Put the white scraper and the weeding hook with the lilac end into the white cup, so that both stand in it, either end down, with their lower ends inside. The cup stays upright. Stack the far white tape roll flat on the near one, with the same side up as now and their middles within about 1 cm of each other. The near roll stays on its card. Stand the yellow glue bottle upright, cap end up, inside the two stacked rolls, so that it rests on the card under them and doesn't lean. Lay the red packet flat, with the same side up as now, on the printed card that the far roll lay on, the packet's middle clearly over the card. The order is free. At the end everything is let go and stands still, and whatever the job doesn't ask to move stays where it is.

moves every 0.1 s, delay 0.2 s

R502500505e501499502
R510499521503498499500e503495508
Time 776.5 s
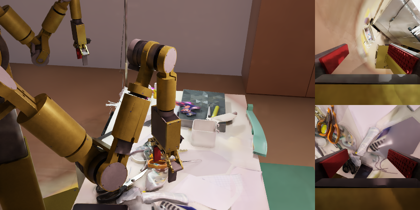C532 R508667419500600500544501410084e474638391 L410668613500600500548500412085e365639603

R518500540505497498500e505492515
R525499556507496497500e506488522
R531498569508495495500e507484528
R534496578508494494500e507480532
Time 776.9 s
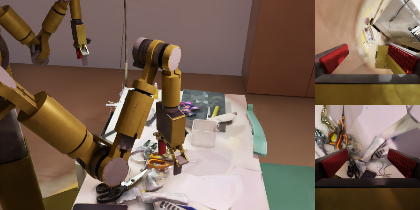C532 R516668434503600508547506412084e475635397 L410668613500600500548500412085e366639603

R536494583508493492500e507476534
R536491584507492490500e506474535
R534488582506492489500e504471535
R532486578505492489500e503471533
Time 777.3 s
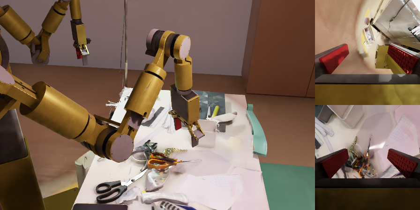C532 R530667465512597520555510417084e477629408 L410668613500600500548500412085e365639603

R528485570504491488500e501471530
R523485560503492488500e499475526
R517486549502493490500e498478521
R512488536501494492500e499482516
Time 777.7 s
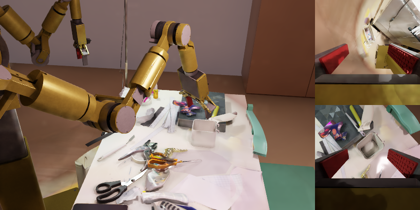C532 R545662499527592530567505426084e478617421 L410668613500600500548500413085e365639603

R507491521501497495500e499489509
R502495508e500495504
R500497502
R500498501
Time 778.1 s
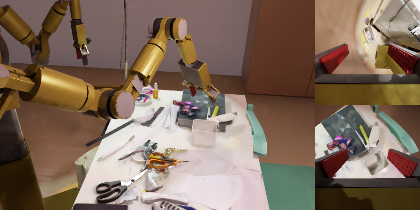C532 R548659509532589533571500430084e478612426 L410668613500600500548500413085e365639603

hold
R500498501
R500498501
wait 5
R503500501e502499498
R511500505502499496500e505502492
R520501510505498492500e508508483
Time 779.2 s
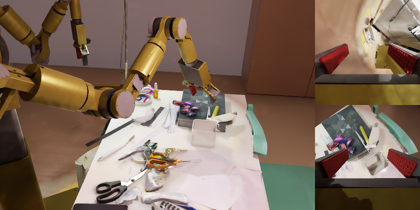C532 R548659510532589533572500430084e478612425 L410668613500600500548500413085e365639603

R524503513507497490500e511510477
R522510514508496490500e512512471
R515515516508494490500e513511467
R506520515508492492500e512511466
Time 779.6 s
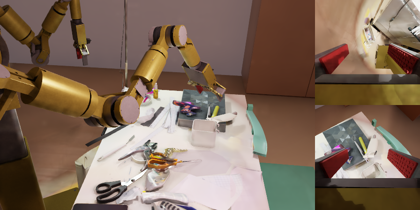C532 R558659517542579544575497433084e482614417 L410668613500600500548500413085e365639603

R495526512507491495500e510510467
R487530509506492497500e508509468
R483530505505492498500e506507472
R483526501504493500500e504506478
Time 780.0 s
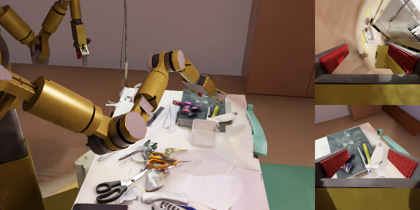C532 R558666523543570557581497442084e486618406 L410668613500600500548500413085e365639603

R489517499502497501500e502503487
R496507499e501501495
hold
hold
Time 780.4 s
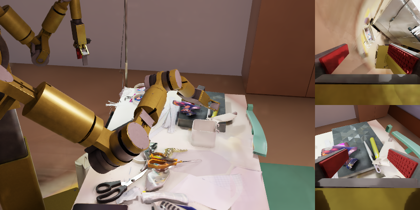C532 R552675524539567564585500448084e488620398 L410668613500600500548500413085e365639603

hold
hold
R502503504500500500460
R504507509500500500460
R505508511500500500460
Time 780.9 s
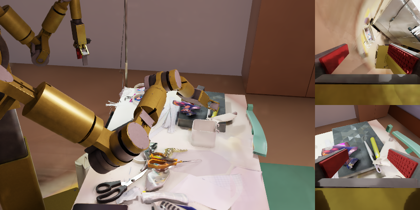C532 R552675525539566564585500448076e487620399 L410668613500600500548500413085e365639603

R505507511500500500474
R504506509500500500494
R503505509
R503505508
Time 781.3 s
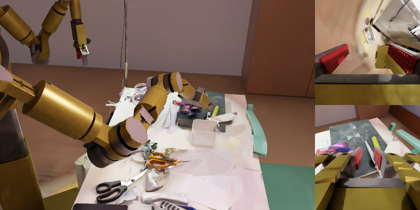C532 R554680529539567564585500448029e486619404 L410668613500600500548500413085e365639603

R503504507
R503504506
R502504507
R502504506
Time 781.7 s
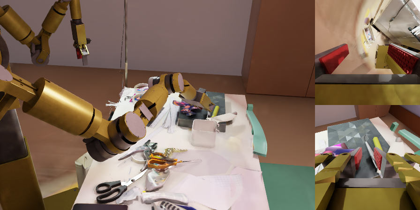C532 R555682532538567564585500448029e485618408 L410668613500600500548500413085e365639603

R502503505
R502503504
R502502504
R501503502
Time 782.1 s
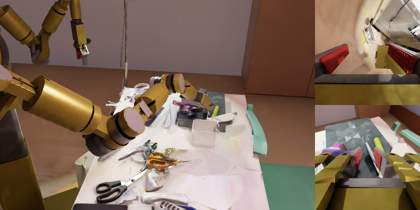C532 R556684534538567564585500448029e484617411 L410668613500600500548500413085e365639603

R500503500
R500503500
R500503500
R500504500
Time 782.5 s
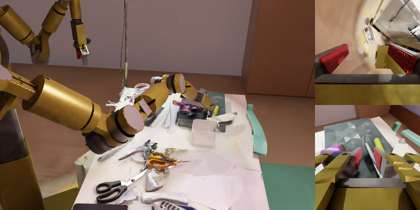C532 R556684535539567564585500448029e484617413 L410668613500600500548500413085e365639603

R500503500
R500502500
R500502500
R500503500
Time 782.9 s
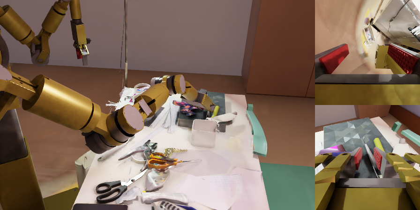C532 R557685535539566564585500448029e484617413 L410668613500600500548500413085e365639603

R500503500
R500502500
R500502500
R500503500
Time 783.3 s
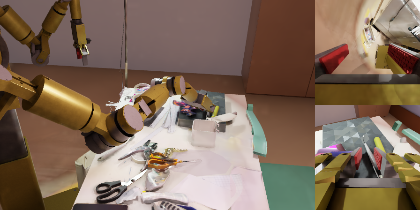C532 R557685535539566564585500448029e484617413 L410668613500600500548500413085e365639603

R500503500
R500502500
R500502500
hold
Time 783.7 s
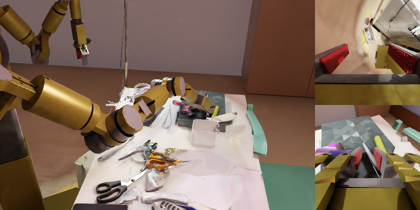C532 R557686535539566564585500448029e483618414 L410668613500600500548500413085e365639603

hold
hold
hold
hold
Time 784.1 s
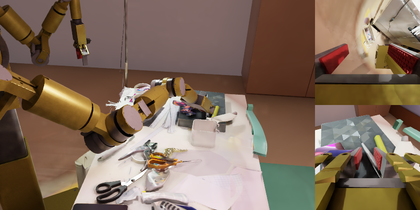C532 R557687535539566564585500448029e483618414 L410668613500600500548500413085e365639603

hold
R500500500500500500495
R500500500500500500495
R500500500500500500495
R500500500500500500494
R500500499500500500494
R500500500500500500494
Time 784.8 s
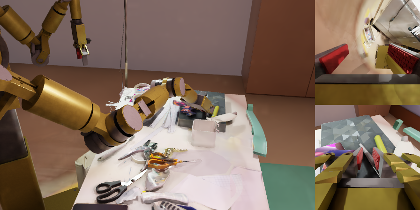C532 R557687535539566564585500448023e483618414 L410668613500600500548500413085e365639603

R500500500500500500494
R500500500500500500494
R500500500500500500495
R500500500500500500495
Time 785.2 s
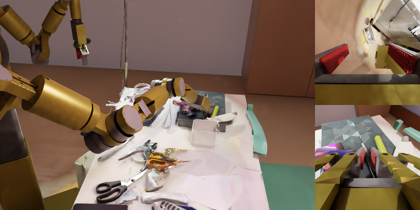C532 R556687535539566564586500448011e483618414 L410668613500600500548500413085e365639603

R500500500500500500495
R500500500500500500495
R500500500500500500495
R500500500500500500495
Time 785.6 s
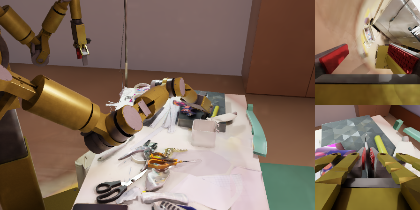C532 R556687535539566564586500448010e483618414 L410668613500600500548500413085e365639603

R500500500500500500507
hold
hold
hold
R500494500
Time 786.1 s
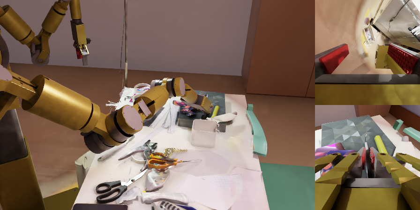C532 R556687535539566564586500448010e483618414 L410668613500600500548500413085e365639603

R499488501
R499486502
R500486501
R501490501
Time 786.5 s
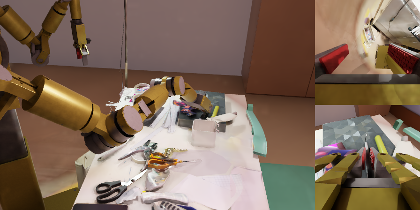C532 R556685535538567564585500448010e484617413 L410668613500600500548500413085e365639603

R500490501
R499487501
R500485501
R500485501
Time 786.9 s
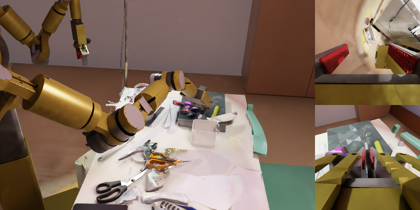C532 R556681536538567564585500448010e485616413 L410668613500600500548500413085e365639603

R500491501
R500497501
hold
hold
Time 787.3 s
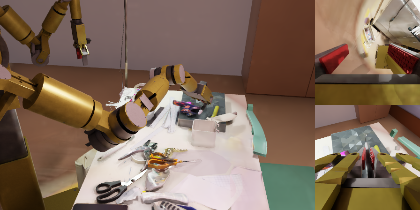C532 R556676536539567564585500448010e486614412 L410668613500600500548500413085e365639603

hold
R504499495500502502500e502497499
R511498481499509509500e505490499
R517495465498518517500e508482499
R515488455497523523500e510475499
R506482451497526527500e511470499
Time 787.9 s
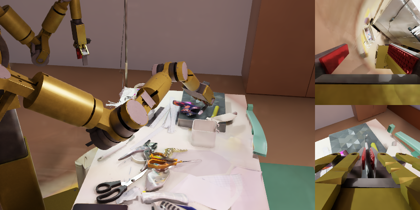C532 R559675528537573557576511436010e488610412 L410668613500600500548500413085e365639603

R493476453498526529500e510468497
R482472458499523529500e509469496
R476469467499519526500e507472496
R477472477499513520500e505477498
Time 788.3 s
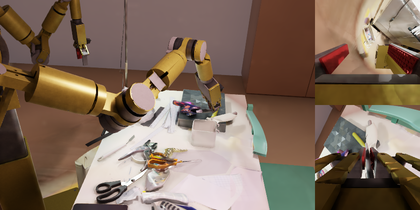C532 R555668507520588542537533413010e491598411 L410668613500600500548500413085e365639603

R485481487499507511500e503486498
R495492496500503504500e501495498
hold
hold
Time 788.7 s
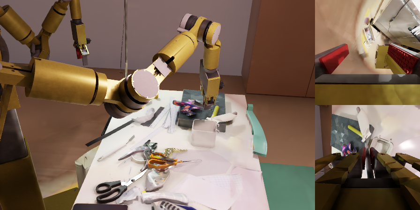C532 R549660500507592539518537409010e493591410 L410668613500600500548500413085e365639603

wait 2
R500500500502522509500
R500500500503543518500
R500500500504547520500
R499500501504548521500
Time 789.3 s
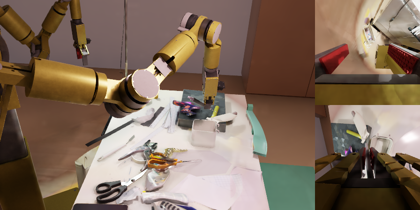C532 R549659500508592540491540409010e493591410 L410668613500600500548500413085e365639603

R499501500504548521500
R499500501504548520500
R500500500503547520500
R500500500504547521500
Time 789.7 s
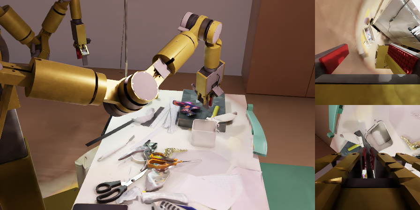C532 R549659500508592539421530447010e492593411 L410668613500600500548500413085e365639603

R499500501504548521500
R499500500503548520500
R499500501502526511500
R500501501501504502500
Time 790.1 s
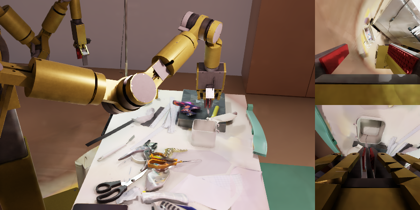C532 R550659500508592539404496529010e491594413 L410668613500600500548500413085e365639603

hold
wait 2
R501518501e498508500
R501553502e494523501
R498561501e493527501
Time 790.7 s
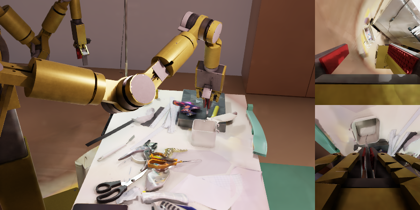C532 R550661502508591540405494532010e491597413 L410668613500600500548500413085e365639603

R497533499e496514501
R499507499
hold
hold
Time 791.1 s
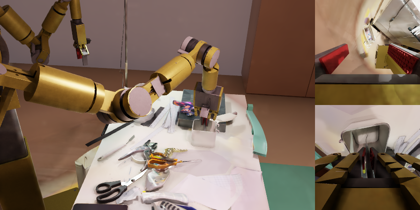C532 R549678501507592539405494532010e489603413 L410668613500600500548500413085e365639603

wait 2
R500502500
R500504500
R500505500
R500504500
R500503500
R500503500
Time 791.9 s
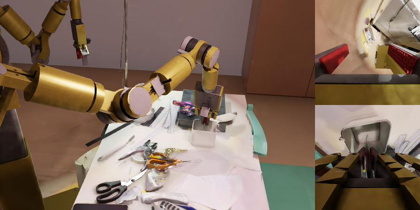C532 R549678502508592540405494532010e489603414 L410668613500600500548500413085e365639603

R500503500
R499503500
R499503500
R500502500
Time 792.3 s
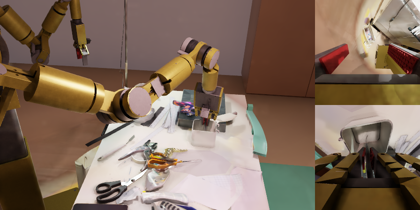C532 R549679502508592539405494532010e489604414 L410668613500600500548500413085e365639603

R500502500
R500502501
R500503500
R500503500
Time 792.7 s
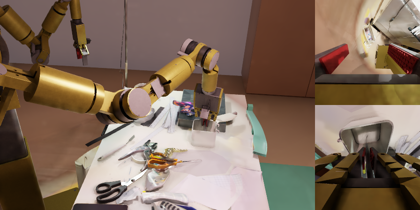C532 R549680502508592539405494532010e489604414 L410668613500600500548500413085e365639603

R500502500
R500502500
R500502500
hold
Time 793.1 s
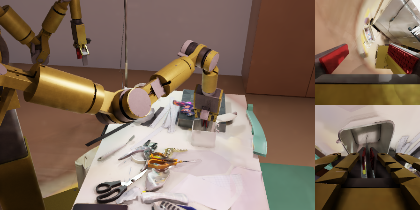C532 R549681502508592540405494532010e488604414 L410668613500600500548500413085e365639603

hold
hold
hold
R500500500500500500514
R500500500500500500513
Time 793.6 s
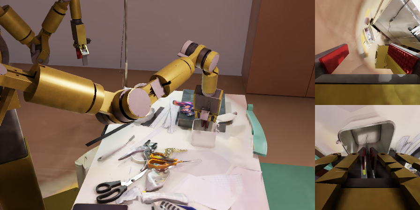C532 R549681502508592539405494532010e488604414 L410668613500600500548500413085e365639603

R500500500500500500511
hold
hold
hold
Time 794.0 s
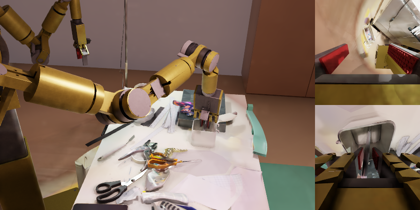C532 R549681502508592539405494532021e488604414 L410668613500600500548500413085e365639603

hold
R500494499
R500488498
R500486498
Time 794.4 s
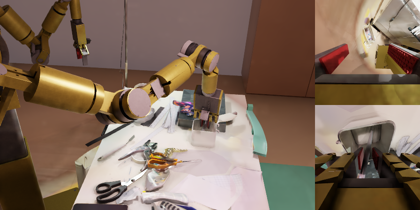C532 R549681502507592539405494532021e488604414 L410668613500600500548500413085e365639603

R500486498
R500486499
R500489499
R500489496
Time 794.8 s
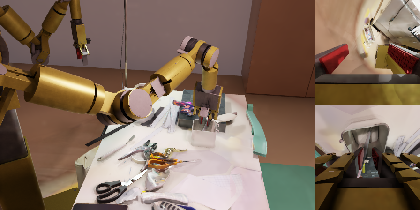C532 R548676501507592539405494532021e489604412 L410668613500600500548500413085e365639603

R499488494
R500488493
R500488493
R499488493
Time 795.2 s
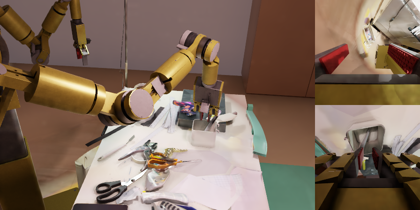C532 R548671499507592539405494532021e490603410 L410668613500600500548500413085e365639603

R499490494
R500495497
hold
hold
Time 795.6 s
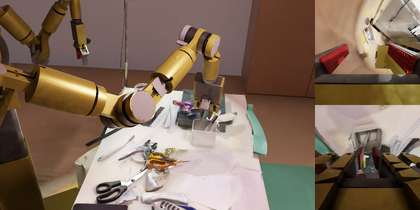C532 R548667496507592539405494532021e491603408 L410668613500600500548500413085e365639603

hold
R492501499498501501500e499502501
R475504497494503503500e497507503
R463506497492505504500e495511504
R469505497494504503500e496510503
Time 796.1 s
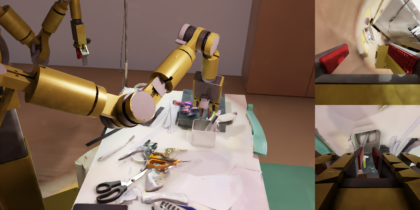C532 R546667496507593537406493534021e491604408 L410668613500600500548500413085e365639603

R486502499e498505501
R497501500
hold
hold
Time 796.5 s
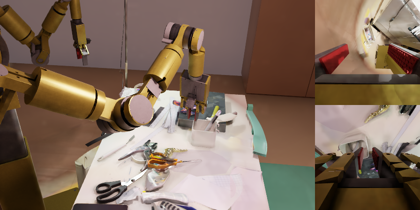C532 R536668495505595530408492538021e489607410 L410668613500600500548500413085e365639603

hold
R495502501499500501500e499501502
R479509502496502504500e496503507
R458516502493504508500e492508513
R440521502490506511500e487512518
R429522500487507512500e484513522
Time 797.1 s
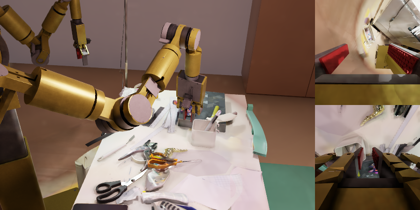C532 R527672495500597524410489543021e487608413 L410668613500600500548500413085e365639603

R421520497485508511500e481514525
R420515493484508510500e478514525
R423510489483507508500e477512526
R430504487483507505500e477510525
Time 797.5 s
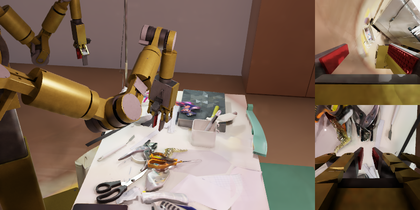C532 R495680493485599504419485557021e480613423 L410668613500600500548500413085e365639603

R440500487485506503500e478509522
R452498488487505501500e480507518
R466497491490504500500e485504514
R480497495495502500500e491502508
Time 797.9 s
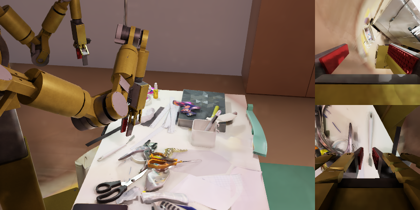C532 R469681487479596482427496568021e472617431 L410668613500600500548500413085e365639603

R492499498e497502502
hold
hold
hold
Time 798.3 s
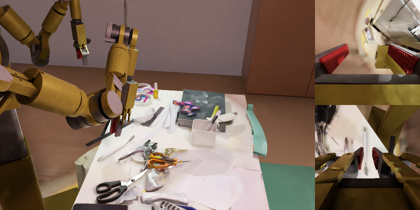C532 R464681486478595479428499570021e469618434 L410668613500600500548500413085e365639603

hold
R501505499500500500508
R502511498500499500508
R503514497500499500506
R503513496e507500493
R502512496e507499493
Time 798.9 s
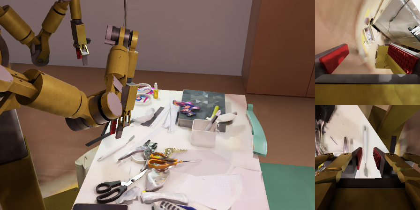C532 R464683486479595479428499569026e469619433 L410668613500600500548500413085e365639603

R503508497
R502507500
R502508500
R501508500
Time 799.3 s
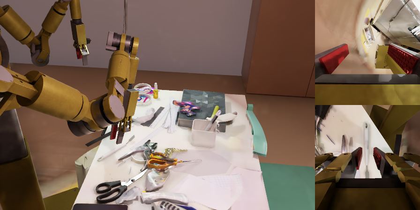C532 R464688484478595479427499569027e470620431 L410668613500600500548500413085e365639603

R501508501
R501507501
R501506500
R501505500
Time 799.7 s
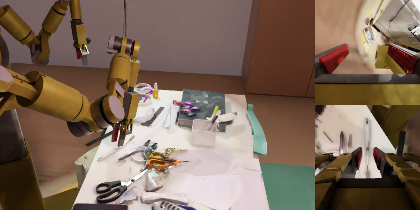C532 R466691485479595479428499569027e470620431 L410668613500600500548500413085e365639603

R501505500
R501505501
R501504500
R500503500500499500500
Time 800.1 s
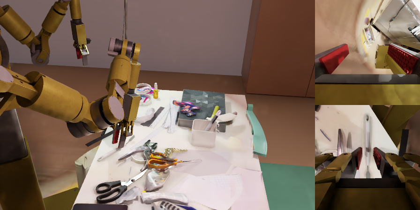C532 R466693485479595479428499569027e470621431 L410668613500600500548500413085e365639603

R501503500
R501503500
R500502500
R500502500
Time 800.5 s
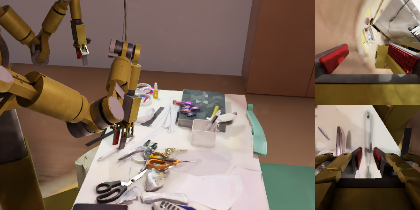C532 R466695485479595478427499568027e470621431 L410668613500600500548500413085e365639603

R500502500
R500502500
R500503500
R500503500
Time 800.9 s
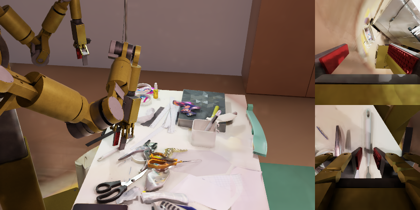C532 R466695485479595478427499568027e470621431 L410668613500600500548500413085e365639603

R500502500
R500502500
R500503500
R500503500
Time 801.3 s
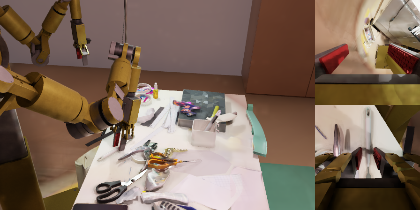C532 R466697485479595478427499568027e470621431 L410668613500600500548500413085e365639603

R500502500
hold
hold
hold
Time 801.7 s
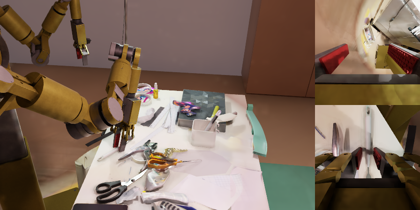C532 R466697485479595478427499568027e469621431 L410668613500600500548500413085e365639603

hold
R500500500500500500495
R500500500500500500495
R500500500500500500495
R500501500500500500493
R500501501500500500495
R500499500500499500493
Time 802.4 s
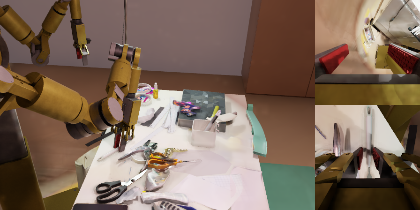C532 R467697485479595478427500569022e469621431 L410668613500600500548500413085e365639603

R499497500500499501493
R499498499500499501495
R500498500501500500495
R500500500500500500495
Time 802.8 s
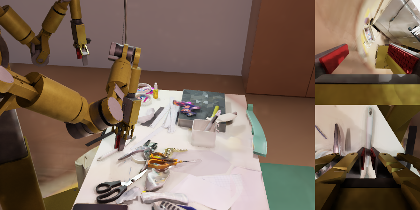C532 R466697485479595478427500568010e469621431 L410668613500600500548500413085e365639603

R500500500500500500495
R500500501500500500495
R500500500500500500495
R500500500500500500495
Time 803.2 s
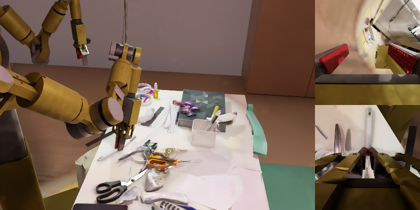C532 R467697484479595478427500568009e470621430 L410668613500600500548500413085e365639603

R500494500500500500507
R500488500
R500486501
R500487501
R500487500
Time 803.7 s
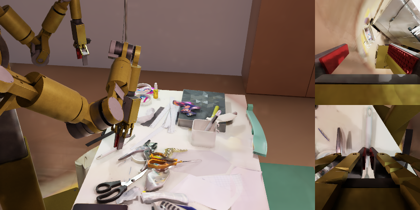C532 R466694484478595477427500568009e470621431 L410668613500600500548500413085e365639603

R500487500
R500486501
R500487501
R501493501
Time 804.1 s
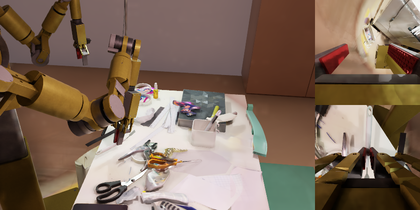C532 R466689484478595477427500568009e471619431 L410668613500600500548500413085e365639603

hold
hold
hold
R507499502502500498500e502500497
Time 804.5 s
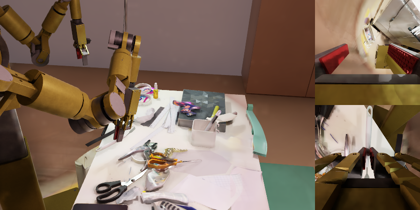C532 R466686484479595478427500568009e472618430 L410668613500600500548500413085e365639603

R528494508507502494500e509500489
R555484514514504488500e518499478
R576471516519505482500e524498469
R590456514522506478500e527495463
R594440509523506476500e527493459
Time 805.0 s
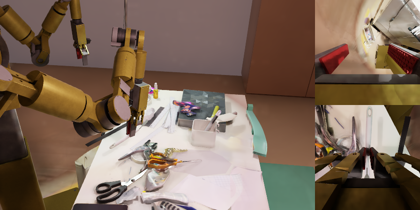C532 R487679490495600497430499571009e478617423 L410668613500600500548500413085e365639603

R588429502522506476500e524491459
R575427496519505478500e520490463
R556436492515503482500e515491470
R532459493509502488500e508495481
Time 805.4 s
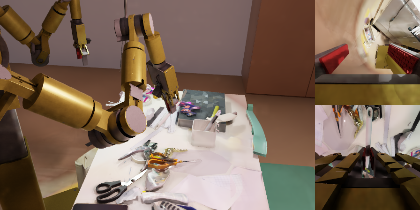C532 R524651492530591527436498577009e487615408 L410668613500600500548500413085e365639603

R512485496503501495500e503498493
R502498499
hold
hold
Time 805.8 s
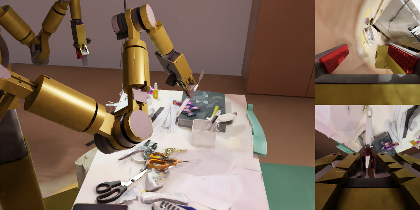C532 R532640490540585534437499577009e490613402 L410668613500600500548500413085e365639603

hold
R503501500501501500500e500501499
R512504501503504498500e498507496
R522509502506507496500e496514491
R530513501508509494500e494520485
R536515498509510491500e492525481
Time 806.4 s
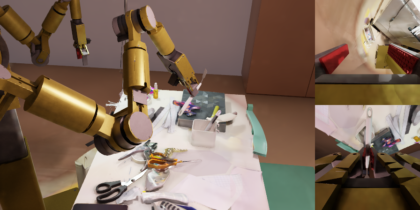C532 R536640491544582536440497580009e489615400 L410668613500600500548500413085e365639603

R538515496511510489500e489528477
R536512495511509488500e487529474
R531512494510507487500e485529473
R523510495510503486500e482529471
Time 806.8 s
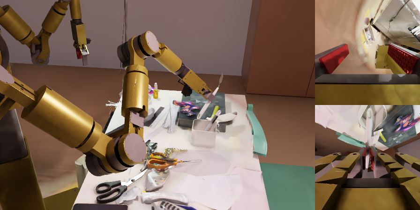C532 R552644491561568540452492587009e485625392 L410668613500600500548500413085e365639603

R513509496509500486500e481527469
R503508499508498487500e482522472
R495508502506496488500e482519474
R489508503504495490500e483516477
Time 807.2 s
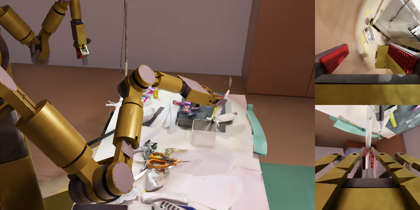C532 R561646490575547547453488587009e478636381 L410668613500600500548500413085e365639603

R485507505503495492500e486512481
R486507504502495495500e489508485
R491505502501497497500e493505491
R496502500e497502496
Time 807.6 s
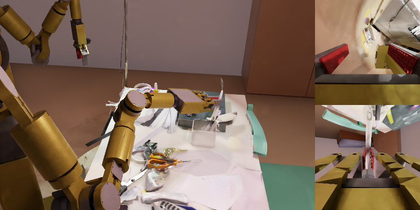C532 R555649492576532556444490582009e472643372 L410668613500600500548500413085e365639603

hold
hold
hold
hold
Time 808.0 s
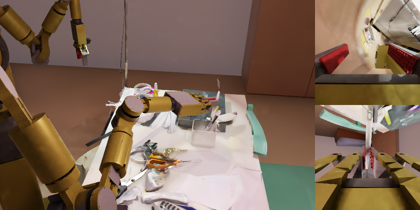C532 R555649492577530557443491582009e469645370 L410668613500600500548500413085e365639603

R502511499e496504498
R505537496e484513496
R503561493e473520494
R498555493e477516495
R497527496e489507497
R499506499
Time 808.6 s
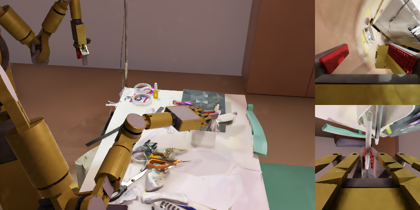C532 R555669490576531557443491582009e464649368 L410668613500600500548500413085e365639603

hold
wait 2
R500502500
R500503500
R500504499
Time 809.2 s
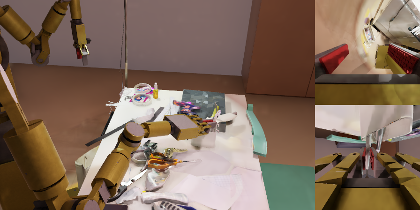C532 R554670490576531557443491582009e461650368 L410668613500600500548500413085e365639603

R500504499
R501504499
R501503500
R500503500
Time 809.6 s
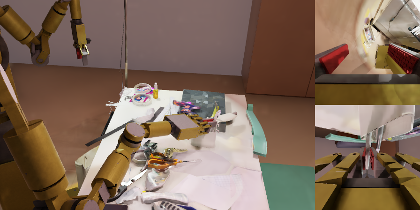C532 R555670490576530557443491581009e461650368 L410668613500600500548500413085e365639603

R500503500
R500503499
R500502499
R500502500
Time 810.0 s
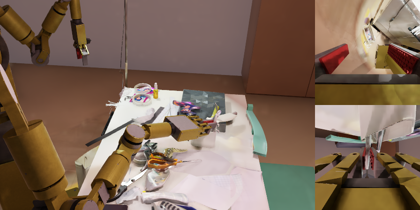C532 R555672490576530557443491581009e460651368 L410668613500600500548500413085e365639603

R500503500
R500503500
R500503499
R500502499
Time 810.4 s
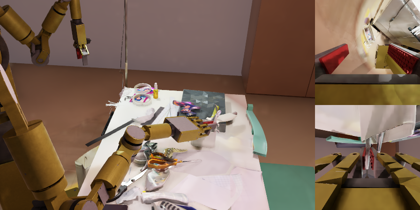C532 R555672490576530557443491581009e460651368 L410668613500600500548500413085e365639603

R500503499
R500502500
hold
hold
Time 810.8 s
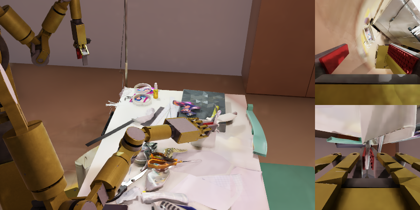C532 R555674490576530557443491581009e460651368 L410668613500600500548500413085e365639603

hold
hold
R500500500500500500520
R500500500500500500520
R500500500500500500516
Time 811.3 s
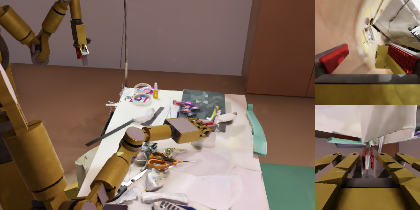C532 R555674490576530557443491581012e460651368 L410668613500600500548500413085e365639603

hold
hold
hold
hold
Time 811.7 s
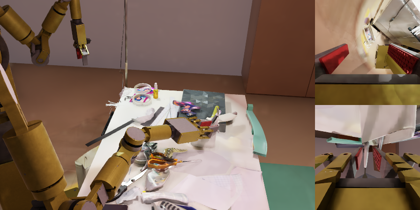C532 R555674490576530557443491581027e459651367 L410668613500600500548500413085e365639603

R496497497
R492493495
R491491494
R492491494
R491491493
R493494495
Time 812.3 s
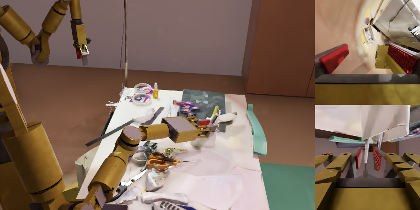C532 R553671488577530557443490582027e459651365 L410668613500600500548500413085e365639603

R493494495
R492492494
R491491494
R491491493
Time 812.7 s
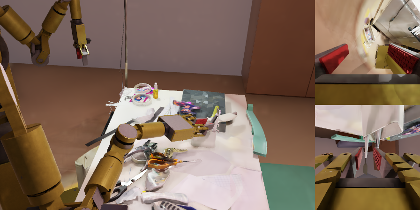C532 R549667485577530557443490582027e459650362 L410668613500600500548500413085e365639603

R492491493
R494494495
R497498498
hold
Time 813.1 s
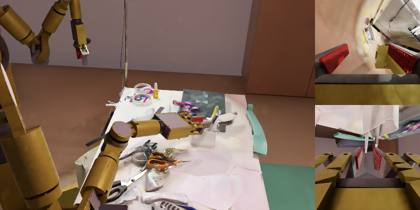C532 R546663482577530557443490582027e458650359 L410668613500600500548500413085e366639603

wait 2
L509500495e505499497
L535501481501500497500e518496488
L565499463502500494500e533492476
L584494447503501492500e543485467
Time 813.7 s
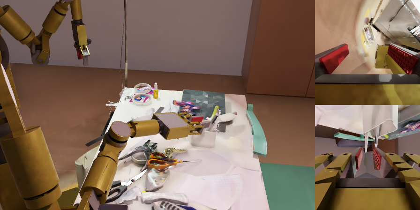C532 R545664482577530557443490582027e458650359 L414668611501600500548500413085e368638601

L595485435506502489500e548479460
L594476431509503487500e546474456
L584470432509504486500e540472458
L563470444507503488500e529476466
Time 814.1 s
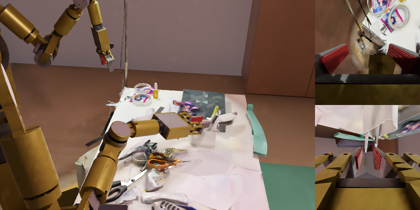C532 R545664482577530557443490582027e458650359 L450664588515599507548499412085e384632587

L538479464505502492500e517484477
L514491485502502497500e506494491
L502498497
hold
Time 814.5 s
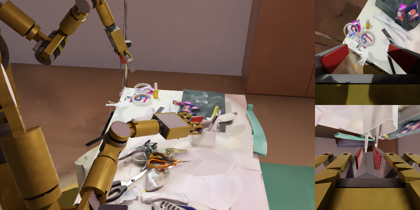C532 R545664482577530557443491582027e458650359 L473654568530594515544500410085e395624575

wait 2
L504505504e500500502
L515519515500500502500e499497508
L524535530500501504500e499494516
L525545543499500505500e499492520
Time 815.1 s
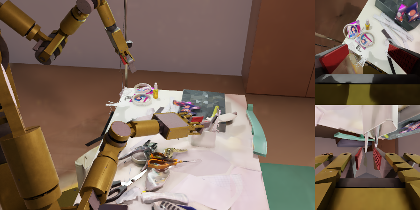C532 R545664482577530557443491582027e458650359 L475656569530594515544500410085e396623575

L521548549497499505500e498491520
L514541544497498503500e498492517
L507526530e498495512
L502510513e500497505
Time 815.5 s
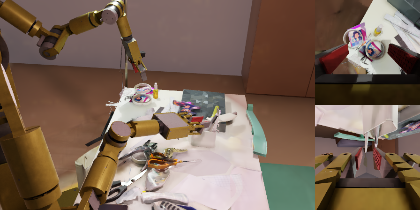C532 R545664482577530557443491582027e458650359 L486677589524596512544500410085e395620583

L500502503
hold
hold
hold
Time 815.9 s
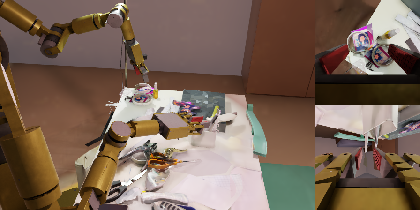C532 R545664482577530557443491582027e458650359 L486680593523597512545501411085e394620585

L502506500501498498460
L504511500502496496460
L503511499502497496460
L503510500502498497463e494506507
L502511500502498498482e495503510
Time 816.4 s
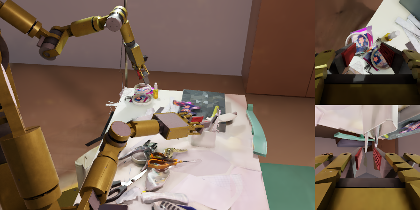C532 R545664482577530557443491582027e458650359 L487682592526595514548500412047e393623585

L501511502502499498495
L502510501501499498500
L502509500501498499500
L501508500
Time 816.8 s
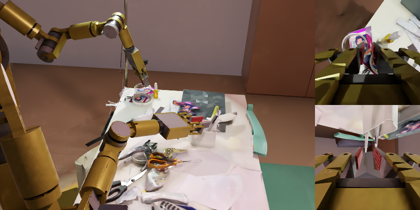C532 R545664482577530557443491582027e458650359 L489686592530594517550500413017e391625587

L501507501501499499500e497500508
L501504500e497499509
L500504502
L501505501
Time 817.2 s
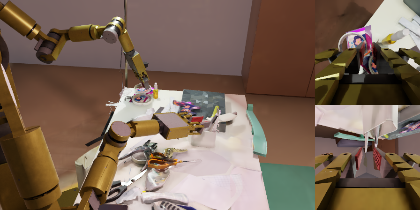C532 R545664482577530557443491582027e458650359 L489690592531593520552501414017e390626587

L501505501
L500504500
L500503500e499498507
L500504500e499497508
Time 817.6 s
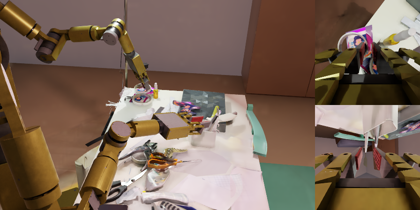C532 R545664482577530557443491582027e458650359 L490691593531593519552501414017e390626588

L501503502
L501503501
L500502501
L500502500
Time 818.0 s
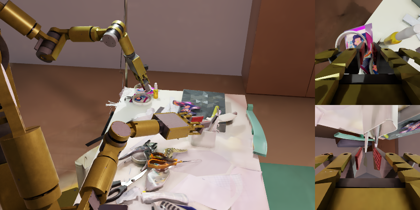C532 R545664482577530557443491582027e458650359 L490693592531593519552501414017e390625590

L501502500
L500503500
L500502500e499498506
L500503500e499497506
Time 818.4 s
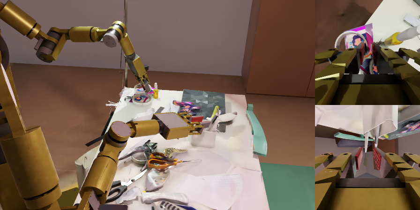C532 R545664482577530557443491582027e458650359 L490693593531593519552501414017e390625590

L500502502500499499500
L500502501
L501502500
L501502500
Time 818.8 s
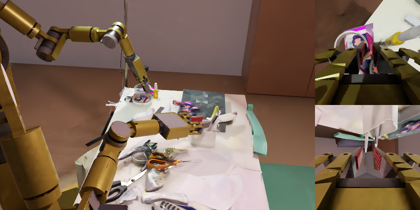C532 R545664482577530557443491582027e458650359 L490694593532593519552500415017e389625591

L500502500
hold
hold
hold
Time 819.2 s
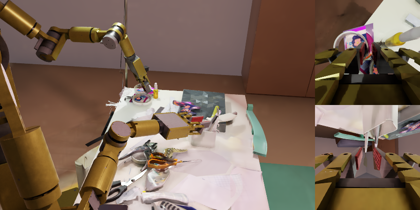C532 R545664482577530557443491582027e458650359 L491695593532593519552500415017e389625591

hold
L500500500500500500495
L500500500500500500495
L500500500500500500495
L500500500500500500495
L500500500500500500495
L500500500500500500495
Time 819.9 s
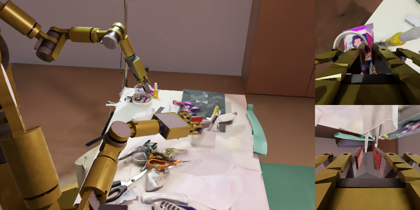C532 R545664482577530557443491582027e458650359 L491695593532593519552500415009e389625591

hold
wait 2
L500494500500500500506
L500488500
L501486500
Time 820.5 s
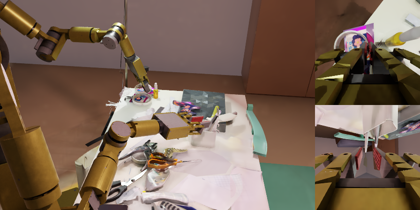C532 R545664482577530557443491582027e458650359 L490695593531593520552500415005e389624591

L501485500
L500486500
L500487500
L500493500
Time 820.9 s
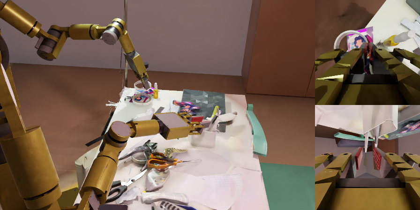C532 R545664482577530557443491582027e458650359 L490690593531593520552500415005e390623592

L501498500
hold
hold
hold
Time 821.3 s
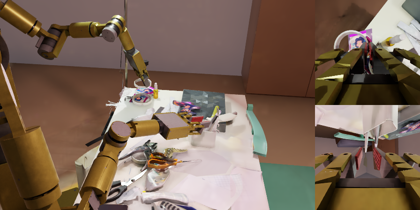C532 R545664482577530557443491582027e458650359 L490687593532593519552500415005e392622589

hold
L501503473e506502486
L503503422e515504458
L502499412e516503451
L501498452e508500474
L500500490
hold
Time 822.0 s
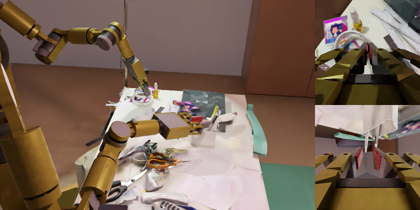C532 R545664482577530557443491582027e458650359 L492686566532593519552500415005e395623579

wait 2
L500502500
L500504500
L499504500
L499503500
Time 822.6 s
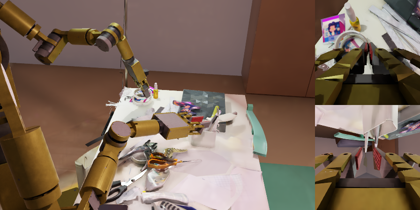C532 R545664482577530557443491582027e458650359 L491687566532593519552500415005e395623578

L500503500
L500503501
L499502500
L499502500
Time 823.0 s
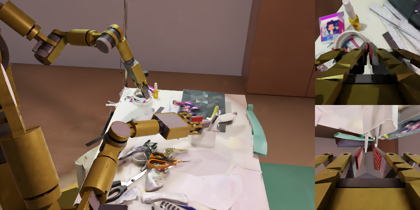C532 R545664482577530557443491582027e458650359 L491688566532593519552500415005e395624578

L500503500
L500503501
L500502500
L499502500
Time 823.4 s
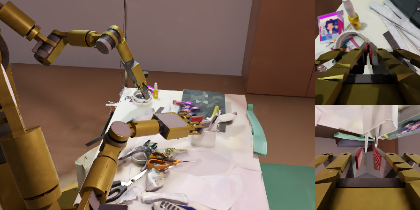C532 R545664482577530557443491582027e458650359 L491689566532593519552500415005e395624578

L499503500
L500503500
L500502500
L500502501
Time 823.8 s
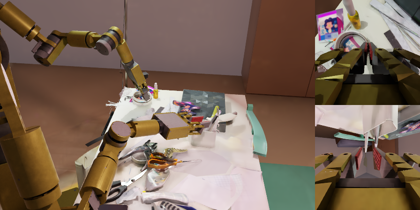C532 R545664482577530557443491582027e458650359 L491691566532593519552500415005e394625578

hold
hold
hold
hold
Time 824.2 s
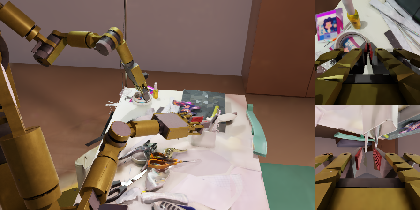C532 R545664482577530557443491582027e458650359 L491691566532593519552500415005e394625578

L500500500500500500540
L499500500500500500540
L500500500500500500540
L500500500500500500523
L500499499500500500510
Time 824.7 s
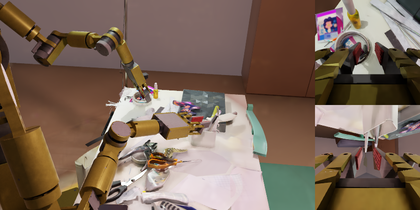C532 R545664482577530557443491582027e458650359 L491691567532593519552500415039e394625578

hold
hold
hold
hold
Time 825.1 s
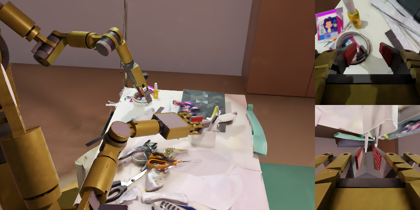C532 R545664482577530557443491582027e458650359 L491691567532593519552500415054e394625578

L500494500
L500488501
L501486500
L500486500
L500485500
L501486500
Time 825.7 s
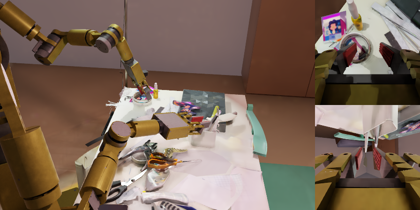C532 R545664482577530557443491582027e458650359 L490687567531593520553500415054e395623578

L501492500
L501498500
hold
hold
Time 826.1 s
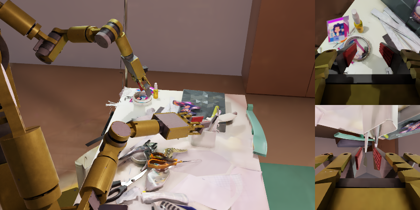C532 R545664482577530557443491582027e458650359 L490683567531593520553500415054e396622579

L505499497500503499500e500500500
L518499492500509496500e501498501
L533498485501516493500e502496501
L543495480502520490500e503495501
L548491477503522488500e503494501
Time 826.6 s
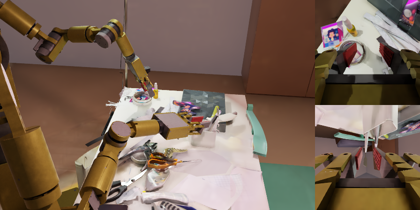C532 R545664482577530557443491582027e458650359 L498682563539591515540498408054e396621579

L547489478504523488500e503494501
L541488480504521489500e503494501
L531488484503516490500e502495501
L519492490502509494500e501498501
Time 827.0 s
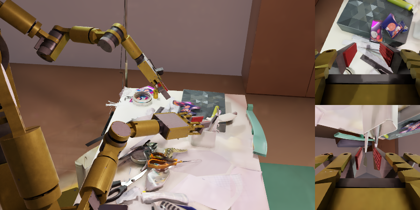C532 R545664482577530557443491582027e458650359 L516679554556583504510498401054e397619579

L506498498501503498500e501498500
hold
hold
hold
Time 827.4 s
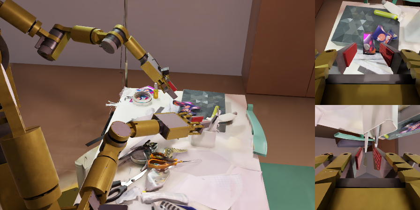C532 R545664482577530557443491582027e458650359 L523676550563578499498500400054e398618579

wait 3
L501504500
L503508499
L503510499
L502509499
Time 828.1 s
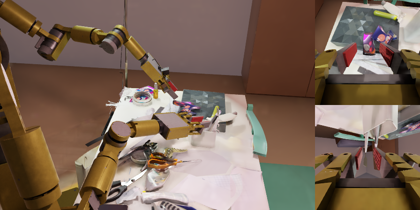C532 R545664482577530557443491582027e458650359 L523677551563578499498500400054e398618579

L501507499500499500500e500504491
L502507500e500504491
L501506499
L501505500
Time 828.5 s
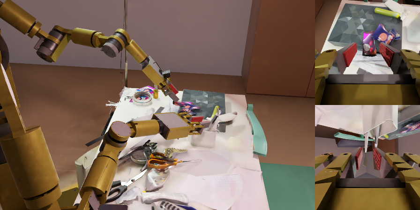C532 R545664482577530557443491582027e458650359 L524681550563578499499500400054e398619577

L501505499
L501504499
L501504500
L501504500
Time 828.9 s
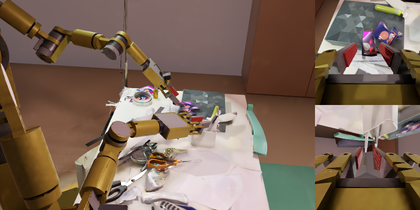C532 R545664482577530557443491582027e458650359 L525683550563578500499500400054e398620576

L501504499
L501503499
L501503500
L501502500
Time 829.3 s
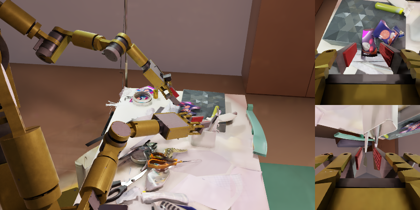C532 R545664482577530557443491582027e458650359 L525684550563578500499500400054e398620575

L501502500
L501502500
L500502500
L500502500
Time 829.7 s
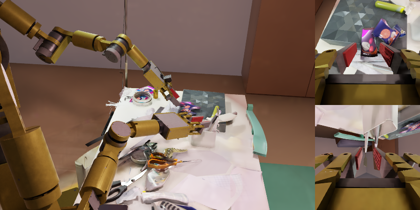C532 R545664482577530557443491582027e458650359 L526685550563578499499500400054e398620575

L501502500500499500500
L501503500
L501502499
L500502499
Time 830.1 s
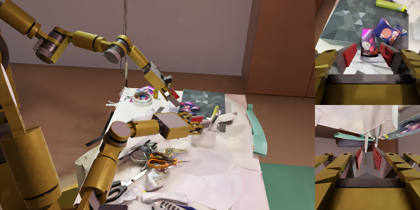C532 R545664482577530557443491582027e458650359 L526686550563578500500500400054e398620574

L500502500
hold
hold
hold
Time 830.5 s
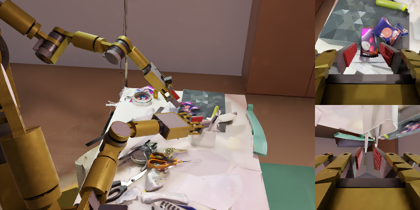C532 R545664482577530557443491582027e458650359 L526687550563578500500500400054e398620574

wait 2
L500500500500500500495
L500500500500500500495
L500500500500500500495
L500500500500500500494
L500500500500500500494
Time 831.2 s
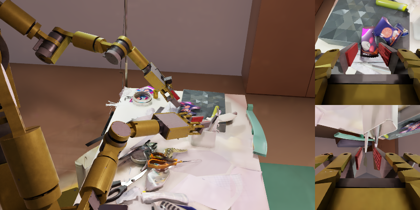C532 R545664482577530557443491582027e458650359 L526687550563578500500500400048e398620574

L500500500500500500494
L500500500500500500494
L500500500500500500495
L500500500500500500494
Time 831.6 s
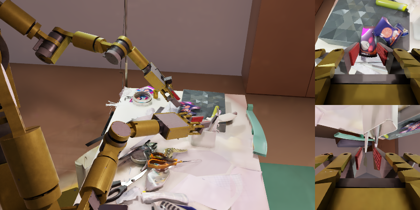C532 R545664482577530557443491582027e458650359 L526687550563578500500500400041e398620574

L500500500500500500495
L501500500500500500495
L499497504500500500507
L498493509
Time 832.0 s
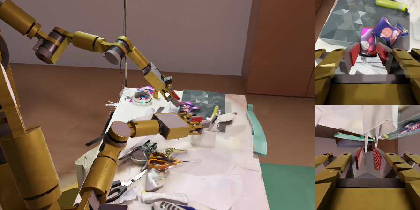C532 R545664482577530557443491582027e458650359 L526687550563578500500500400041e398620574

L498491511
L498491511
L499489506
L500486502
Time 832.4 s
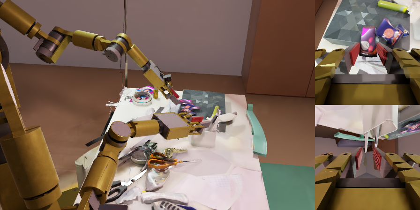C532 R545664482577530557443491582027e458650359 L525684553563578500500500400041e398620576

L501485500
L501486500
L501486500
L500491500
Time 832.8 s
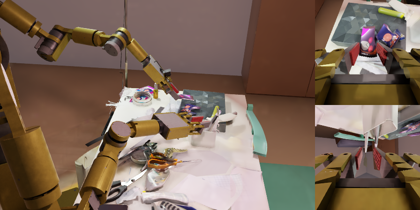C532 R545664482577530557443491582027e458650359 L525679554563578500500500400041e398619578

L500497500
hold
hold
hold
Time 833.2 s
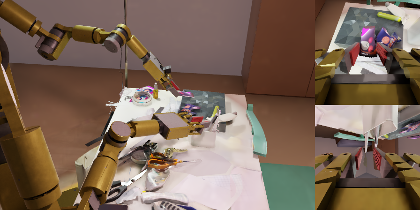C532 R545664482577530557443491582027e458650359 L525676554563578500500500400041e398618578

L499499502500498501500e501499499
L493498508501494502500e501499498
L487495516501488503500e500501498
L481492523500483504500e500502497
L475488529501479503500e499503496
L472483532501475501500e499503496
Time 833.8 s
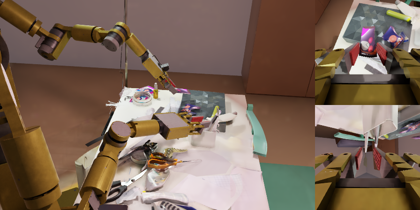C532 R545664482577530557443491582027e458650359 L521675560559580509514501401041e398617578

L468479535501472500500e500502496
L467476535501472498500e500502495
L467475531501474497500e499503496
L470478526501478497500e500502496
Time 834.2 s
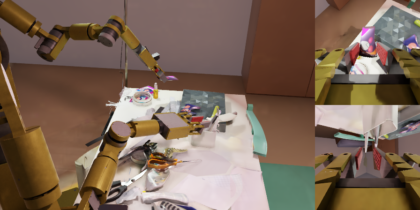C532 R545664482577530557443491582027e458650359 L507667575549581533552503415041e398618576

L477482519501483497500e500501497
L486489511501489497500e500501498
L495496504500496499500e500501500
hold
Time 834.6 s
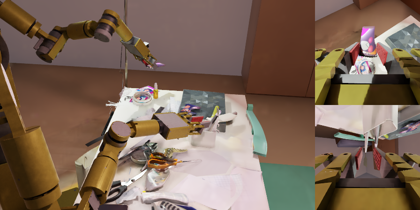C532 R545664482577530557443491582027e458650359 L496658586540578548576501435041e398619575

hold
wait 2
L498509503500497500500e498504499
L492532511499491500500e495511497
L484556519499485500500e490518495
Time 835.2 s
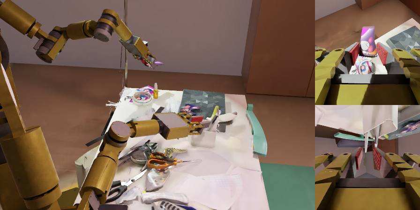C532 R545664482577530557443491582027e458650359 L495659587539578549578500437041e397621574

L477568522500482501500e489521493
L475563520501484501500e489519492
L482542513501490501500e492513495
L492517504501497501500e497505498
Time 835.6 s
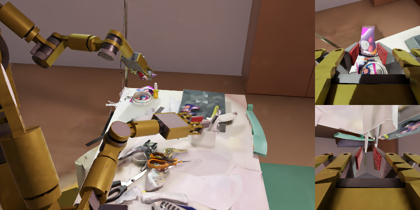C532 R545664482577530557443491582027e458650359 L487684596527578557591500458041e394626572

L498503501
hold
hold
hold
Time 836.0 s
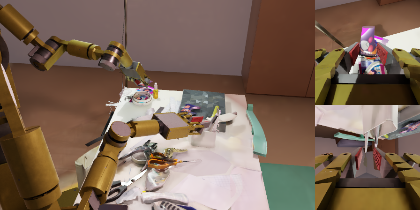C532 R545664482577530557443491582027e458650359 L485688596525578558592501460041e393629571

L501503499
L501506499
L500506500
L500505500
L500505499
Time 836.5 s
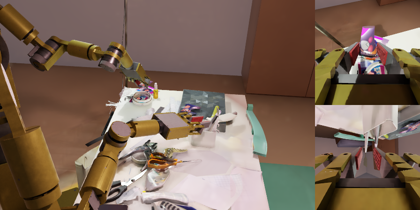C532 R545664482577530557443491582027e458650359 L485690596525578558592501460041e393629571

L500504499
L500503500
L500503500e500499505
L500504500e500499504
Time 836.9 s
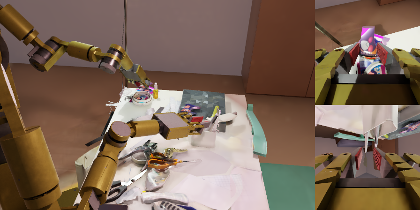C532 R545664482577530557443491582027e458650359 L485691596525578558592501460041e393629571

L500503501
L500502500
L500502500
L500502500
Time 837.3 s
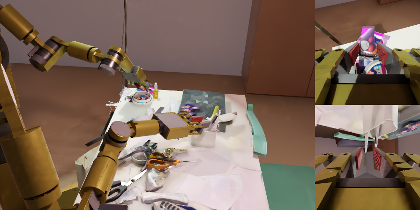C532 R545664482576530557443491582027e458650359 L485693595525578558592501460041e393629571

L500502500
L500503500
L500503500
L500502500
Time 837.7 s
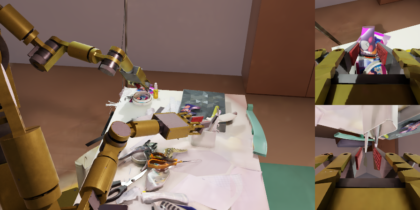C532 R545664482576530557443491582027e458650359 L486693596525578558592501460040e393629571

L500502499
L500502499
L500503500
L500502500
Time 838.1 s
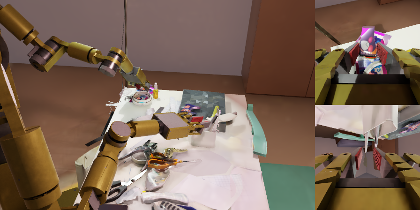C532 R545664482576530557443491582027e458650359 L486695596525578558592501460040e393629571

hold
hold
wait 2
L500500500500500500514
L500500500500500500509
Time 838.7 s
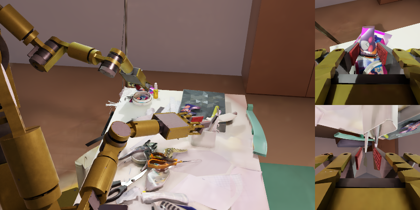C532 R545664482576530557443491582027e458650359 L486695596525578558592501460040e393629571

L500500500500500500506
hold
hold
hold
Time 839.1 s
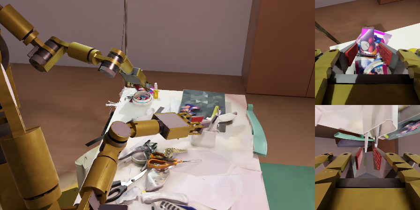C532 R545664482576530557443491582027e458650359 L486695596525578558592501460049e393629571

L499495498
L498489496
L498487494
L498488494
L498488495
L500492497
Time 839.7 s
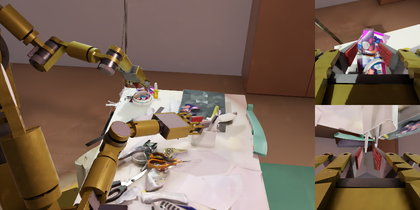C532 R545664482576530557443491582027e458650359 L484691594524577558592501461049e393629571

L500492496
L498489495
L498487495
L498487495
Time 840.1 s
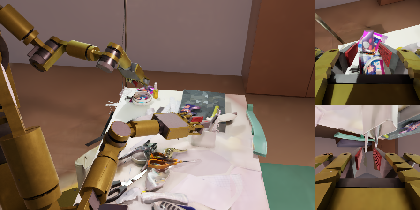C532 R545664482576530557443491582027e458650359 L483687592524578558592501461049e393629570

L498487494
L499492496
L501498499
hold
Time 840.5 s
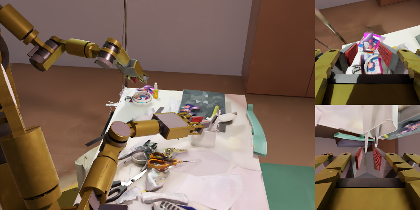C532 R545664482576530557443491582027e458650359 L483682590525578558592501460049e394628570

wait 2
L505495497499505500500e499500506
L515482488498517501500e497500517
L520473483498526502500e496499524
L515477485499522501500e496499520
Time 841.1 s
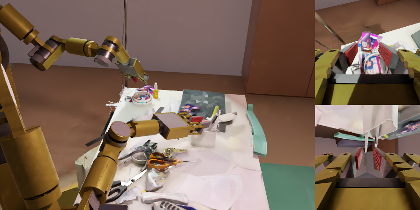C532 R545664482576530557443491582027e458650359 L486679587530579553586501449049e394628572

L506489494500509500500e498499510
hold
hold
hold
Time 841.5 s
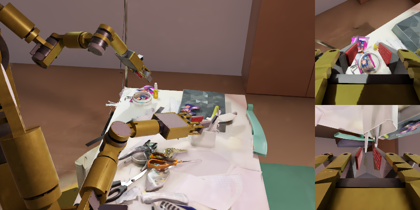C532 R545664482576530557443491582027e458650359 L490673583539580546575502433049e393627578

hold
L501502499499503500500e498502504
L505505497498511501500e494504513
L509507494498519502500e490504522
L509506492498523502500e488504526
L507503492499521501500e488503525
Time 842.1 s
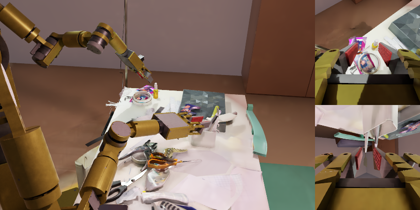C532 R545664482576530557443491582027e458650359 L492674581544581540566501425049e391628581

L504501496499513500500e492501516
L501500499499505500500e496501507
hold
hold
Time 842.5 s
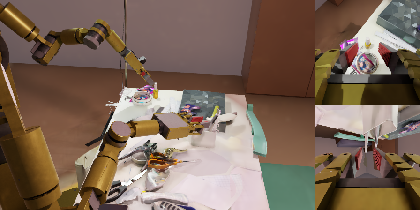C532 R545664482576530557443491582027e458650359 L494675579551582526545500411049e387629590

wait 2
L502506501500500500495
L505510503500500500495
L506512504500500500495
L506512503e498509489
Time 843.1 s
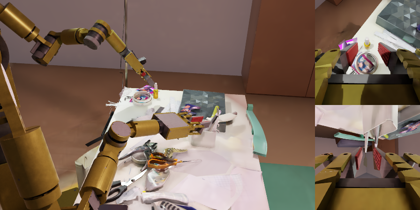C532 R545664482576530557443491582027e458650359 L495677579551582525545500410044e387630589

L505511503e498510487
L504511501
L503508502
L503507502
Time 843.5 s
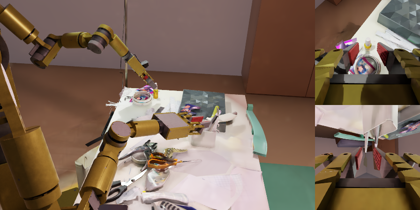C532 R545664482576530557443491582027e458650359 L497681580551582525545500411043e386632587

L504507502
L503506502
L503506502
L503505502
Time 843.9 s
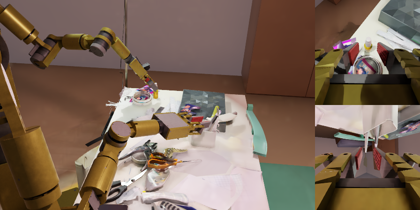C532 R545664482576530557443491582027e458650359 L499684581551582525545500411043e386632586

L502504501e500503494
L502504501e500503494
L501505500
L501504501
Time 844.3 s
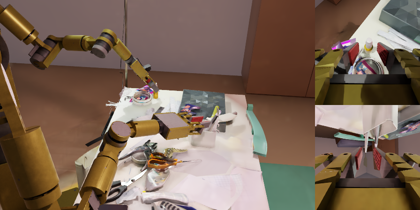C532 R545664482576530557443491582027e458650359 L500687582551582525545500411043e386633585

L502503501
L502502501
L501502501
L501502501
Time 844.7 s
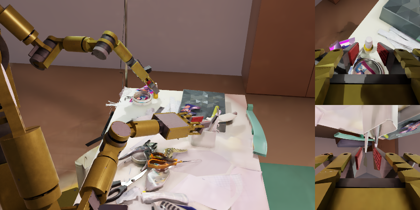C532 R545664482576530557443491582027e458650359 L500688582551582525545500411043e386633585

L501502501
L501502501
L501502501
L501502500
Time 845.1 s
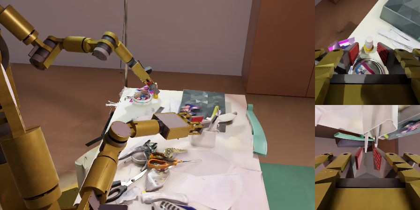C532 R545664482576530557443491582027e458650359 L501689583551582525545500411043e386633585

L501502500
L501502501
L501502501
L501501501
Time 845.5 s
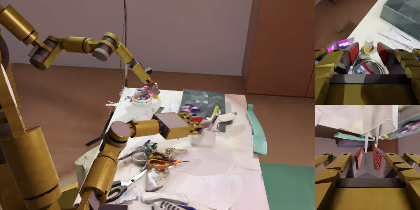C532 R545664482576530557443491582027e458650359 L501690583551582525545500411043e386633584

L501502501
hold
hold
hold
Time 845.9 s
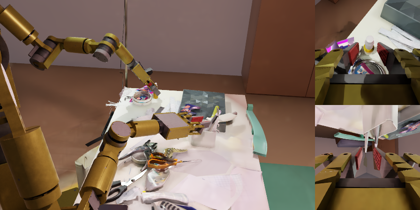C532 R545664482576530557443491582027e458650359 L501691583551582525545500411043e386633584

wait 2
L500500500500500500495
L500500500500500500495
L500500500500500500494
L500500500500500500494
L500500500501500500495
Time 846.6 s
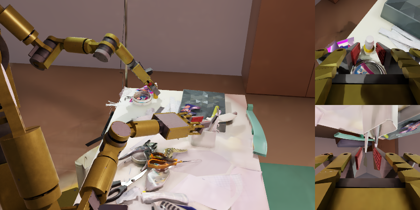C532 R545664482576530557443491582027e458650359 L501691583551582525545500411038e386633584

L500500500501500500494
L500500500500500500494
L500500500500500500495
L500500500500500500494
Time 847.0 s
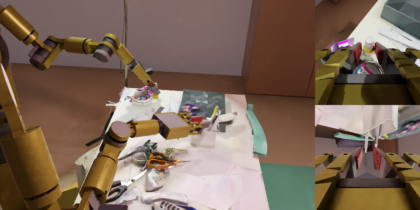C532 R545664482576530557443491582027e458650359 L502691583551582526545500410027e386633584

L500500500500500500494
L500499500500500500495
L500500500500500500494
L500500500500500500507
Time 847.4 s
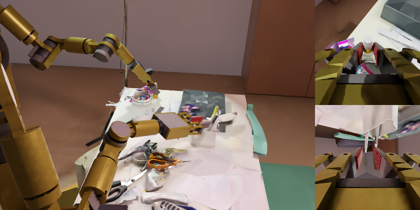C532 R545664482576530557443491582027e458650359 L502691583551582526545500410023e386633584

hold
L501494500
L501488500
L501486500
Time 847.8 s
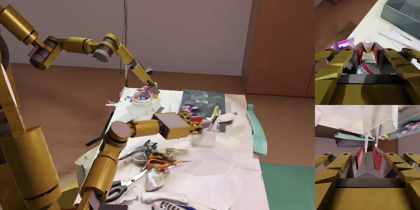C532 R545664482576530557443491582027e458650359 L501691583551582526545501411023e386633584

L501486500
L501486501
L501485501
L501485500
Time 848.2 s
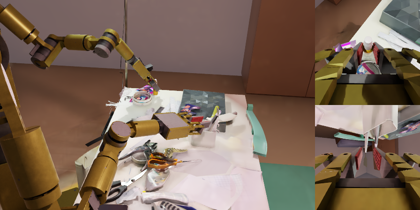C532 R545664482576530557443491582027e458650359 L502685583551582526545501411023e388631585

L502486500
L501492501
L501497500
hold
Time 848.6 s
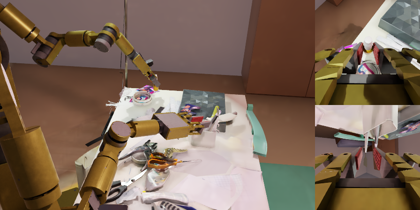C532 R545664482576530557443491582027e458650359 L502680583551582526545500411023e389629585

hold
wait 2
L494500498
L489501496
L487502494
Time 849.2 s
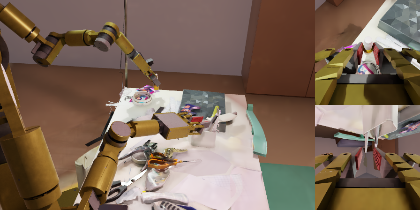C532 R545664482576530557443491582027e458650359 L502678583551582526545500410023e388630585

L486501494
L487501495
L492501497
L492501497
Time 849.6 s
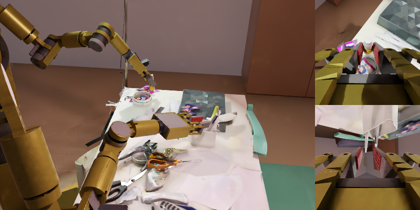C532 R545664482576530557443491582027e458650359 L496679580551582526544500410023e386633585

L489501495
L487501494
L487501494
L487501495
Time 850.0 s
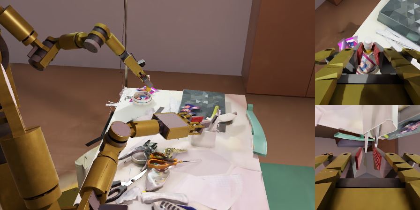C532 R545664482576530557443491582027e458650359 L492679578551582526544500410023e384635586

L491501497
L494505497e494509493
L494508497e493510492
L494510496
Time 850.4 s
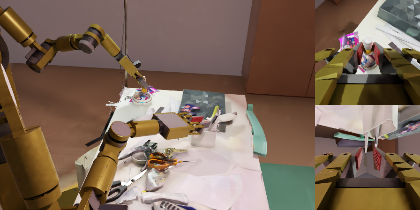C532 R545664482576530557443491582027e458650359 L488680578551582526545501411023e381638585

L495508498
L495507498
L496506498
L497506499
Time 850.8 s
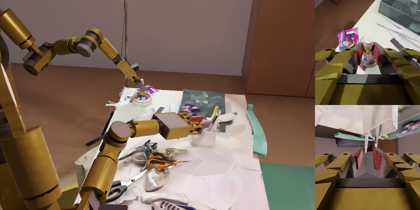C532 R545664482576530557443491582027e458650359 L486683576551582526544501410023e379641584

L499506500e496506493
L499506500e496506492
L499506498
L499505499
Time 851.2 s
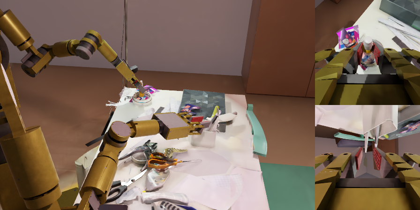C532 R545664482576530557443491582027e458650359 L485685576551582526545501411023e377643583

L499504500
L500504500
L500504500
L500503500
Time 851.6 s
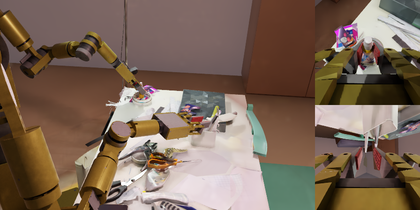C532 R545664482576530557443491582027e458650359 L485687576551582526544500410023e376644582

L499503500
L499503500
L500503500
L500502500
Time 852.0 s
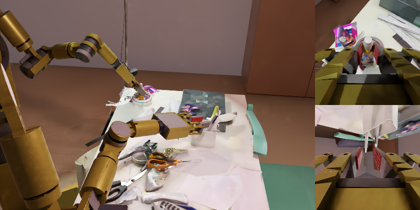C532 R545664482576530557443491582027e458650359 L485688575551582525544500410023e376644582

L500502500
L500503500e498503495
L499503499e498503495
L499503499
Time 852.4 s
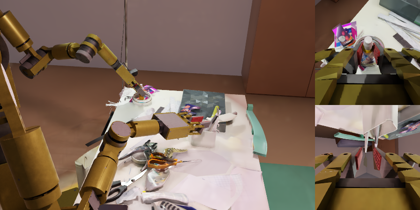C532 R545664482576530557443491582027e458650359 L485689576551582526544500410023e376644582

L500503500
L500503500
hold
hold
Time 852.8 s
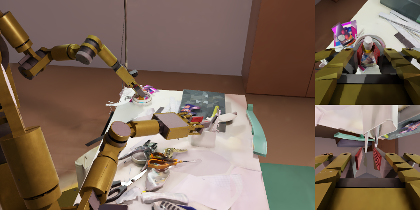C532 R545664482576530557443491582027e458650359 L485690576551582526544500410023e375645581

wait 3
L500500500500500500514
L500500500500500500513
L500500500500500500510
hold
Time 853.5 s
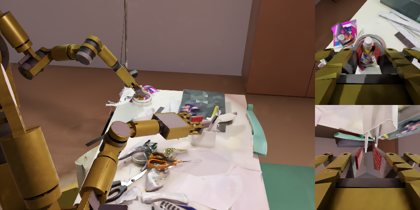C532 R545664482576530557443491582027e458650359 L485690576551582526544500410033e375645581

hold
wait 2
L498494499
L496489498
L496487498
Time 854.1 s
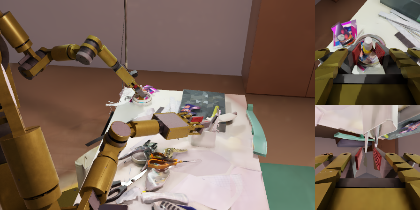C532 R545664482576530557443491582027e458650359 L485690576551582526545500410034e375645581

L496487498
L496486497
L496486497
L497489498
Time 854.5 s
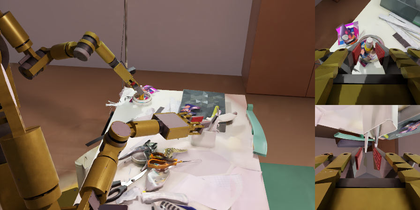C532 R545664482576530557443491582027e458650359 L482685575551582526545500411034e375645581

L497490498
L495489497
L494488496
L493488496
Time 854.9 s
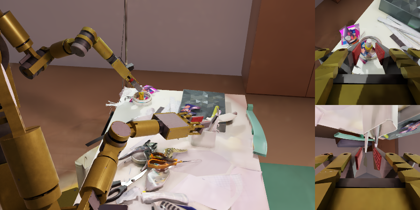C532 R545664482576530557443491582027e458650359 L480680574551582526545500411034e376644581

L493488496
L494488496
L495490497
L498495498
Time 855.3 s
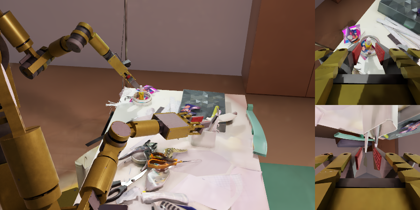C532 R545664482576530557443491582027e458650359 L477675572551582526545500411034e377644580

hold
hold
hold
hold
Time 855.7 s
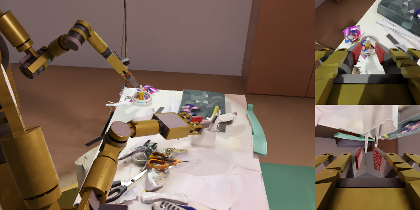C532 R545664482576530557443491582027e458650359 L477674572551582526545500411034e377644580

hold
hold
hold
hold
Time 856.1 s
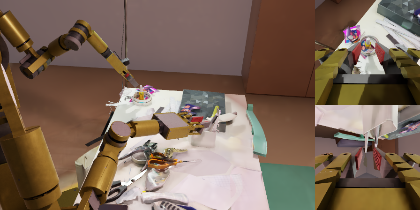C532 R545664482576530557443491582027e458650359 L477674572551582526545500411034e377644580

hold
hold
hold
hold
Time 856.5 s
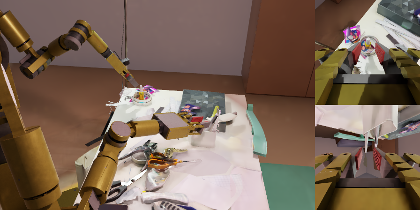C532 R545664482576530557443491582027e458650359 L477674572551582526545500411034e377644580

hold
hold
hold
hold
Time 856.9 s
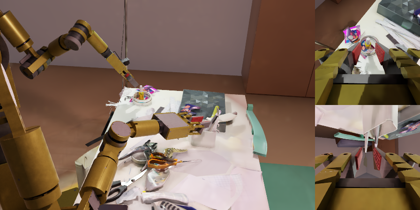C532 R545664482576530557443491582027e458650359 L477674572551582526545500411034e377644580

done
